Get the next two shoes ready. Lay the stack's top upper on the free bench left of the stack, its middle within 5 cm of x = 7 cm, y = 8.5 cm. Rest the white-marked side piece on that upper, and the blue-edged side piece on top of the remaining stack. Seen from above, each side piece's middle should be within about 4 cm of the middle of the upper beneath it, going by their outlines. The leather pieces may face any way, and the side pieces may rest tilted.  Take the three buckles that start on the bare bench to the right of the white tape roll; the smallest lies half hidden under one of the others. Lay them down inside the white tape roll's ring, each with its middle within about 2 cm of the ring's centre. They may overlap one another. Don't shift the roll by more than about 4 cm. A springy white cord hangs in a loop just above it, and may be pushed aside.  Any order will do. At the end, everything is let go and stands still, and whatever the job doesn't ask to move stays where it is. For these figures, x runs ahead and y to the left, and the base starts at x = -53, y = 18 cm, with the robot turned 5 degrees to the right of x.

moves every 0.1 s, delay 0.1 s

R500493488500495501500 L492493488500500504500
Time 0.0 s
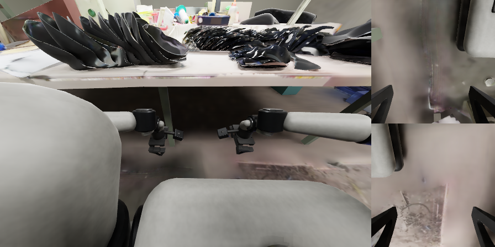C546 R565615320502600504503496600089e618528263 L473618318500600499500499400089e417529265

R501486477500490501500 L484486477500500508500
R503482471500488500500 L480482470500499511500
R506488484501494499500 L485486486501499508500
R504481483501491500500e495469471 L482481482501500509500e507470484
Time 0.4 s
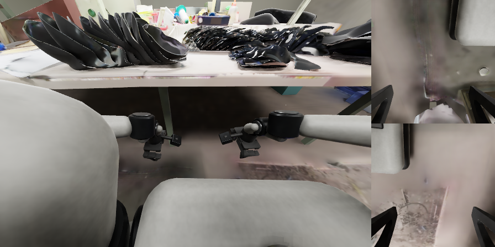C546 R564611312500600504491496599089e618522255 L468614310491600499499499400089e418524261

R501472477500485501500e492462458 L474473474501500513500e510462474
R503459480502483501500 L467464474502499516500
R504455485504483501500 L467459481504499517500
R501459486501483501500 L469462474502499516500
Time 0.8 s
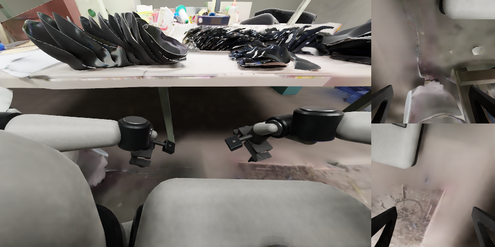C546 R563600303496600504470495595089e616510241 L458605299473596498499498400089e420512251

R499456498502483501500 L469461475502499516500
R498455503502483501500 L469458481504500516500
R497457500501483502500 L469458482502500516500
R502474501501491501500 L482472491504501510500
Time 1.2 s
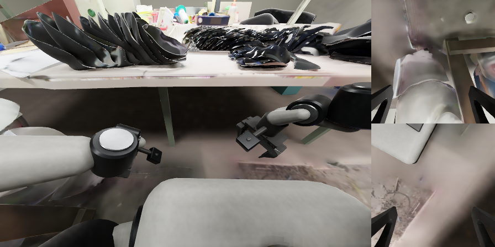C546 R560584300493600503446493584089e613504227 L445592287452587496501496400089e425503233

R502473501501490501500e497469500 L495463501503500503500e501472490
R501481498499493500500e498463507 L501473498e499461512
R502487499e497461510 L501480499503500500500e497458527
R499481495498494501500e496459507 L501469499500499499500e498458510
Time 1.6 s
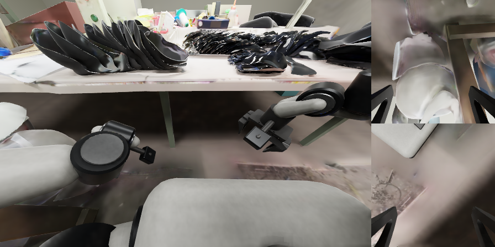C546 R558577300492600504437492577089e609500225 L438584286447585499501499400089e423499225

R498478499499493501500e495458509 L502470497500501500500e498458514
R497466500500489501500e493456505 L499455501501500500500e500461494
R499478497499493501500e493456508 L500470498e498459511
R501485500500497501500e492456510 L500479501504501501500e496457527
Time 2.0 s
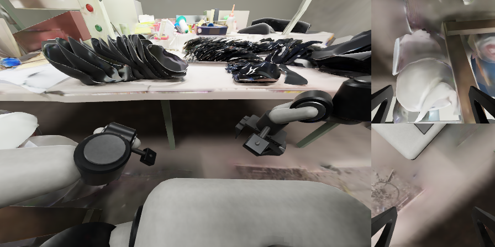C546 R556581303490600502429491570089e610501231 L439585289447585498500497400089e423500229

R500478498499493501500e490455508 L501469499500500500500e499457513
R499479498499493501500e489453510 L501470497500501500500e498458514
R498466501501489501500e488450506 L499454502502499500500e500460493
R500474503502491499500e489450511 L500469499e498458512
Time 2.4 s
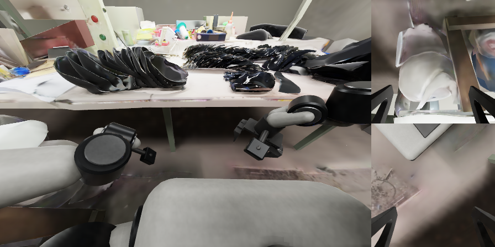C546 R556586300487599499425491565089e611502232 L439586288447585498500498400089e424501229

R503476510505493497500e494452516 L501480500503501500500e496457528
R501467506503490499500e499457512 L501470498500500499500e498458511
R497471503502492501500e504463513 L501470496500501500500e498459514
R499464503502489501500e504463510 L499455501501499500500e500460495
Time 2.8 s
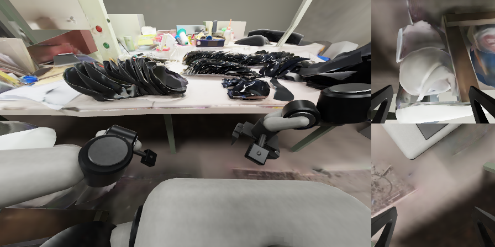C546 R554590300487599499418490556089e606501235 L438589288447585499499498400089e422502230

R500474502501493500500e505465514 L500470498e498458514
R502485502500497500500e505467517 L500479500503500501500e496457529
R500476501500493501500e505465515 L500469499500500500500e498457512
R501478499499493500500e505466515 L502470497500502500500e498459514
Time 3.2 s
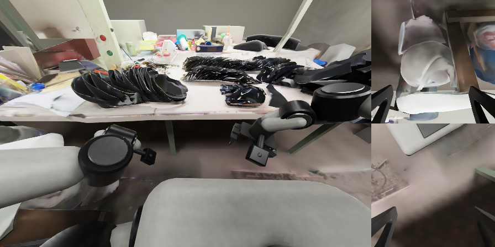C546 R554588303486599499413488547089e607497240 L440585290447585498500498400089e424499232

R498465500501489501500e504464511 L499455502502499500500e500460494
R499474502500493501500e504466514 L500469498502500500500e498458513
R499464502501489501500e504464511 L500455501501500500500e500460495
R501475501500493500500e505467514 L500470498e498458511
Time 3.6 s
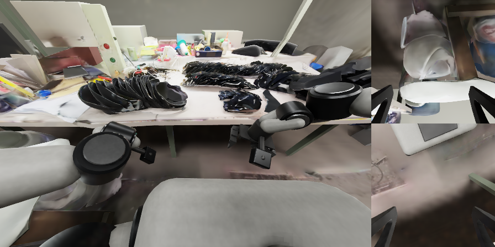C546 R550594302485599497407487535089e604502243 L436588290447585498500498400089e421504229

R501484501501496500500e505469516 L500480499503500500500e496457528
R500474501500493501500e504467514 L501470498500499499500e498457512
R500476499499494501500e504468514 L501470496500501500500e498458515
R498463502501489501500e504465511 L499455501501500500500e500460495
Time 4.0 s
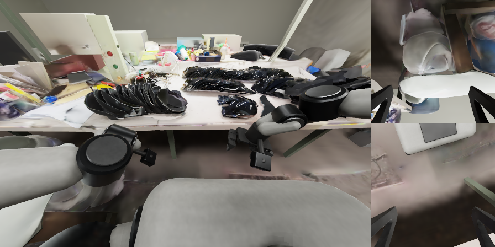C546 R550593300484599496405486527089e605499245 L438586289447585499499498400089e421501230

R500475501500493500500e504468514 L500470498e498458513
R501484502500497500500e505470516 L500479500503500501500e497456529
R500475501500493501500e504475508 L488475498502500492500e499497454
R498456498499486501500e502479499 L475459497501501484500e510540399
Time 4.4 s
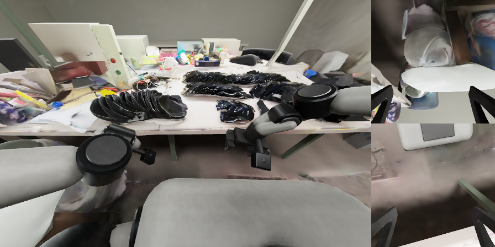C546 R550601301484599495403485516089e606506248 L438594288448585499499498400089e423510225

R497443500501482502500 L461445498503497478500e521557389
R498445499501482501500 L454441500504496476500e523547422
R500447501501483501500 L456446495503496475500e517524458
R498445502501483501500 L462453495502497477500
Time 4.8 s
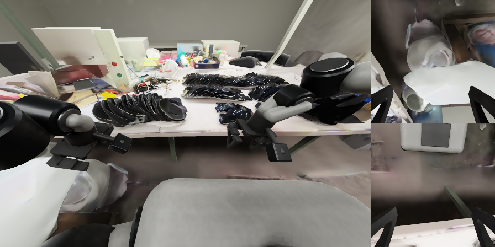C546 R549579299482598490402481491089e608499248 L427573287472596500499499400089e429519197

R499467501501490500500 L482475497500499487500
R502489502501497499500 L494492499500499496500
R504501500 L503499500
R503501500 L502499500
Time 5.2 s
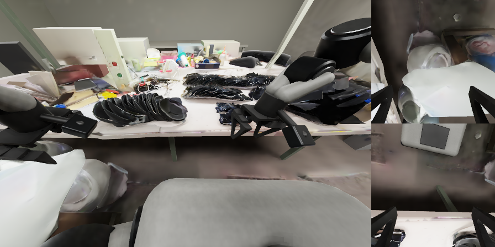C546 R548568300482598490404480479089e606496247 L419564286486599500501500400089e430519194

R503501500 L503500499
R503501500 L503499499
R503500501
hold
hold
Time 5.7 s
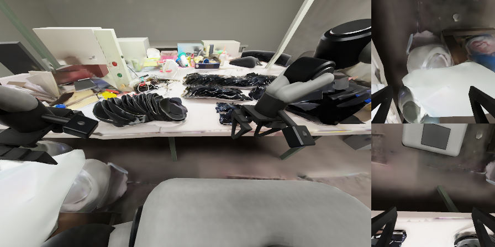C546 R549568300482598490404481480089e606496248 L420564286486599500501500400089e430519194

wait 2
B504498499
B509497498
B514495497
B517493496
B518493496
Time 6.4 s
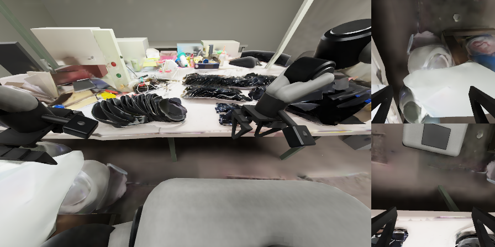C546 R549568302482598490404481480089e606496249 L420564289486599500500500400089e430519197

B518492496
B518492497
B518492497
B518493496
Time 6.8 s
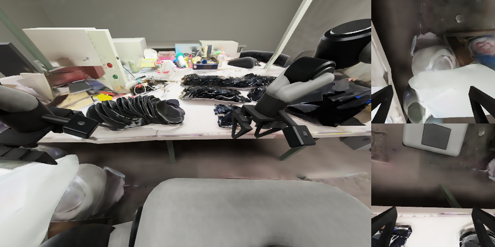C546 R546567297482598490404481481089e602495244 L417563284486599500500500400089e426518192

B518493496
B518493496
B518492496
B518492497
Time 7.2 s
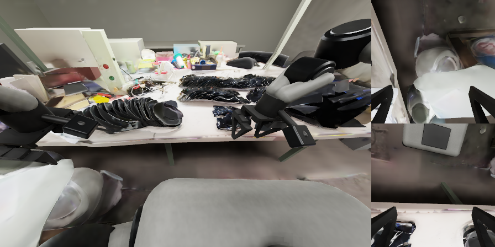C546 R549566300482598490404481480089e606493247 L420561287486599500500500400089e430517195

B518492497
B518493497
B518493496
B518493496
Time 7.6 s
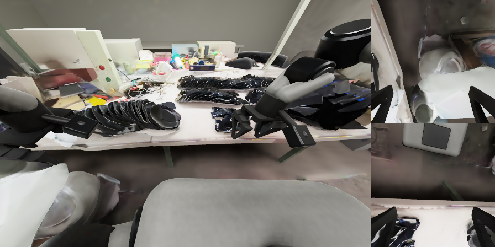C546 R547568301482598490404481481089e604495248 L418563289486599500499500400089e427519197

B518492496
B519492496
B519492496
B519493497
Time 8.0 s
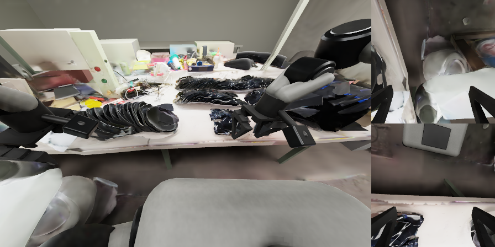C545 R546569301482598490404481481089e602496248 L417564289486599500500500400089e426520197

B518493497
B518493497
B518492496
B518492496
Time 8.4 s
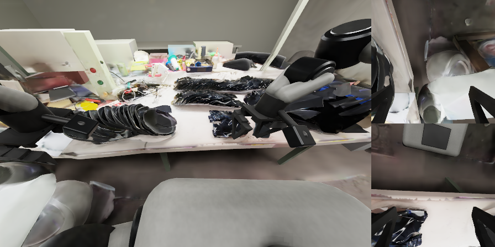C546 R551565302482598490403481483089e607493247 L422561292486599500498500400089e430516200

B518492496
B518493496
B518493497
B518493497
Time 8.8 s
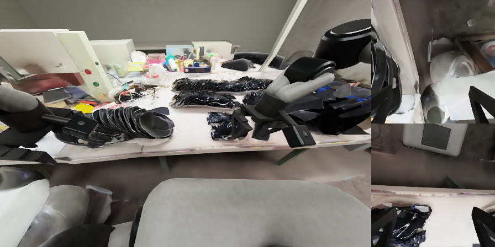C547 R549570301482598490404481482089e605497247 L420565290486599500499500400089e428521197

B518492497
B518492496
B518492496
B519493496
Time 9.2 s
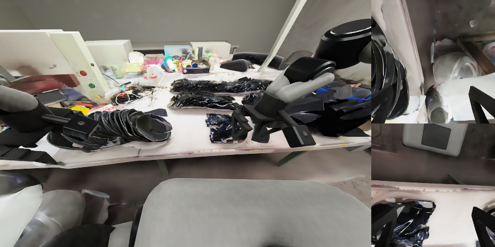C546 R549569301483598490404481480089e606496248 L420564288486599500500500400089e430520196

B519493496
B519493496
B518493496
B518492497
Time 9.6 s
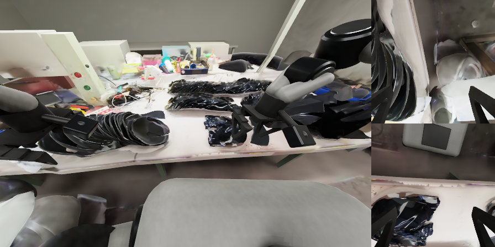C546 R550568300482598490404481481089e607496247 L421564288486599500500500400089e430519195

B518492497
B518492497
B518492496
B518493496
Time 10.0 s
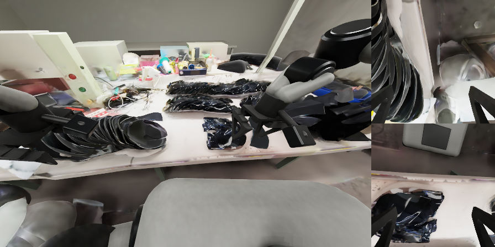C546 R547570301482598490404481480089e603498248 L418566288486599500500500400089e427521196

B518493496
B518493496
B518493497
B518492497
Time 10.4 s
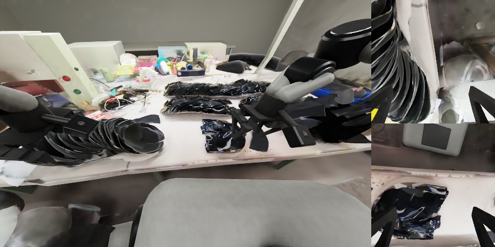C546 R550569301482598490404481481089e606496248 L421564289486599500499500400089e430520197

B518492497
B518492496
B518493496
B518493496
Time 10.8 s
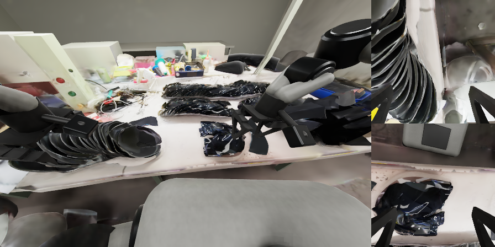C546 R548569300482598490404481481089e604496247 L419564288486599500500500400089e428520196

B519493496
B519493496
B519492497
B518492497
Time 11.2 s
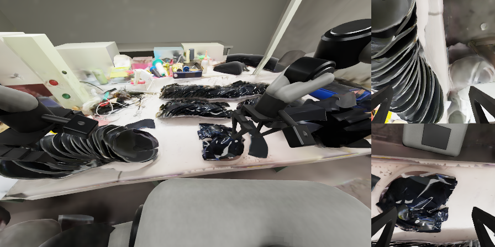C546 R548570298482598490404481480089e605497245 L419565285486599500500500400089e429521193

B518492497
B518492496
B518493496
B518493496
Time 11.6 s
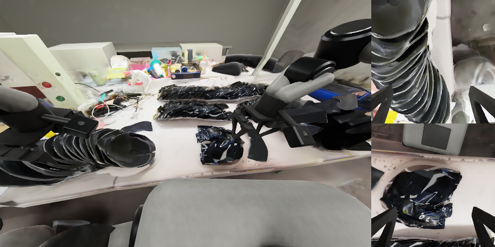C545 R549568303482598490404481481089e605496250 L420564291486599500500500400089e429519198

B518493496
B518493497
B518492497
B518492497
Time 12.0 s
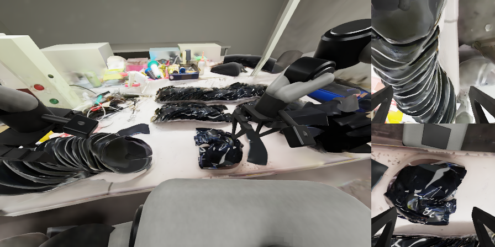C546 R548570301483598490404481480089e605498249 L419566288486599500500500400089e429521196

B519492496
B519493496
B519493496
B518493496
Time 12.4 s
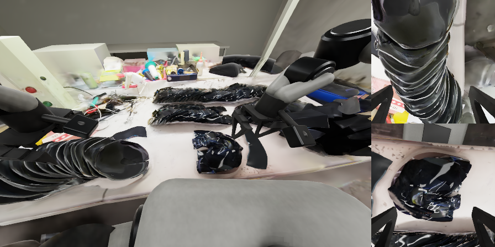C546 R550568300482598490404481482089e606495246 L421563289486599500499500400089e429519197

B518493496
B518492497
B518492497
B518492497
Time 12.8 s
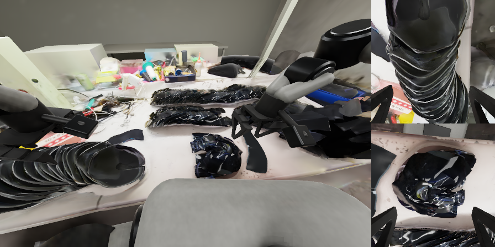C546 R549569303482598490404481480089e606497250 L420565290486599500500500400089e430521198

B518493496
B514495497
B509496498
B505498499
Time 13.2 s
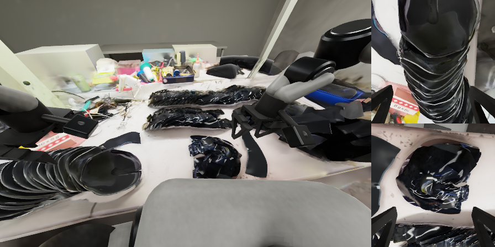C545 R546567303482598490404481480089e603494250 L417562290486599500500500400089e427518198

hold
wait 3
R501502500e501500499
R503507503501502502500e502502498
R508514506501505504500e504504496
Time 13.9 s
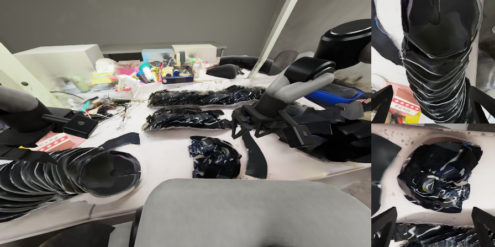C546 R549570302483598490404481480089e606497249 L420565289486599500500500400089e430521197

R511521508501508506500e506506494
R515525511503510506500e507508492
R517527511504510507500e507508490
R518527508505509508500e507508489
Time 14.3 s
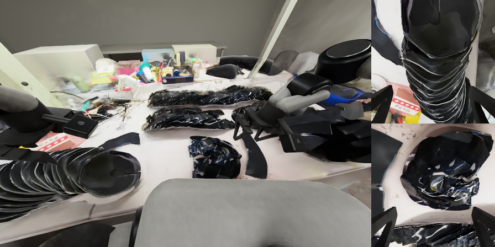C546 R554579306475597495404475488089e608500247 L420565289486599500500500400089e430521197

R518526506505507509500e506508489
R516523504505505508500e506507490
R515521502505504507500e505507491
R512517500504502507500e504505492
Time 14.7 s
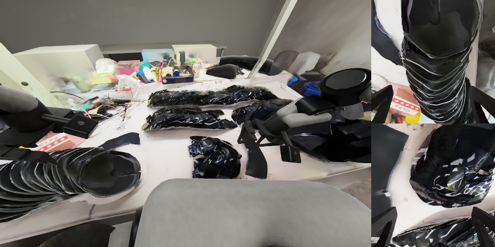C546 R561589308465594504406466493089e610503243 L420565289486599500500500400089e430521197

R509512498503501506500e502504494
R505506500502501503500e501502496
R503502502e501500497
R500500502
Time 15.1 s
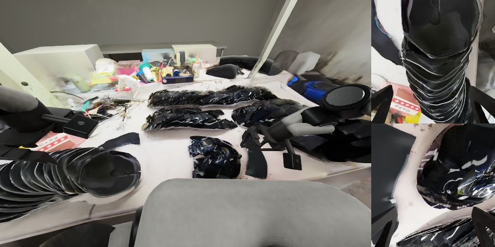C546 R565593307460592507408461493089e611504241 L420565289486599500500500400089e430521197

R500499503
R500499503
R500499503
R500499503
R500499502
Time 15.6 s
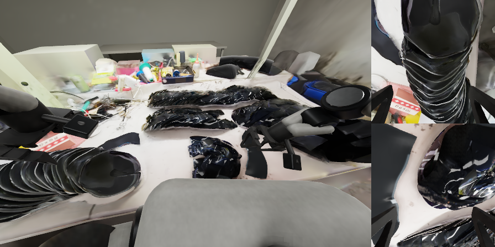C546 R565593307460591507408461493089e611504241 L420565289486599500500500400089e430521197

hold
R497504502500500502500e500501504
R490517505500500507500e501504516
R482531507500500511500e501508529
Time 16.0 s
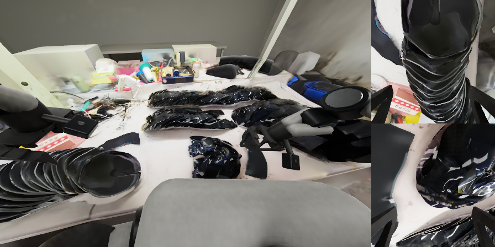C546 R564594308457590509410458493089e611505243 L420565289486599500500500400089e430521197

R477540502499498513500e500513537
R477536498499497513500e499514535
R484524497499497509500e499511525
R493511498499498504500e499505512
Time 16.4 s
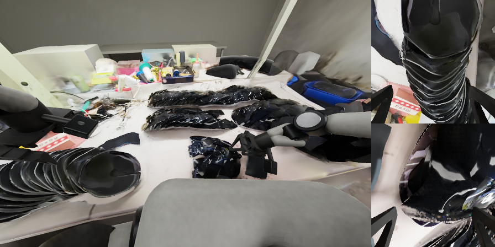C546 R556608309443581508418443492089e611509254 L420565289486599500500500400089e430521197

R498502500
hold
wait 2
R500500500500500499495
R500500500500500499495
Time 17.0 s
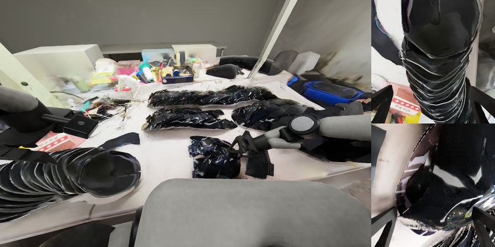C546 R555609309441580507420441491088e611510256 L420565289486599500500500400089e430521197

R500500500500500500490
R501500500500500500490
R501500500500500499490
R502500500500500499490
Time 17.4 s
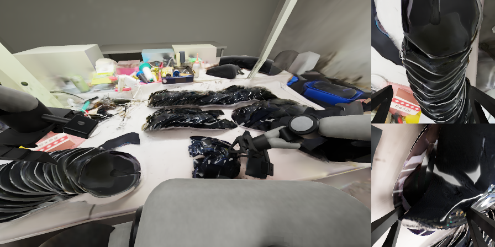C546 R554609309440579507420440491075e611510256 L420565289486599500500500400089e430521197

R502501499500500499490
R502501499500500499490
R502501500500500499495
R501500500500500499495
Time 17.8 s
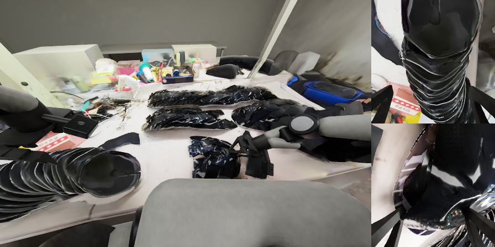C546 R554609309440580507420441491072e611510256 L420565289486599500500500400089e430521197

R501480500500500499495
R501460500500500500505
R498444502
R496441504
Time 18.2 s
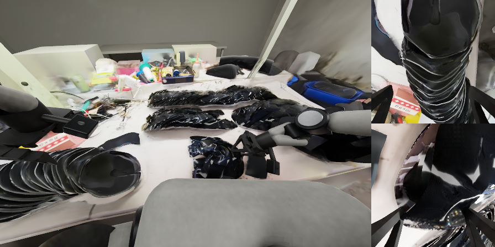C546 R556602308442581506419443492072e611507252 L420565289486599500500500400089e430521197

R495461503
R496482502
R495494500
R495495499
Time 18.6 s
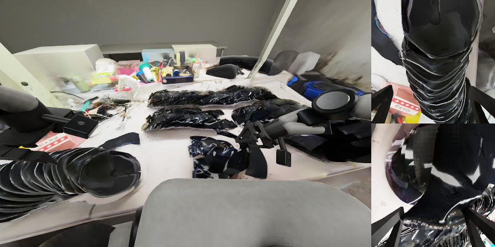C546 R556590310442581509418443490072e610504245 L420565289486599500500500400089e430521197

R495495499
R495495499
R496496498
R497497499
R498497500
R498498500
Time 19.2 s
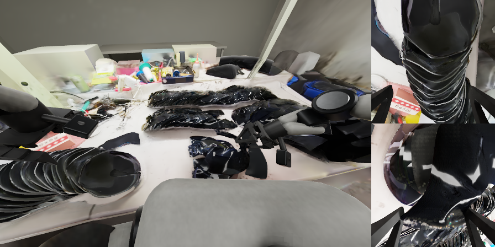C546 R556590309442581508419442491072e610504245 L420565289486599500500500400089e430521197

R499498500
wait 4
R499500501500499499500e499499503
R495501505500497498500e498498510
R490503510499495496500e496498521
R485504515499492494500e493498532
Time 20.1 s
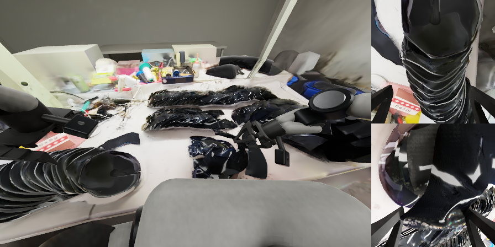C546 R553590310441581506419442489072e609504248 L420565289486599500500500400089e430521197

R479506518500490493500e488498540
R471508519499487492500e483498546
R462507521500486492500e477499551
R453506520501484492500e471500552
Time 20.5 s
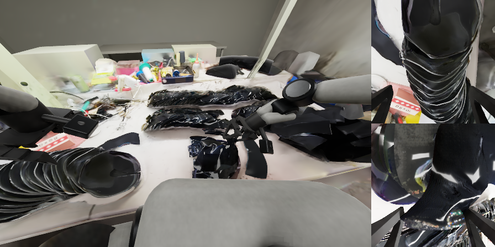C546 R544591317448585497417449478072e604503263 L420565289486599500500500400089e430521197

R447508514500483492500e465502551
R441507511501483493500e459503549
R437506506501483494500e455504545
R436506499501483495500e453505539
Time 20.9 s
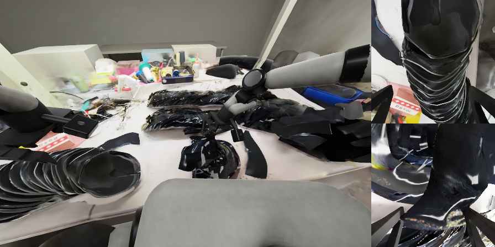C546 R522593323457590488420456459072e591504282 L420565289486599500500500400089e430521197

R436505495501485496500e453506533
R440505489501486496500e455506526
R447504487501487497500e459506520
R456503487501490498500e465505514
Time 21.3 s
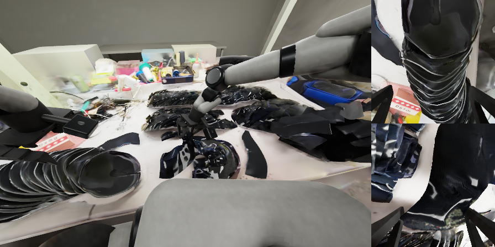C546 R498594321464591481428460443072e574506295 L420565289486599500500500400089e430521197

R468503489501493498500e474504509
R482502493501496499500e484502505
R494501499e494501502
R501501503
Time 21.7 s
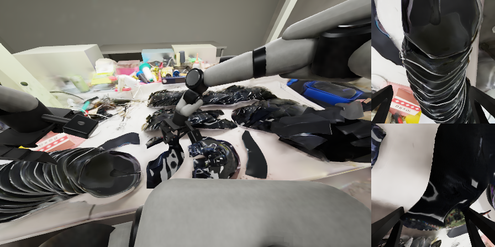C546 R486595316467592477434461436072e564508298 L420565289486599500500500400089e430521197

R502501504
R501501504
R501501504
R501501504
R501501502
hold
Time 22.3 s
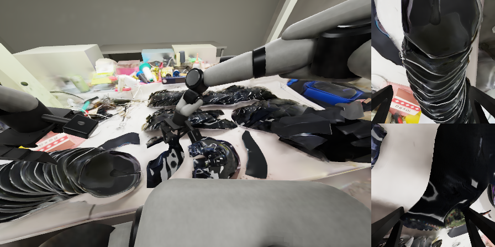C546 R486595316467592478433461437072e564508299 L420565289486599500500500400089e430521197

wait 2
R501509500e502509505
R501529501e509531514
R500546499e513551519
R499542497e512547515
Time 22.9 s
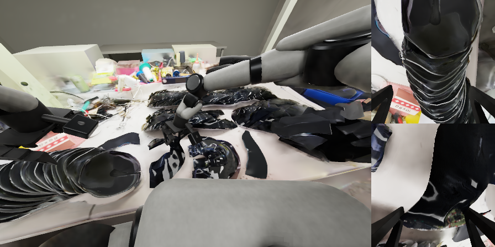C546 R487602317469593479433463436072e566514301 L420565289486599500500500400089e430521197

R498520496e505525507
R497503500
R499499501
hold
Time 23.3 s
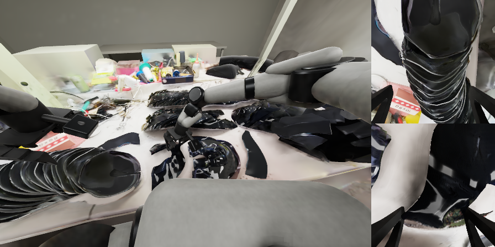C546 R487610317467592477432461438070e569524304 L420565289486599500500500400089e430521197

hold
hold
hold
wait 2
R500499500500500500520
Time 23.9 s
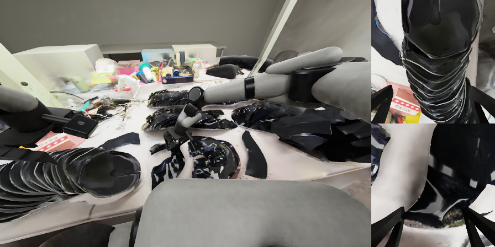C546 R486610317467592478433461437070e569524304 L420565289486599500500500400089e430521197

R500499500500500500520
R500499500499500500514
hold
hold
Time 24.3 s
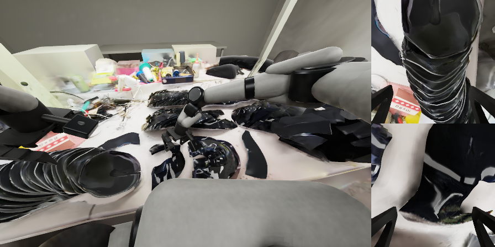C546 R487610317468592478433462437089e569524304 L420565289486599500500500400089e430521197

hold
hold
R503487503
R507476505
R506457505
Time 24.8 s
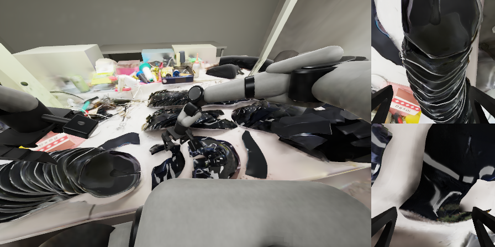C546 R487608318468592478433462437089e569522304 L420565289486599500500500400089e430521197

R504447502
R501463500
R502486500
R505502497
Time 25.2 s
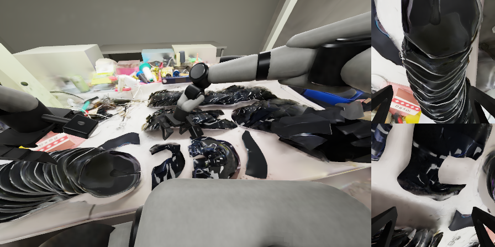C546 R487592319466592479433461437089e570513300 L420565289486599500500500400089e430521197

R504503497
R503502497
R503502497
R502502497
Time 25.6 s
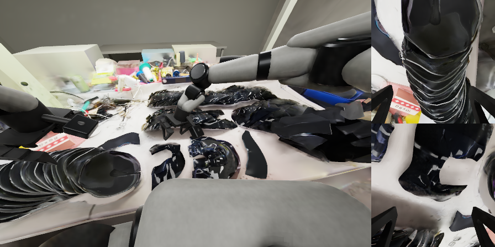C546 R487592319467592479433461437089e570513300 L420565289486599500500500400089e430521197

R502501499
R501500499
hold
hold
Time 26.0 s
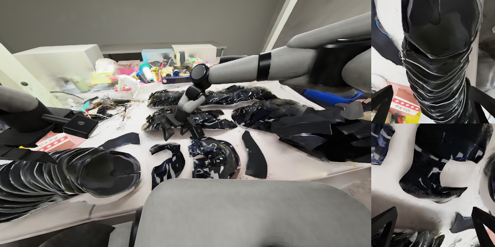C546 R488593319467592478433461437089e571513300 L420565289486599500500500400089e430521197

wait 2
R504500502501501499500e502498499
R515503507503504497500e508494495
R531506514505510494500e517489489
R548507521507516491500e525484482
R562505524509520489500e532480475
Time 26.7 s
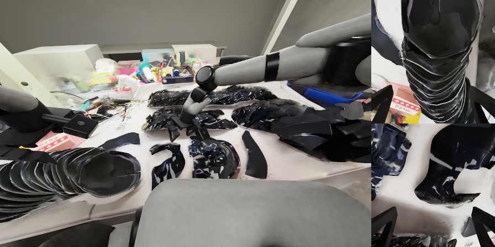C546 R497596320472595483426468441089e575511297 L420565289486599500500500400089e430521197

R574503522509524488500e536478467
R583500517509528487500e538477459
R589497509509531486500e539477451
R589495499507533487500e537480444
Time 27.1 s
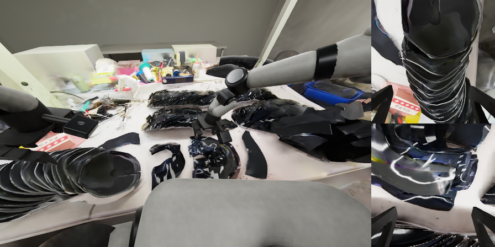C546 R527599325488599499406488468089e588504284 L420565289486599500500500400089e430521197

R585493487505534488500e534484439
R578492477504535489500e530489436
R566493468502534492500e525494434
R554495463500532494500e520499437
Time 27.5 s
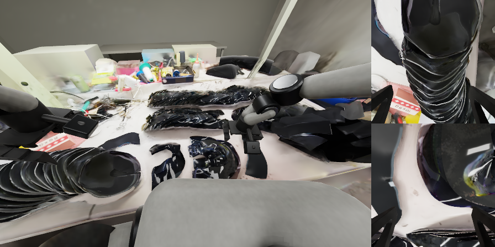C546 R560599316507600503401506513089e601498261 L420565289486599500500500400089e430521197

R541496462499530496500e514503442
R527497463498526498500e510506448
R516498470498521500500e506508457
R509498478499515500500e504507469
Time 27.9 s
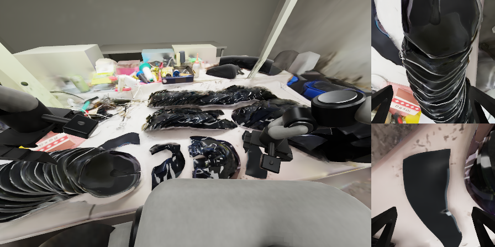C546 R574599299512599494413513548089e606500240 L420565289486599500500500400089e430521197

R505498488500510500500e502504480
R502497498501504500500e500501492
R502498503
R501498503
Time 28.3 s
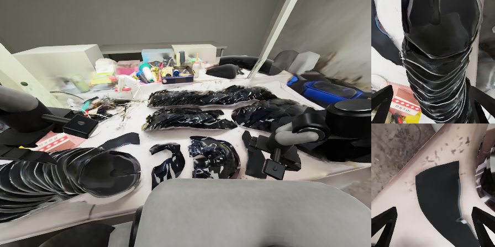C546 R576599294511599491419514557089e607501232 L420565289486599500500500400089e430521197

R501498503
R501498504
R501498504
R501498503
R501498503
R501499502
hold
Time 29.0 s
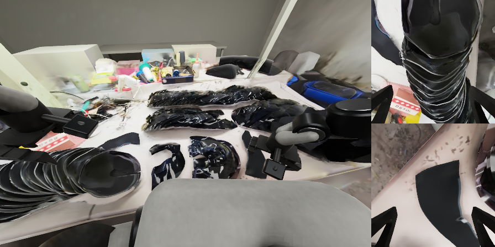C546 R576599294511599492419514557089e607501232 L420565289486599500500500400089e430520197

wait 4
L499501503500499499500e498495504
L498504512501497497500e495486512
L497509525502492494500e491474524
L494514537502488492500e487466538
L493522547502486492500e484464552
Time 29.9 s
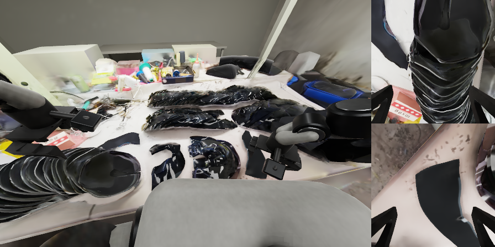C546 R576599294511599492419514557089e607501232 L420568295493600502508502400089e428515203

L492533552502483493500e483468563
L493543554501481495500e483476572
L494555550499481496500e485489577
L496565541497481498500e488501576
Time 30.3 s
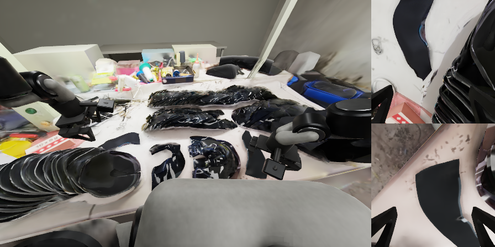C546 R576599294511599492419514557089e607501232 L416580317500600507533506406089e422505226

L499565532496483500500e491510569
L503557525496487501500e494516559
L504548514496490501500e496517544
L502531506497493501500e498512526
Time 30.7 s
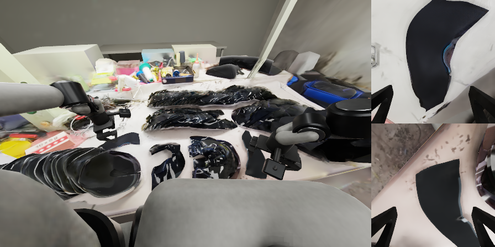C546 R576599294511599492419514557089e607501232 L415603328499600502553502415089e419508250

L501512504499497501500e499505511
L499501503
L498498503
L499499502
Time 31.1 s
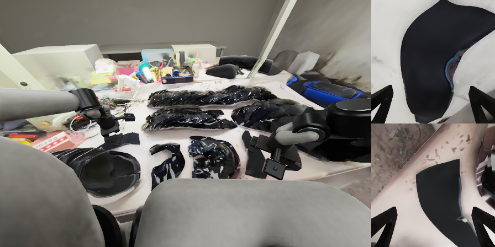C546 R576599294511599492419514557089e607501232 L416609329499600500557501418089e418510256

L499499502
L499498502
L499498502
hold
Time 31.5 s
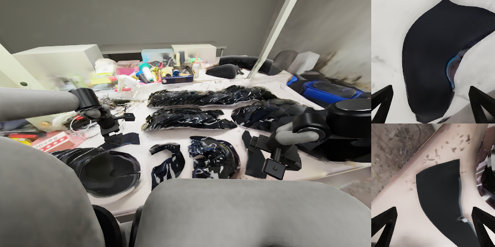C546 R576599294511599492419514557089e607501232 L416609329498600501557502418089e418510256

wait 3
L497506500500499500500
L495511499
L496514497500498499500
L499512497
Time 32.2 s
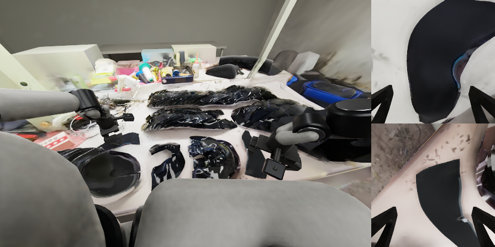C546 R576599294511599492419514557089e607501232 L414611330497600502558503419089e418511257

L501509499
L502507500
L502507500
L502507500
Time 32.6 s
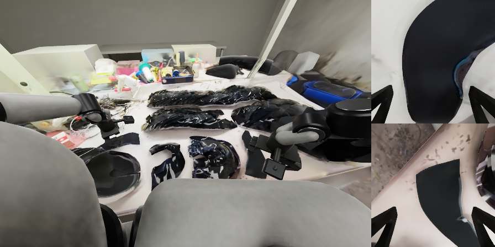C546 R576599294511599492419514557089e607501232 L413614329498600501559503419089e418512258

L502506500
L503506500
L502505500
L502503500
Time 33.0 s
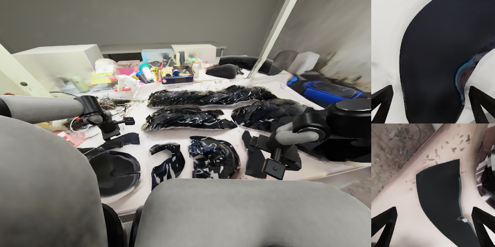C546 R576599294511599492419514557089e607501232 L413616329498600501559503419089e418513259

L502501500
hold
hold
hold
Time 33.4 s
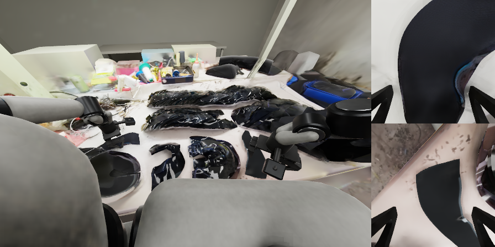C546 R576599294511599492419514557089e607501232 L414617329498600501559502419089e418514259

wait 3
L500500500500500500495
L500499500500500500495
L500499500500500500490
L500499500500500500490
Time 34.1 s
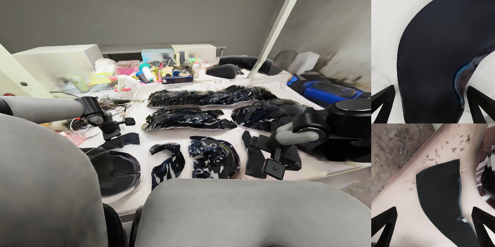C546 R576599294511599492419514557089e607501232 L414617329498600501559502419083e418514259

L500499500500500500490
L500499500500500500490
L500499500500500500490
L500499500500500500490
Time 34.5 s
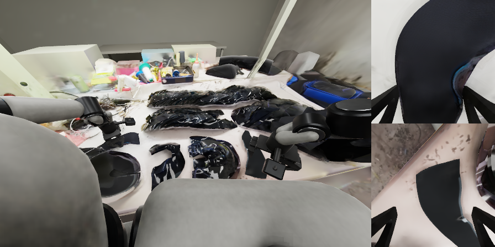C546 R576599294511599492419514557089e607501232 L414617329498600501559502419074e418514259

L500499500500500500495
L501500500500500500495
L500481500500500500495
L500462500500500500505
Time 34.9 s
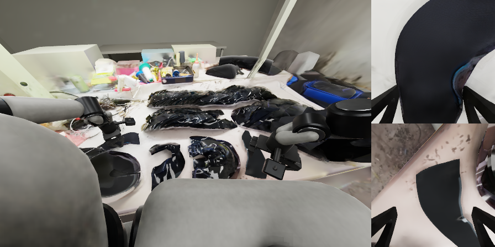C546 R576599294511599492419514557089e607501232 L414616329499600501559502419074e418513258

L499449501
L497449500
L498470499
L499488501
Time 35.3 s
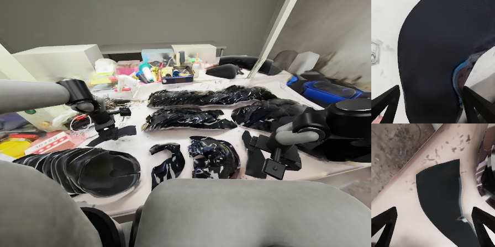C546 R576599294511599492419514557089e607501232 L414600330499600502559502419071e419508253

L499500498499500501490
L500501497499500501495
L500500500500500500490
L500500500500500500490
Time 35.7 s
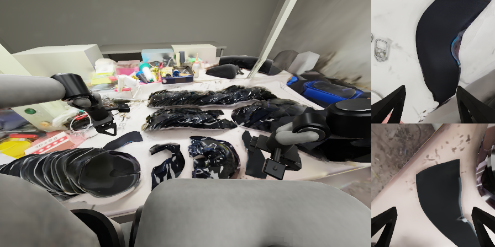C546 R576599294511599492419514557089e607501232 L414597331499600503559503419059e419507252

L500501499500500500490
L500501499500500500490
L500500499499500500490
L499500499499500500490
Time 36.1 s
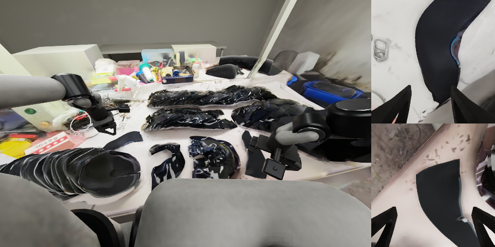C546 R576599294511599492419514557089e607501232 L414598330499600503559503419043e419507252

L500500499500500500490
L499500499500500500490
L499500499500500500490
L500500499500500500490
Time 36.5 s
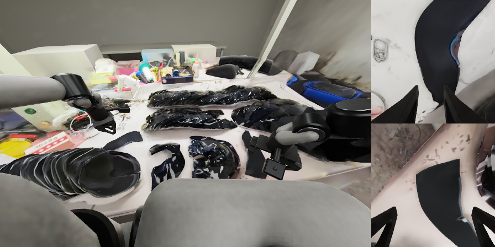C546 R576599294511599492419514557089e607501232 L414598330499600502559502419028e419507252

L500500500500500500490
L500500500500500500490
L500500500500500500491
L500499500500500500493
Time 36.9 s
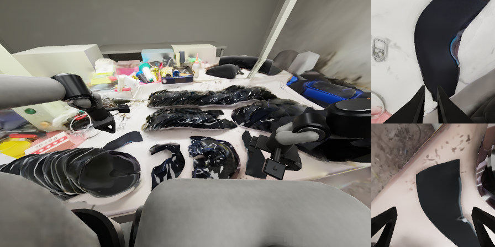C546 R576599294511599492419514557089e607501232 L414598330499600502559502419012e419507252

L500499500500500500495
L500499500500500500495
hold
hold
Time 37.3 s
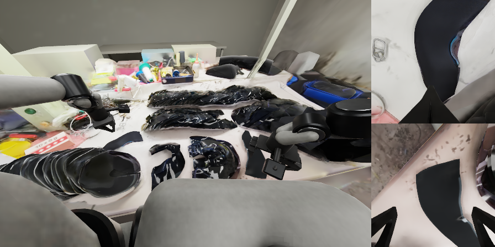C546 R576599294511599492419514557089e607501232 L414598330499600502559502419000e419507252

hold
L502508499499495500540
L503515498499492500540
L504519497498491500540
L503510500499495500540
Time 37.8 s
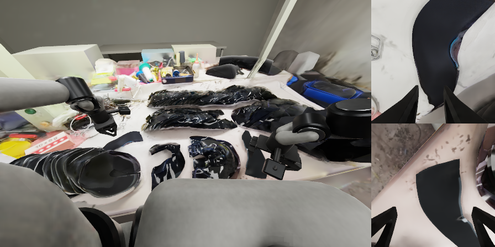C546 R576599294511599492419514557089e607501232 L415601329499600501564502423035e419508253

L502506501500496500540
L502506500500495500534
L502508499499495500518
L502508500499496500506
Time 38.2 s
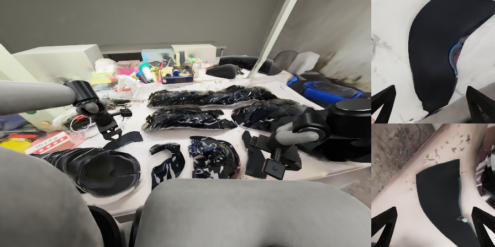C546 R576599294511599492419514557089e607501232 L415605329499600501569501427085e419509255

L501505501500497500500
L501505500500497500500
L501505500499496500500
L501505500499496500500
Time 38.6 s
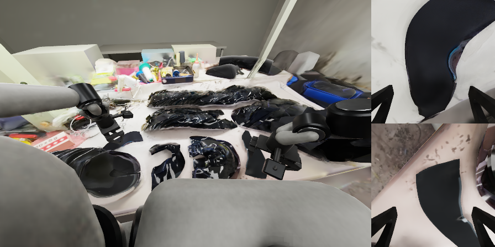C546 R576599294511599492419514557089e607501232 L416607328499600500572501430088e418510257

L501503501
hold
hold
hold
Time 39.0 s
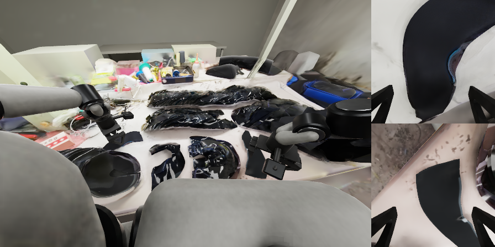C546 R576599294511599492419514557089e607501232 L416608328499600499573500432088e418511258

hold
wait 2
L500509501e500503504
L501526502e499510512
L502533501e499513515
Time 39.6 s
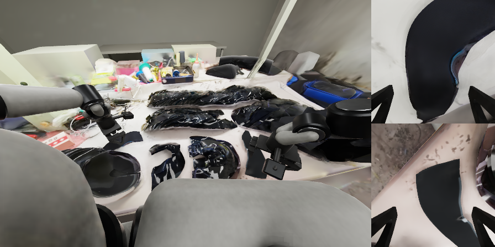C546 R576599294511599492419514557089e607501232 L415610329498600500574502433088e418512259

L504522499e500508509
L502507499
L502501501
L502500501
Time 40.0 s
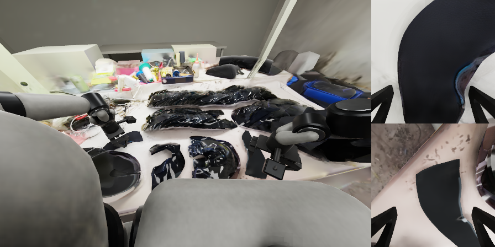C546 R576599294511599492419514557089e607501232 L416617329499600499574501433089e418515262

hold
hold
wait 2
L501500500501501499495
L501500500501500499495
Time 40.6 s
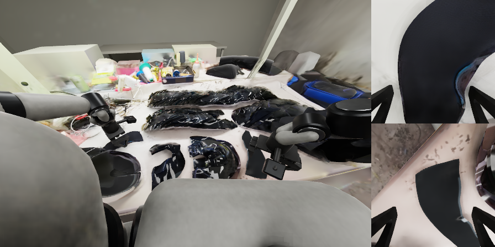C546 R576599294511599492419514557089e607501232 L416617329499600500574501433088e418515262

L500500500500500500490
L499500499500500500490
L499500499500500500490
L499499499500500500490
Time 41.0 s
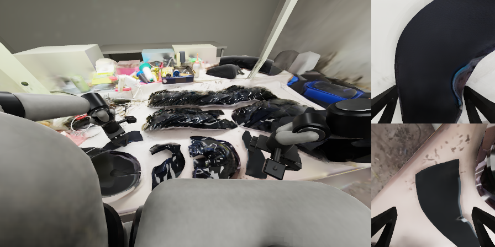C546 R576599294511599492419514557089e607501232 L417617330500600500574501432076e418515262

L499499499500500500490
L498499499500500500490
L498499499500500500495
L499499499500500500495
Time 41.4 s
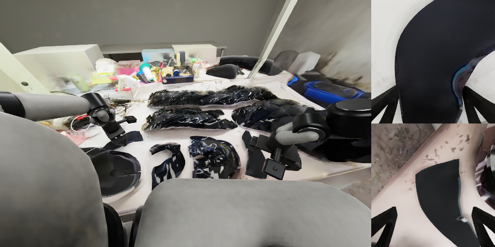C546 R576599294511599492419514557089e607501232 L417617330500600500574501432074e418514262

L499477499500500500495
L500454500500500500505
L498438502
L496436503
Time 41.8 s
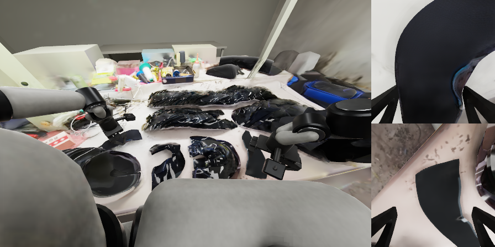C546 R576599294511599492419514557089e607501232 L417608328500600498573499432074e419511259

L498460501
L499483501
L500498499
L500499498
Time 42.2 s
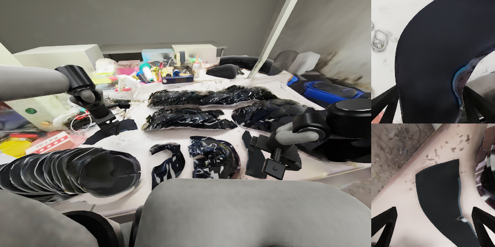C546 R576599294511599492419514557089e607501232 L417595330500600501573501432074e420506254

L500498499
L500498499
L500498499
hold
hold
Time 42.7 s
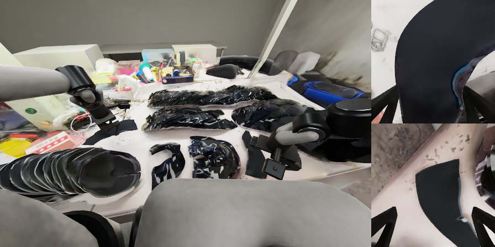C546 R576599294511599492419514557089e607501232 L417595330500600501573501432074e420506254

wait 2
L509498506501504500500e501499503
L534495522504514500500e504498511
L570490540508529499500e509495521
L612483551512544498500e516491532
L641478543514553498500e524486537
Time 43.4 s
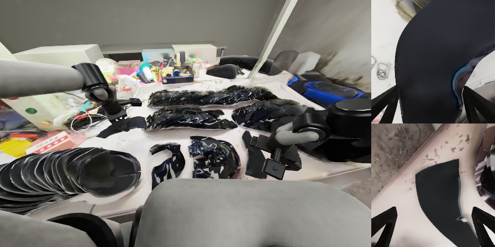C546 R576599294511599492419514557089e607501232 L434593338502600506554505416074e422505259

L659476522514559498500e533481538
L601486505509537499500e523487524
L601489485507539500500e528485522
L613494463507548501500e538480523
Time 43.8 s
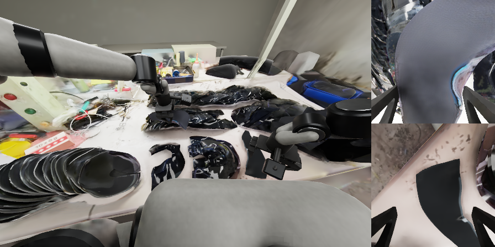C546 R576599294511599492419514557089e607501232 L484586345513598517493518402074e433499271

L596496464504539500500e532484519
L582500451503537501500e535483515
L570508439502539503500e539482512
L577514414498547503500e547481513
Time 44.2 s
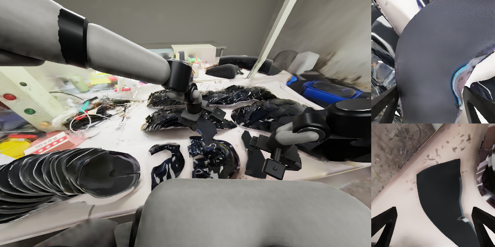C546 R576599294511599492419514557089e607501232 L518586327520597513443522421074e444494277

L550514426497536503500e539485507
L520512458499519503500e524491503
L507505484500508502500e511496501
L502501496
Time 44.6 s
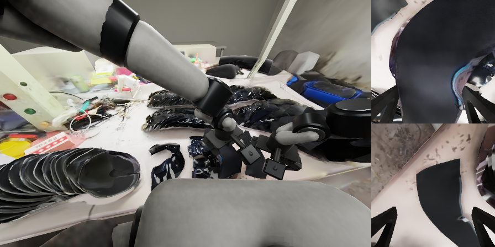C546 R576599294511599492419514557089e607501232 L536590303520598501415518451074e458489280

hold
hold
hold
hold
hold
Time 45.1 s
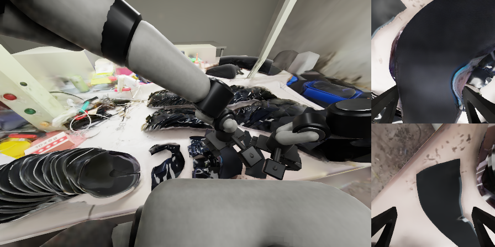C546 R576599294511599492419514557089e607501232 L537591302520598501414518452074e458489280

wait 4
L500510500e501506508
L500529500e504518523
L501536499e505523528
L501522496e503515517
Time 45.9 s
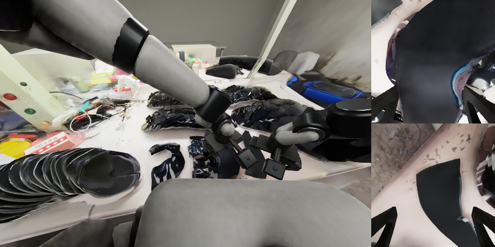C546 R576599294511599492419514557089e607501232 L536597303519598502414518453074e459492283

L503505498
L501499502
L501498502
L501498502
L501499501
L501499501
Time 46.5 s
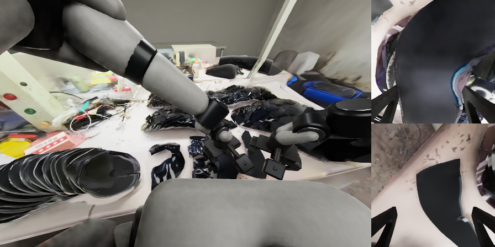C546 R576599294511599492419514557089e607501232 L536601302519598500414517453074e460495287

hold
hold
L500500500500499500516
L500500500500500500516
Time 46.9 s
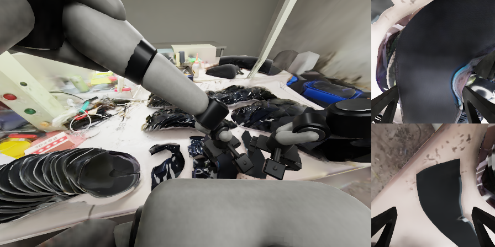C546 R576599294511599492419514557089e607501232 L536601302519598501414517452076e460495287

L500499499500500500512
hold
hold
hold
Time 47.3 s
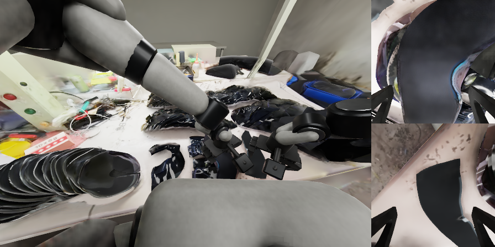C546 R576599294511599492419514557089e607501232 L536601302519598501414517452089e460495287

hold
L500482499
L500465499
L501470501
L499489502
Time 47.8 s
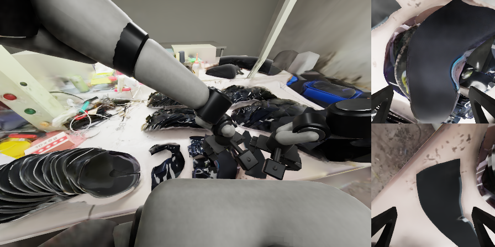C546 R576599294511599492419514557089e607501232 L537593303519598502414518452089e458492283

L499500498
L499501497
L499501497
L499501497
L499500498
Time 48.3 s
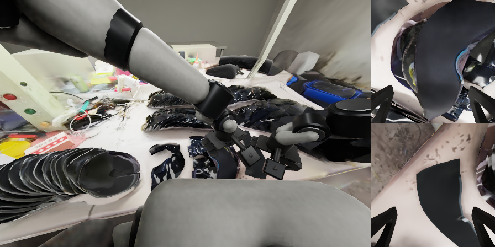C546 R576599294511599492419514557089e607501232 L537591304520598503414519452089e457491282

L499500498
hold
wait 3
L501498507501498499500e498501501
L503492527503493497500e495505505
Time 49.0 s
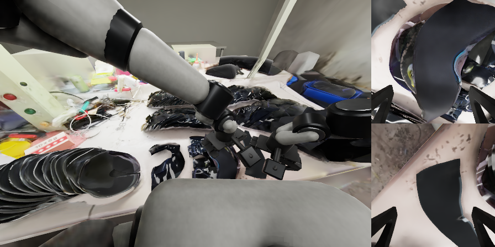C546 R576599294511599492419514557089e607501232 L537592303520598502414518452089e457491282

L504482557507484494500e490510509
L499470589510474492500e485516512
L484465608510466491500e481521514
L461466619508458490500e478527515
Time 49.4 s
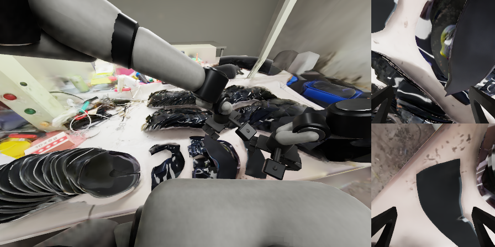C546 R576599294511599492419514557089e607501232 L537584326525596516430529435089e453496286

L432471623506450489500e475531515
L400481616501444489500e473535513
L371498598496440490500e473538511
L412507552495462494500e483524505
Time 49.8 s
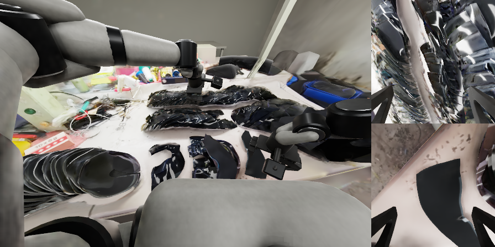C546 R576599294511599492419514557089e607501232 L510572374519590539491541409089e444508291

L402520532492462494500e483525503
L378529522489452492500e481531504
L396522517492461495500e485522501
L392539491488461496500e484523498
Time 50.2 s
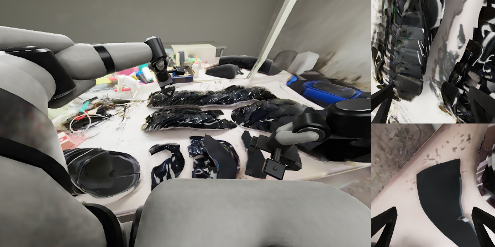C546 R576599294511599492419514557089e607501232 L467578389505593537549530418089e437519293

L393547474485455493500e485529499
L372553456482446493500e482532496
L387558438480452493500e482529493
L420549438483462493500e486524494
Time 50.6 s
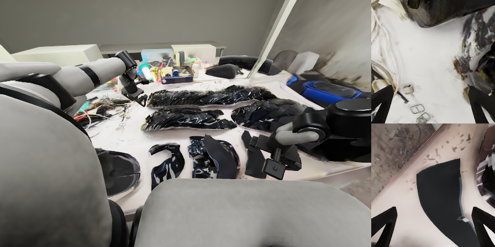C546 R576599294511599492419514557089e607501232 L424596378497599516590510458089e431529292

L447532451488472495500e490517495
L471517470493483497500e495509497
L488505488497492499500e499503499
L496499497
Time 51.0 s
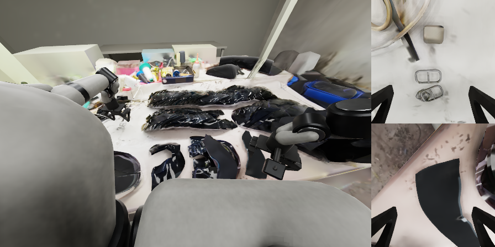C546 R576599294511599492419514557089e607501232 L405610361500600499599500489089e427535290

L499497500
L497497500
L497497501
L497497500
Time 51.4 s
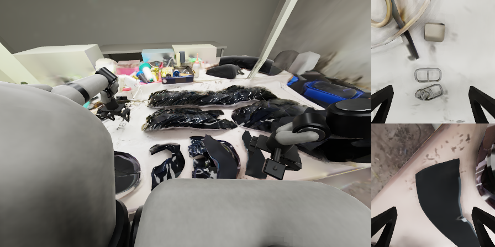C546 R576599294511599492419514557089e607501232 L405610361500600499600500490089e427536290

L499498500
hold
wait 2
L499506499500499500495
L498511499500497500495
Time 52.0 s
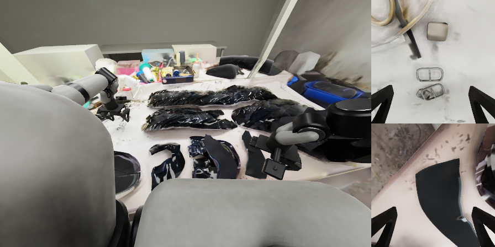C546 R576599294511599492419514557089e607501232 L404609361500600499600500491088e427536290

L498514498500497500490
L501517495499497499490
L502513497499499500490e503499503
L502509498499500500490e505495504
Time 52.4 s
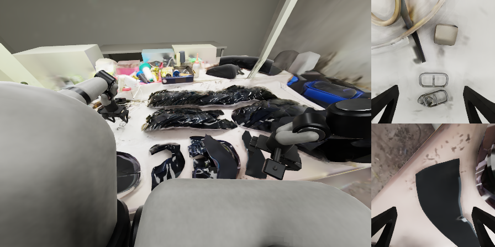C546 R576599294511599492419514557089e607501232 L403613360500600500600500495074e427538291

L501506501500501500490
L501503503501500500490
L500505501501500500490
L501507501500500499494
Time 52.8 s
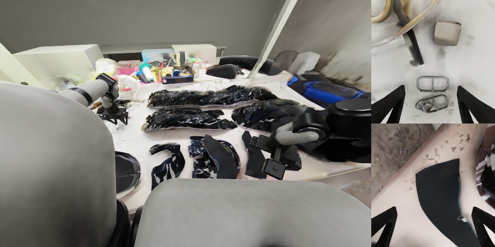C546 R576599294511599492419514557089e607501232 L403615360499600499600501495059e428538292

L501507500e505495504
L501505500e504495503
L502501501
hold
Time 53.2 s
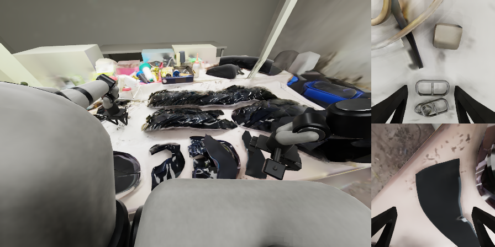C546 R576599294511599492419514557089e607501232 L404617360500600499600500496055e429537292

hold
hold
L500501500501501500495
L500501500501501500495
L501501500500500500490
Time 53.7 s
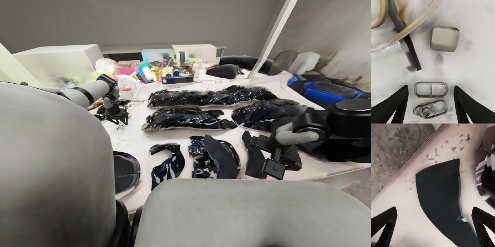C546 R576599294511599492419514557089e607501232 L404617361500600500600500495052e429537292

L500501499500500500490
L500500499500500500490
L500500499500500500490
L501500499499500500490
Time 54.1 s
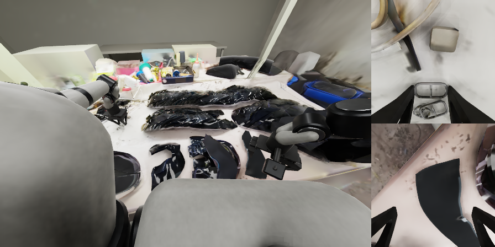C546 R576599294511599492419514557089e607501232 L404617361500600500600500495038e429537292

L501500499499500500490
L500500499500500500495
L499499500500500500495
L500476500500500500495
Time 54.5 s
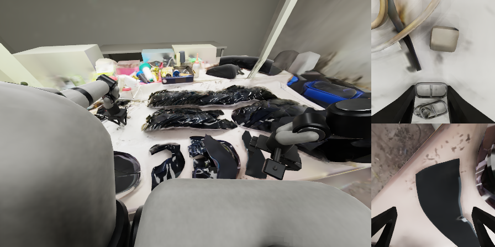C546 R576599294511599492419514557089e607501232 L404617361500600500600500495037e429537292

L500451500500500500505
L498456502
L495474505502500502500
L498497500
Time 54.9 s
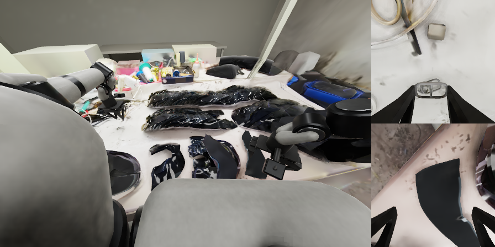C546 R576599294511599492419514557089e607501232 L405604361501600501600499495037e429531291

L498503497
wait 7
L497497501501501501500e498498498
L489495502502505501500e496495495
L479491503504511502500e495490491
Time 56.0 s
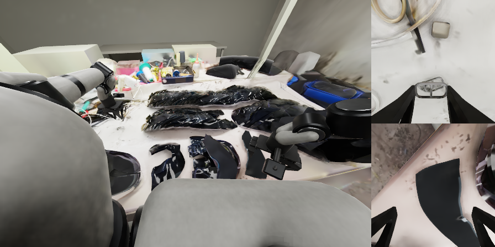C546 R576599294511599492419514557089e607501232 L403605361500600500600500493037e429530291

L470487500503516503500e492486487
L467481495501518503500e492483484
L469481488497519502500e492483483
L475484481494518501500e493485483
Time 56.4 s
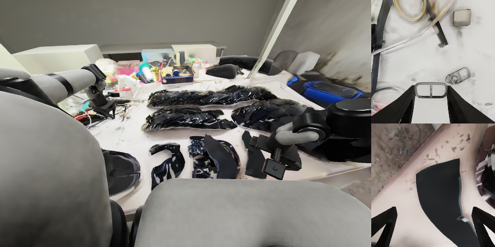C546 R576599294511599492419514557089e607501232 L392602359497600500596503472037e426526286

L480487480493515501500e494487485
L488490487495510500500e496491490
L496494496499505500500e498495495
L501497501
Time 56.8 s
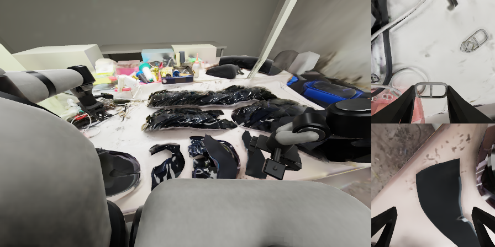C546 R576599294511599492419514557089e607501232 L385598352495600492590501456037e424523282

L503498502
L503498503
L502498503
L501498502
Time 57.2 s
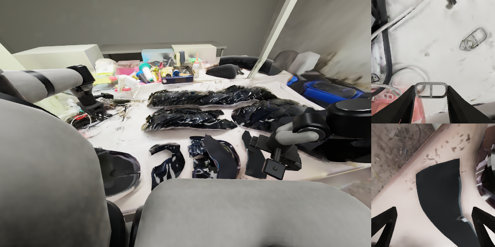C546 R576599294511599492419514557089e607501232 L385598352495600493589501455037e424522282

L501498501
hold
hold
hold
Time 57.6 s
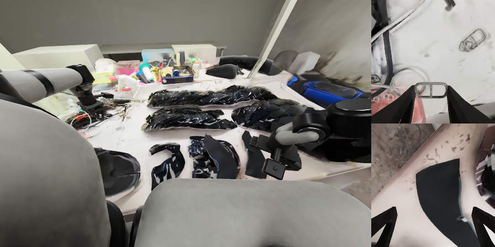C546 R576599294511599492419514557089e607501232 L385598352495600493589501455037e424522282

hold
L497503500500502500500e499501500
L489509499500506501500e496506499
L478518496499511501500e493512497
L469527490497515502500e490518495
L466532484496517502500e489520493
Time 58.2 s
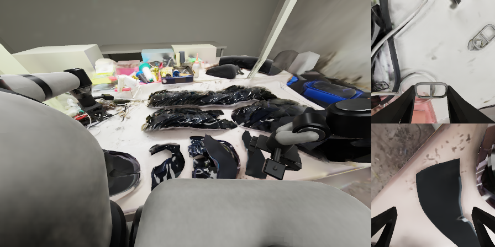C546 R576599294511599492419514557089e607501232 L381602354493600495582503443037e422525281

L465532478495517503500e488519491
L467529475494515503500e490517491
L474523477494512502500e492514493
L484515484496508501500e495509496
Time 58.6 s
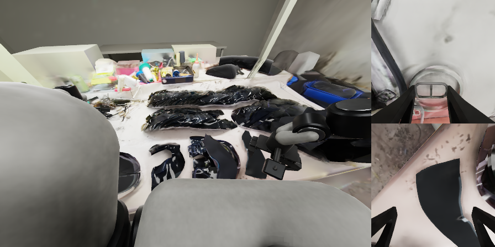C546 R576599294511599492419514557089e607501232 L370613348489599492566501425037e419531278

L491507490498503501500e498503498
L495501495
L496499497
L496499498
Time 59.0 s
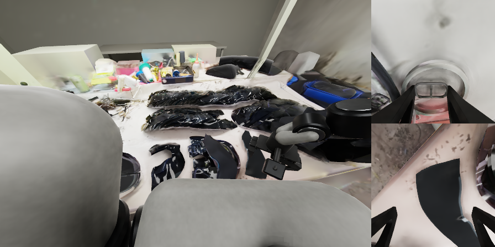C546 R576599294511599492419514557089e607501232 L367616345488599490562500422037e417533277

L497500498
L498500499
hold
hold
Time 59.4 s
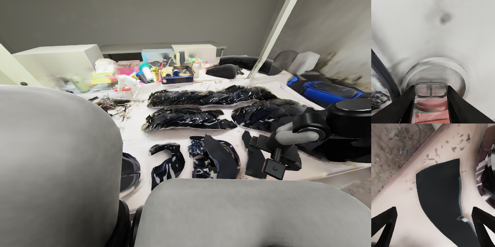C546 R576599294511599492419514557089e607501232 L367616344488599490563500422037e417533277

hold
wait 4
L500499497
L501499495
L502500495
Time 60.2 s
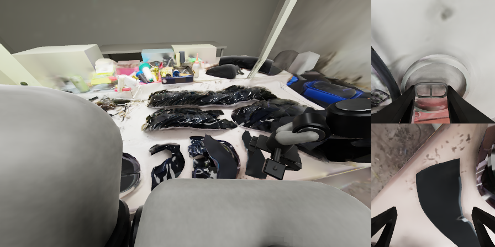C546 R576599294511599492419514557089e607501232 L366616344487599490562500422037e417533276

L503499497
L502499499
L502499500
L502499501
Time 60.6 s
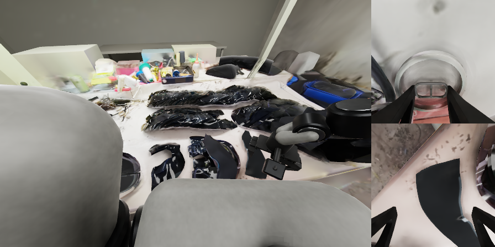C546 R576599294511599492419514557089e607501232 L366616342487599489562500422037e417532275

L503499501
L503499501
L503499501
hold
hold
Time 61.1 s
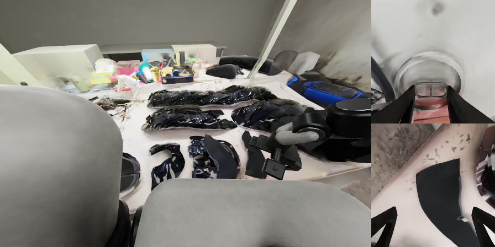C546 R576599294511599492419514557089e607501232 L367616342488599490562500422037e417532275

L500500500500499499514
L501500501500500499512
L501500500500500500508
hold
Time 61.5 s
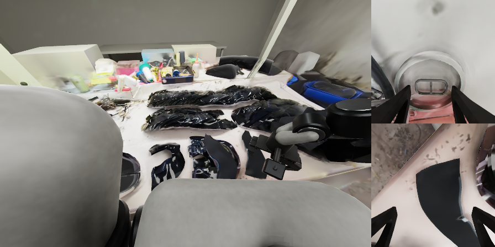C546 R576599294511599492419514557089e607501232 L367616342488599490563500422048e417532275

hold
hold
L502485502
L504470504
L502473504
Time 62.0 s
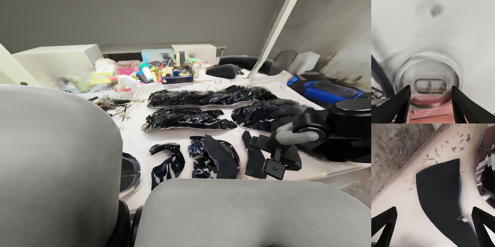C546 R576599294511599492419514557089e607501232 L367613343488599489562499422048e417531275

L498486501
L499500497
L501503497
L501503497
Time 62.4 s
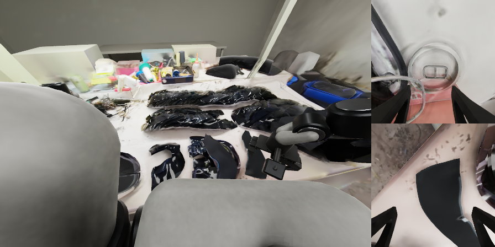C546 R576599294511599492419514557089e607501232 L367607344487599492562502422048e417528274

L501502498
L501502498
hold
hold
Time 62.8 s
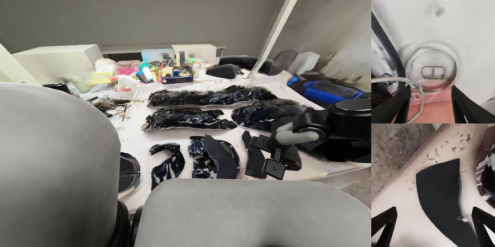C546 R576599294511599492419514557089e607501232 L368608344487599491563501422048e417528273

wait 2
L509499506500503499500e501498501
L535499518502511496500e502493499
L567500529505519493500e504486497
L589497534508524491500e505482495
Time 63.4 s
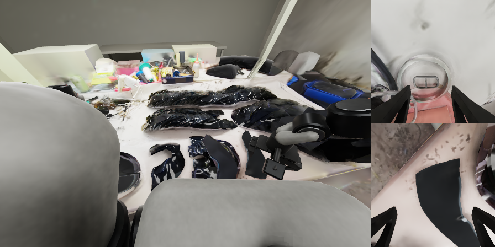C546 R576599294511599492419514557089e607501232 L376610345490599490556498417048e417527273

L584495525507522491500e504483495
L559494514505515493500e503488496
L524494506503506497500e502493498
L503495504
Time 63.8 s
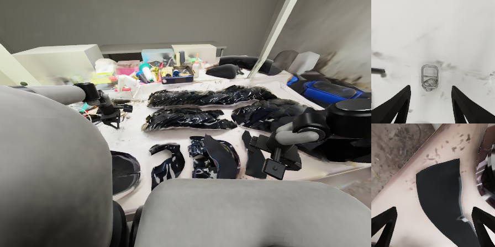C546 R576599294511599492419514558089e607501232 L405610352500600498533498406048e418522272

L499496503
L499497503
L499497503
L499497503
L499497502
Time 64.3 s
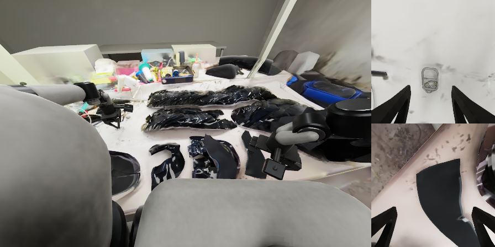C546 R576599294511599492419514557089e607501232 L405610352500600498533498405048e418521272

L500498501
hold
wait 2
L501507500500500500495
L501512501500501500495
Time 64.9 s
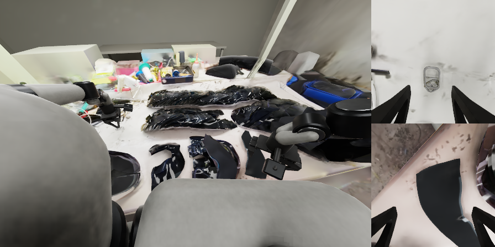C546 R576599294511599492419514557089e607501232 L405609353500600499533500405047e419521272

L501514500500501500493
L502514499
L502511500
L500509500
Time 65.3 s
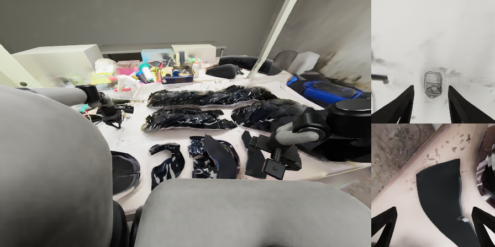C546 R576599294511599492419514557089e607501232 L405613353500600500532500405040e418523272

L499508499
L500507500
L500506501
L500507501
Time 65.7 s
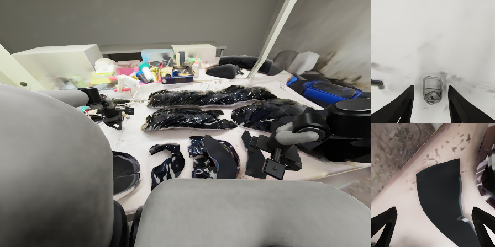C546 R576599294511599492419514557089e607501232 L405616353500600500532500405040e419524273

L500506500
L500503500
hold
hold
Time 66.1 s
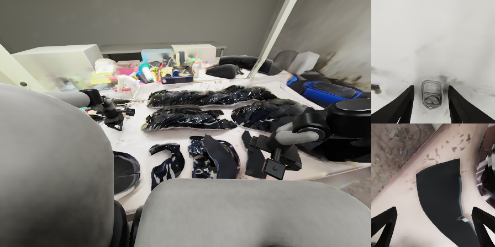C546 R576599294511599492419514557089e607501232 L405617353500600500532500405040e419525273

hold
L500501501500501500495
L500501500500501500495
L500502499499500500490
L501502499499500500490
L501502499499500500490
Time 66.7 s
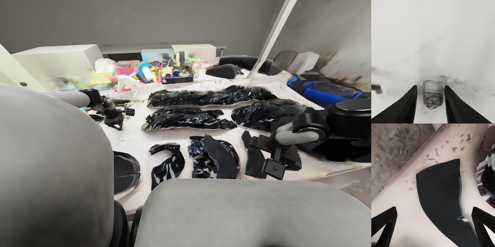C546 R576599294511599492419514557089e607501232 L405617353500600500532500405030e419525274

L501501499500500500490
L501501500500500500490
L500500499499500500490
L500500499499500500495
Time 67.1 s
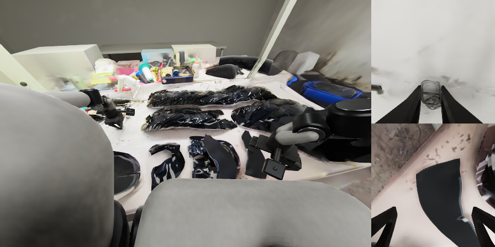C546 R576599294511599492419514557089e607501232 L405617353500600500532500405022e419525274

L500500500500500500495
L500476500500500500495
L500451500500500500505
L500456502
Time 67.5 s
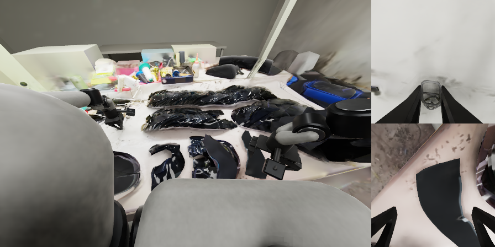C546 R576599294511599492419514557089e607501232 L406615352501600497531497405022e419524273

L494472505503499501500
L498492501
L500498498
L500496499
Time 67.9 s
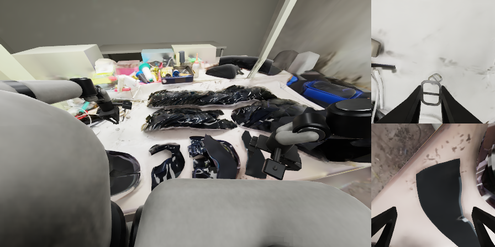C546 R576599294511599492419514557089e607501232 L405606353499600500531500405022e419520271

L500496500
L501497500
L501498500
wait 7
L489501500500499501500e499502500
L460508498500497504500e497510503
L425516491499495509500e494519504
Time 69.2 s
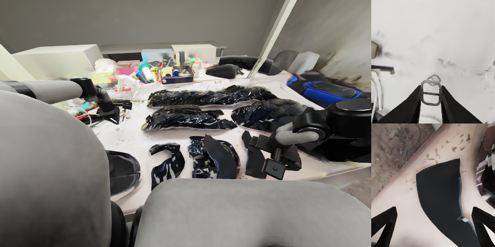C546 R576599294511599492419514557089e607501232 L403606354500600500531500405022e418521271

L405525474496492511500e492525504
L414529461493492509500e493525502
L441523465494494506500e495518501
L474511482497498503500e498508500
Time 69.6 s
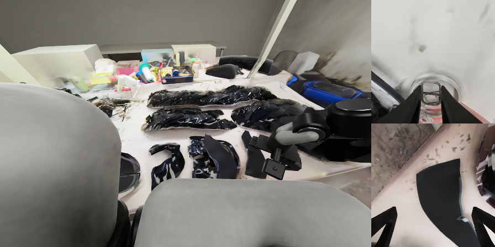C546 R576599294511599492419514557089e607501232 L371614345488599495540500408022e416528272

L494503496
L498499502
L498499502
L498499501
L498499502
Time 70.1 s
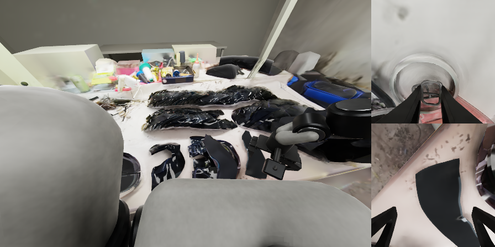C546 R576599294511599492419514557089e607501232 L367616342486599492541498409022e415530272

L499499502
L500499502
hold
hold
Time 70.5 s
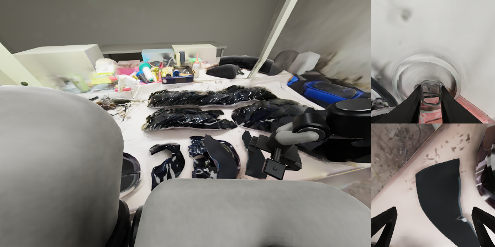C546 R576599294511599492419514557089e607501232 L367616342486599493540499409022e416530272

hold
L499499500500500500515
L499499500500500500515
L499499500500499500511
hold
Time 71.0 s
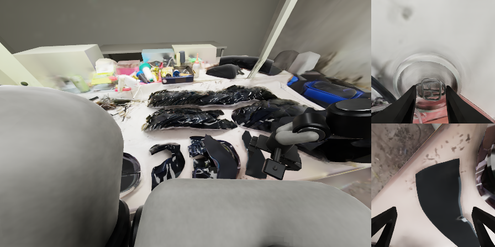C546 R576599294511599492419514557089e607501232 L367616342486599493540499409035e416530272

hold
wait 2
L502485501
L504470502
L505474503
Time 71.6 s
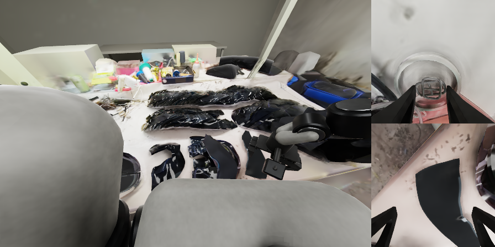C546 R576599294511599492419514557089e607501232 L368613343486599493541499409036e416529272

L501487500
L501502495
L503505496
L504504497
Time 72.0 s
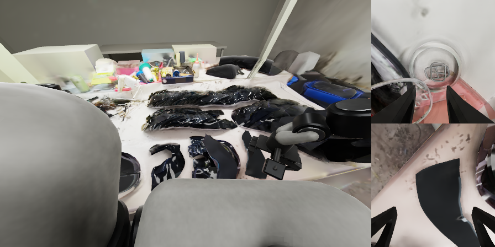C546 R576599294511599492419514557089e607501232 L367606345485599495541502409036e416526271

L503503497
L503502498
hold
hold
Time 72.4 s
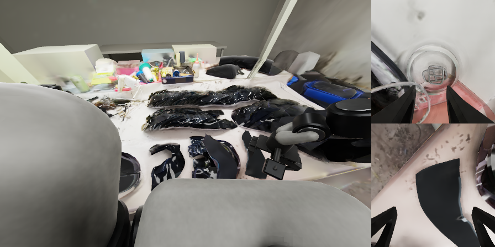C546 R576599294511599492419514557089e607501232 L368607344486599494541500409036e416526271

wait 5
L503500502501499500500e501499501
L511501509503496498500e502498503
L522501518507492496500e504497505
L532497528510488494500e507494508
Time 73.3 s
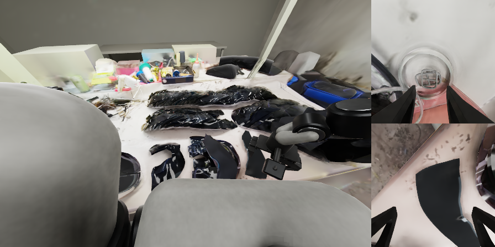C546 R576599294511599492419514557089e607501232 L370609343488599494546500411036e416526271

L540498529510485493500e509493510
L542498526508483494500e510492511
L541496520506482495500e511490511
L540496513503483496500e512489511
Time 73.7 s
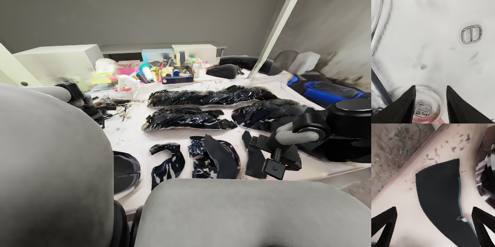C546 R576599294511599492419514557089e607501232 L385610350498600502566503425036e419524274

L536495506500484498500e512489510
L530493502499486500500e510489508
L523493500498490500500e508491506
L514494501499495501500e506494504
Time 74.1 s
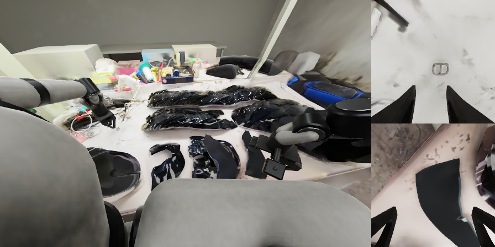C546 R576599294511599492419514557089e607501232 L398610350501600500582499442036e423520277

L506496503e503497502
L502497504
L501498504
L500498504
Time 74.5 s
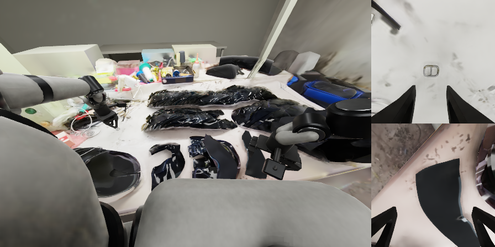C546 R576599294511599492419514557089e607501232 L400610349500600498584499445036e424519278

L500498504
L500498503
L500498503
L499498502
L500498502
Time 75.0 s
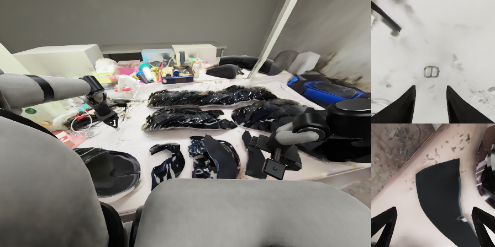C546 R576599294511599492419514557089e607501232 L400610350500600499583500445036e424519278

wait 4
L501506501
L501512502
L501515502
L502514501
L502509501
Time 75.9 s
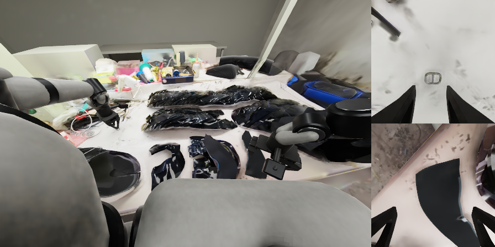C546 R576599294511599492419514557089e607501232 L400613351499600499583501444036e424521279

L501507501
L500507500
L500507500
L501507500
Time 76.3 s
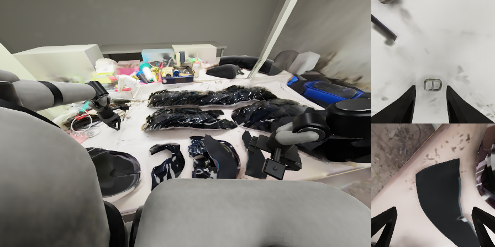C546 R576599294511599492419514557089e607501232 L400615351499600499583501444036e425522280

L501506501
L501505500
L501503500
L501502500
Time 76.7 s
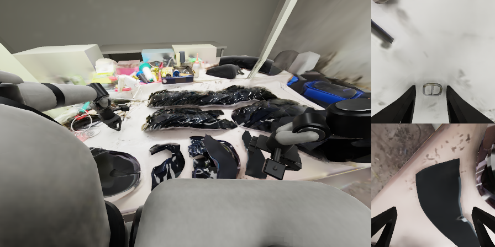C546 R576599294511599492419514557089e607501232 L400617351499600499583501444036e425523281

L501502500
L501502500
L501502500
L501502500
L500502500
L500502499
L501502499
L501502499
L501502499
L501502499
L501502499
L501502499500501499495
L501502499500501499495
L500502499499500500490
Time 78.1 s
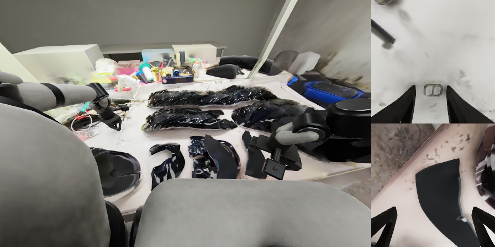C546 R576599294511599492419514557089e607501232 L401617351500600500583500445034e424523281

L500502498499500500490
L500502498499500500490
L500501498499500500490
L500500499499500500490
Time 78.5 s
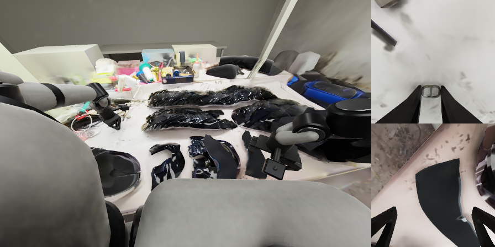C546 R576599294511599492419514557089e607501232 L401617352500600500583500445022e425523281

L500500499499500500490
L501500499500500500495
L501500499500500500495
L500476499499500500495
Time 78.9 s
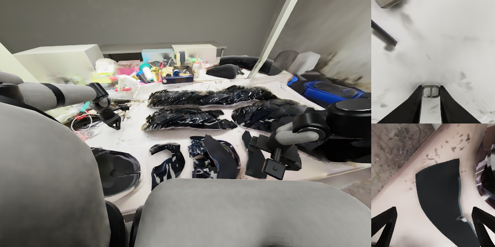C546 R576599294511599492419514557089e607501232 L401617352500600500583500445021e425523281

L500451499499500500505
L500457501
L493473504503499502500
L496493499
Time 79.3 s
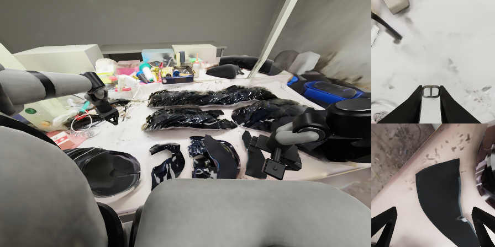C546 R576599294511599492419514557089e607501232 L402606352501600500583499444021e425518279

L498498497
L497496498
L497496498
L497497499
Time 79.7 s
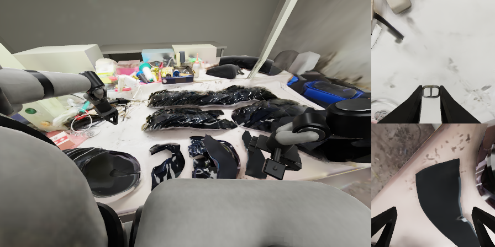C546 R576599294511599492419514557089e607501232 L402606352501600499583499444021e425518278

L498498500
L499498500
L499498500
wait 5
L496500501501501500500e499501500
L486503504501504501500e497505500
L473506507502507502500e495510501
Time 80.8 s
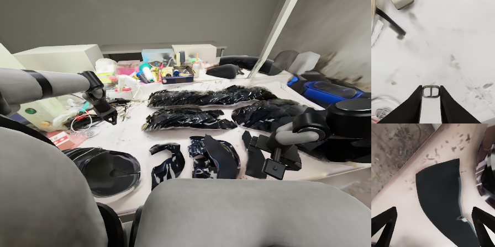C546 R576599294511599492419514557089e607501232 L400606352500600500582500443021e424518278

L461511503501509502500e493515501
L452515494498511503500e491518500
L448517484495511505500e490519499
L449519475492510505500e491519498
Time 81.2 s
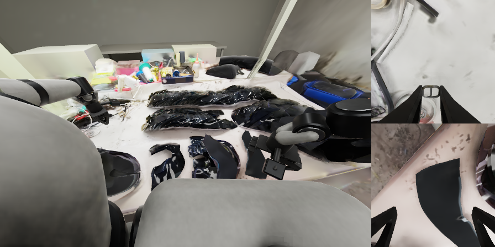C546 R576599294511599492419514557089e607501232 L385608354494600501572505431021e422523278

L455518470491509504500e492517498
L463515471491507503500e494513498
L477509480494504501500e496509499
L491504492497501500500e498504500
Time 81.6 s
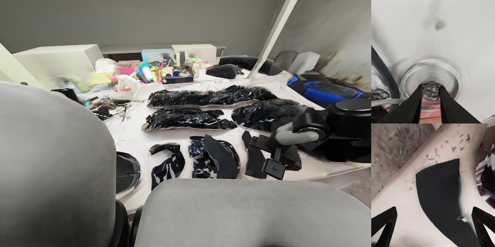C546 R576599294511599492419514557089e607501232 L368614344487599491563501423021e419529277

L499501498
hold
hold
hold
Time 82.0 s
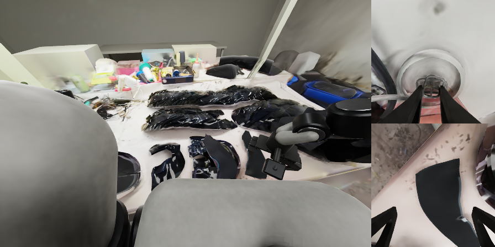C546 R576599294511599492419514557089e607501232 L367615343487599489563500422021e419530277

L501501500500500499514
L501501500500500499510
L501500501501500499506
hold
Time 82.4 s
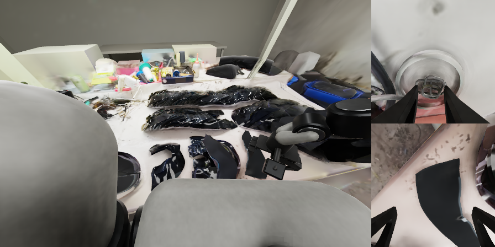C546 R576599294511599492419514557089e607501232 L367615342487599489563499422030e419530277

hold
hold
L504476504
L506452506
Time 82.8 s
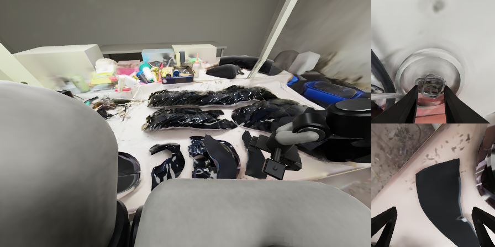C546 R576599294511599492419514557089e607501232 L367614342488599489563499422030e419528276

L514437501
L519438492
L513465490
L501486495
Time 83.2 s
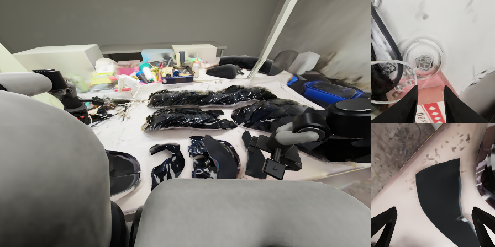C546 R576599294511599492419514557089e607501232 L374594343488599491562500421030e418518270

L498501496
L499503496
L499502498
hold
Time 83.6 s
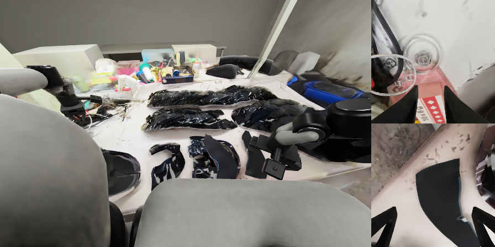C546 R576599294511599492419514557089e607501232 L374592342488599491562501422030e418516268

hold
hold
hold
R500513502
R500526504
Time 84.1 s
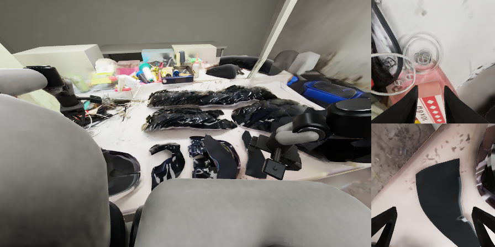C546 R576599295511599493419513557089e607501233 L373592342488599491563500422030e418516268

R501533502
R500529500e507509525
R500523501e508511519
R499514499
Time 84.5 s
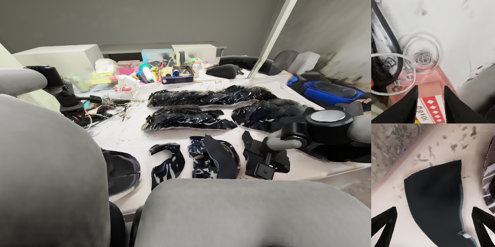C546 R577610297512599493419514557089e608502242 L373592342488599491563500422030e418516268

R499511497
R500511500
R500509500
R504506497e505506498
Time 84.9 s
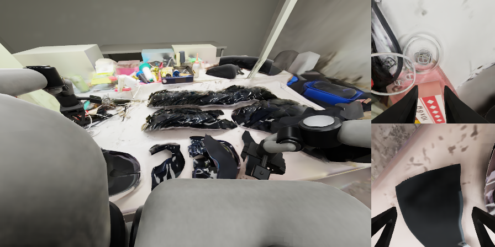C546 R576614296511599492419513557089e610504245 L373592342488599491563500422030e418516268

R506502496e506506492
R506501494
R504501494
R501503496502498505500
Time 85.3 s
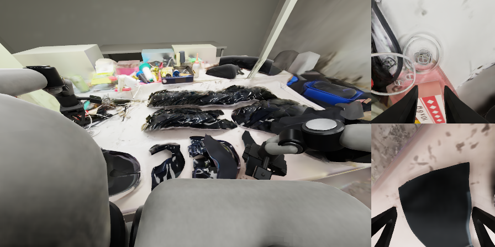C546 R578615296511599493420513558089e611506243 L373592342488599491563500422030e418516268

R500505497506498510500
R502506496506500511500
R503504497503501506500
R501501499
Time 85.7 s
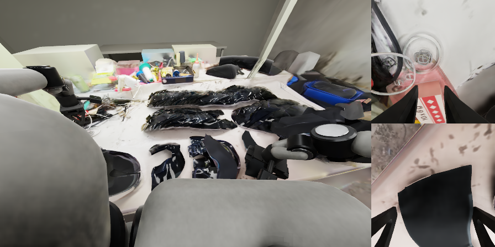C546 R578616296501600500418501557089e611506239 L373592342488599491563500422030e418516268

R500501498
R500501498
R500501498
R500501498
R500501498
hold
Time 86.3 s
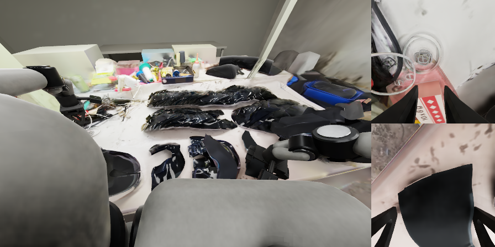C546 R578616295500600501418499557089e611507238 L373592342488599490563500422030e418516268

hold
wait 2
R500500500500500500495
R500500500500500500495
R500500500500500500490
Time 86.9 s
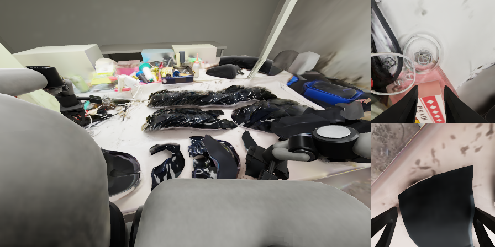C546 R578617295499600500418499557086e611507238 L373592341488599490563500422030e418516268

R500499500500500499490
R500499500500500499490
R500499500500500500490
R500499500500500500490
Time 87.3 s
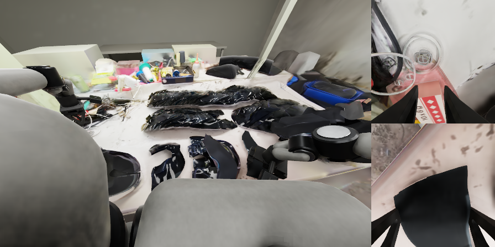C546 R578617295499600500418499557077e611507238 L373592341488599490563500422030e418516268

R500499500500500500490
R500499500500500500490
R500499500500500500495
R500500500500500500495
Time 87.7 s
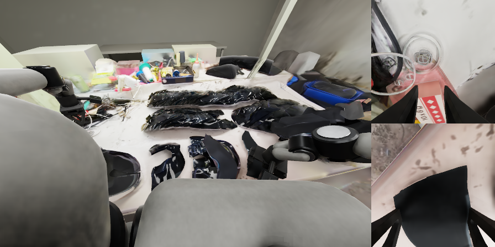C546 R578617295499600500418499557075e611506237 L373592341488599490563500422030e418516268

R500480500500500500495
R500460500500500500505
R499446503
R501444507
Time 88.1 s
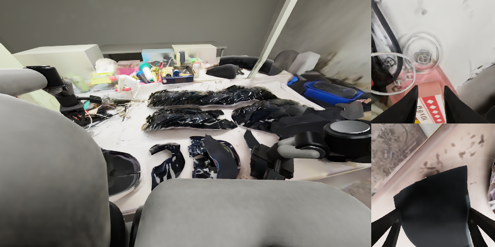C546 R578608293500600498418501557076e610506231 L373592341488599490563500422030e418516268

R500466503
R500487503
hold
hold
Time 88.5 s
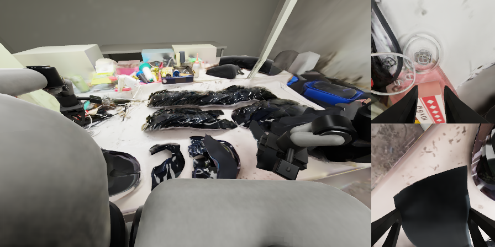C546 R579597295500600501418499558076e609506223 L373592341488599490563500422030e418516268

hold
R498499501e500499502
R494497505500498499500e501497508
R489495511500496498500e501495517
R482493518501494498500e501492526
R475490524502492497500e500490535
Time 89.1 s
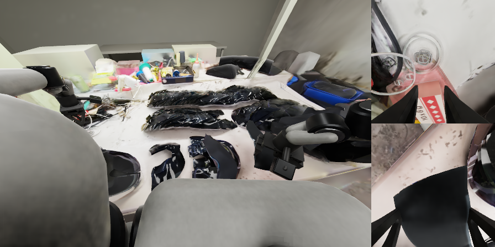C546 R576596297501600500416501554076e609505227 L373592341488599490563500422030e418516268

R467489526501491497500e497489541
R460488527501490497500e494488547
R452490525501488497500e489488552
R446493520500487497500e483488554
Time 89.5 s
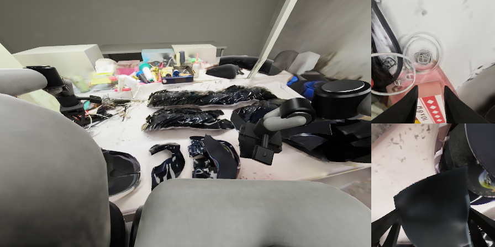C546 R562592306504600501410503543076e607500243 L373592341488599490563500422030e418516268

R438493515500486498500e477489556
R433493508500486498500e472490554
R429495500500485498500e466492552
R428497492499485498500e461494550
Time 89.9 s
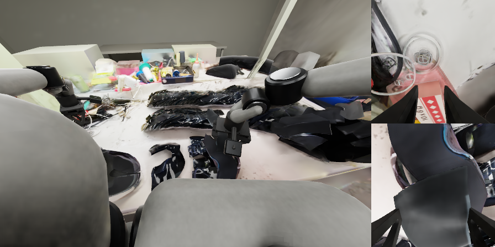C546 R538590311506600502403505525076e599497264 L373592342488599490563500422030e418516268

R430498483498486498500e458496545
R433499477498487499500e456497540
R438501471497487499500e455499534
R444501468497488499500e456500528
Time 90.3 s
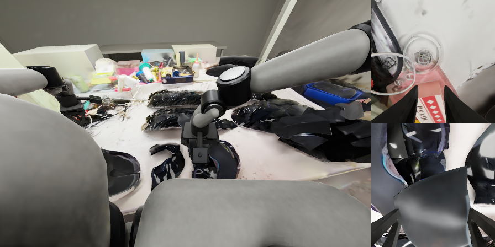C546 R511589303508600500400508506076e583495281 L373592342488599490563500422030e418516268

R451500467497489499500e459501523
R460501468497491499500e463502517
R469501473498493499500e470502512
R478500480499495499500e477501508
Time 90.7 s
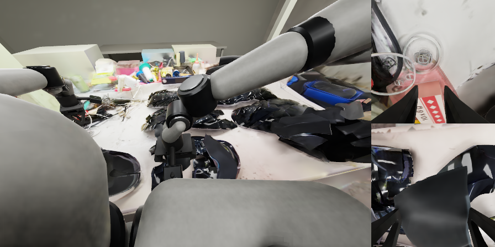C546 R493590290509599496401509491076e569496289 L373592342488599490563500422030e418516268

R486499488e486501504
R493498497e494500502
R497498501
R498498502
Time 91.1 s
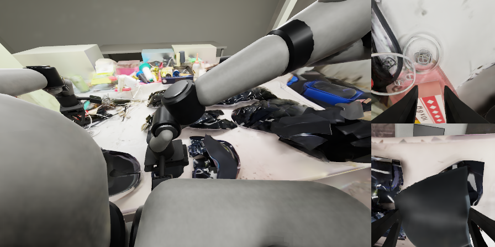C546 R489590286511599495401510487076e563496291 L373592342488599490563500422030e418516268

R498498502
R498498502
R498498502
R499498502
R499499502
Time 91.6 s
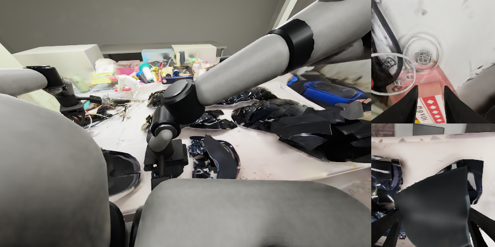C546 R489590286510599496401510488076e563496291 L373592342488599490563500422030e418516268

hold
hold
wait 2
R501508501e501509507
R502528502e501529521
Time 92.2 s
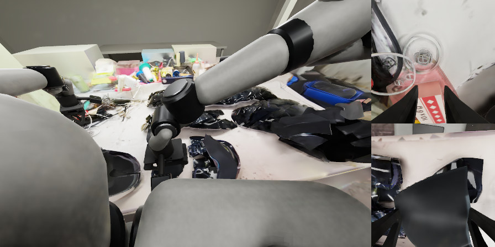C546 R488590287510599496401509488076e563498292 L373592342488599490563500422030e418516268

R501543499e501547530
R501540493e500544525
R498518493e499523512
R499504498
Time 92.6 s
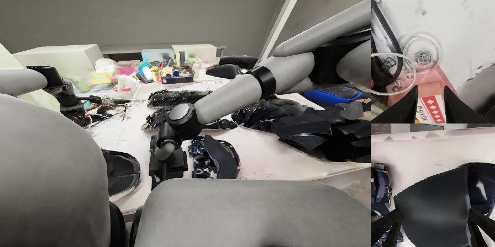C546 R489603286510599495401509489076e564511300 L373592342488599490563500422030e418516268

hold
hold
hold
hold
hold
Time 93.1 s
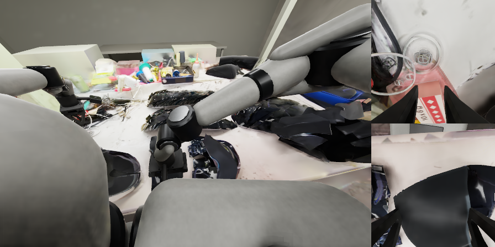C546 R488604286510599495401509488076e564512301 L373592342488599490563500422030e418516268

hold
R500500500500500500515
R500500500500500500515
R500500500500500500511
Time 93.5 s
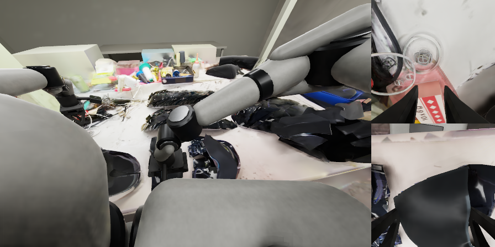C546 R488604286510599495401509488084e564512301 L373592342488599490563500422030e418516268

hold
hold
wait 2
R500480500
R500460500
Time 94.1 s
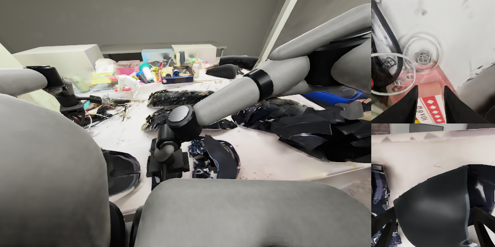C546 R488603286510599495401510488089e564511300 L373592342488599490563500422030e418516268

R500446500
R503449499
R503470499
R502490498
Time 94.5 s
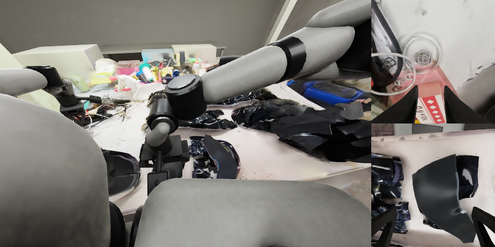C546 R487585287509600497401509489089e569505296 L373592342488599490563500422030e418516268

R504501496
R503501495
R502500495
R502500495
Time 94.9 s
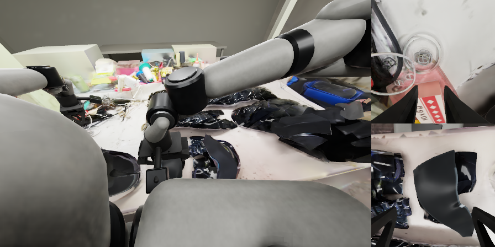C546 R487583288509600497401509490089e570504296 L373592342488599490563500422030e418516268

R502500497
R501500498
hold
hold
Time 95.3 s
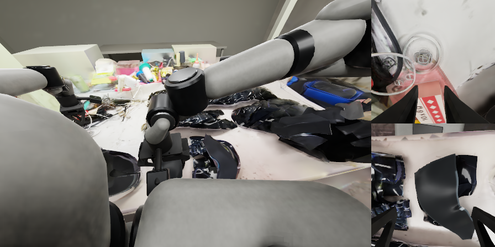C546 R488583287510599496401509488089e570504296 L373592342488599490563500422030e418516268

hold
hold
hold
hold
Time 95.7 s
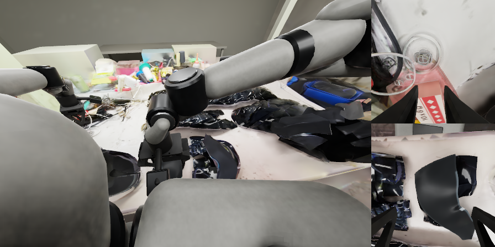C546 R488583287510599496401509488089e570504296 L373592342488599490563500422030e418516268

hold
hold
hold
hold
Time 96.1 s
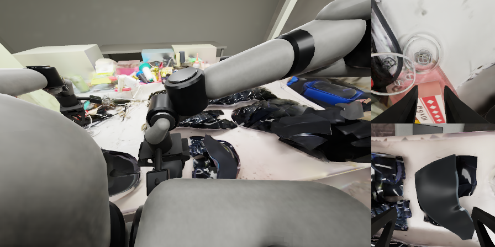C546 R488583286510599496401509488089e570504296 L373592342488599490563500422030e418516268

hold
hold
hold
hold
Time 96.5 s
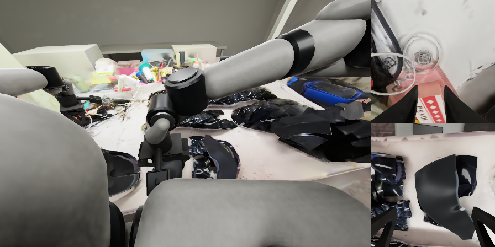C546 R488583286510599496401509488089e570504296 L373592342488599490563500422030e418516268

done
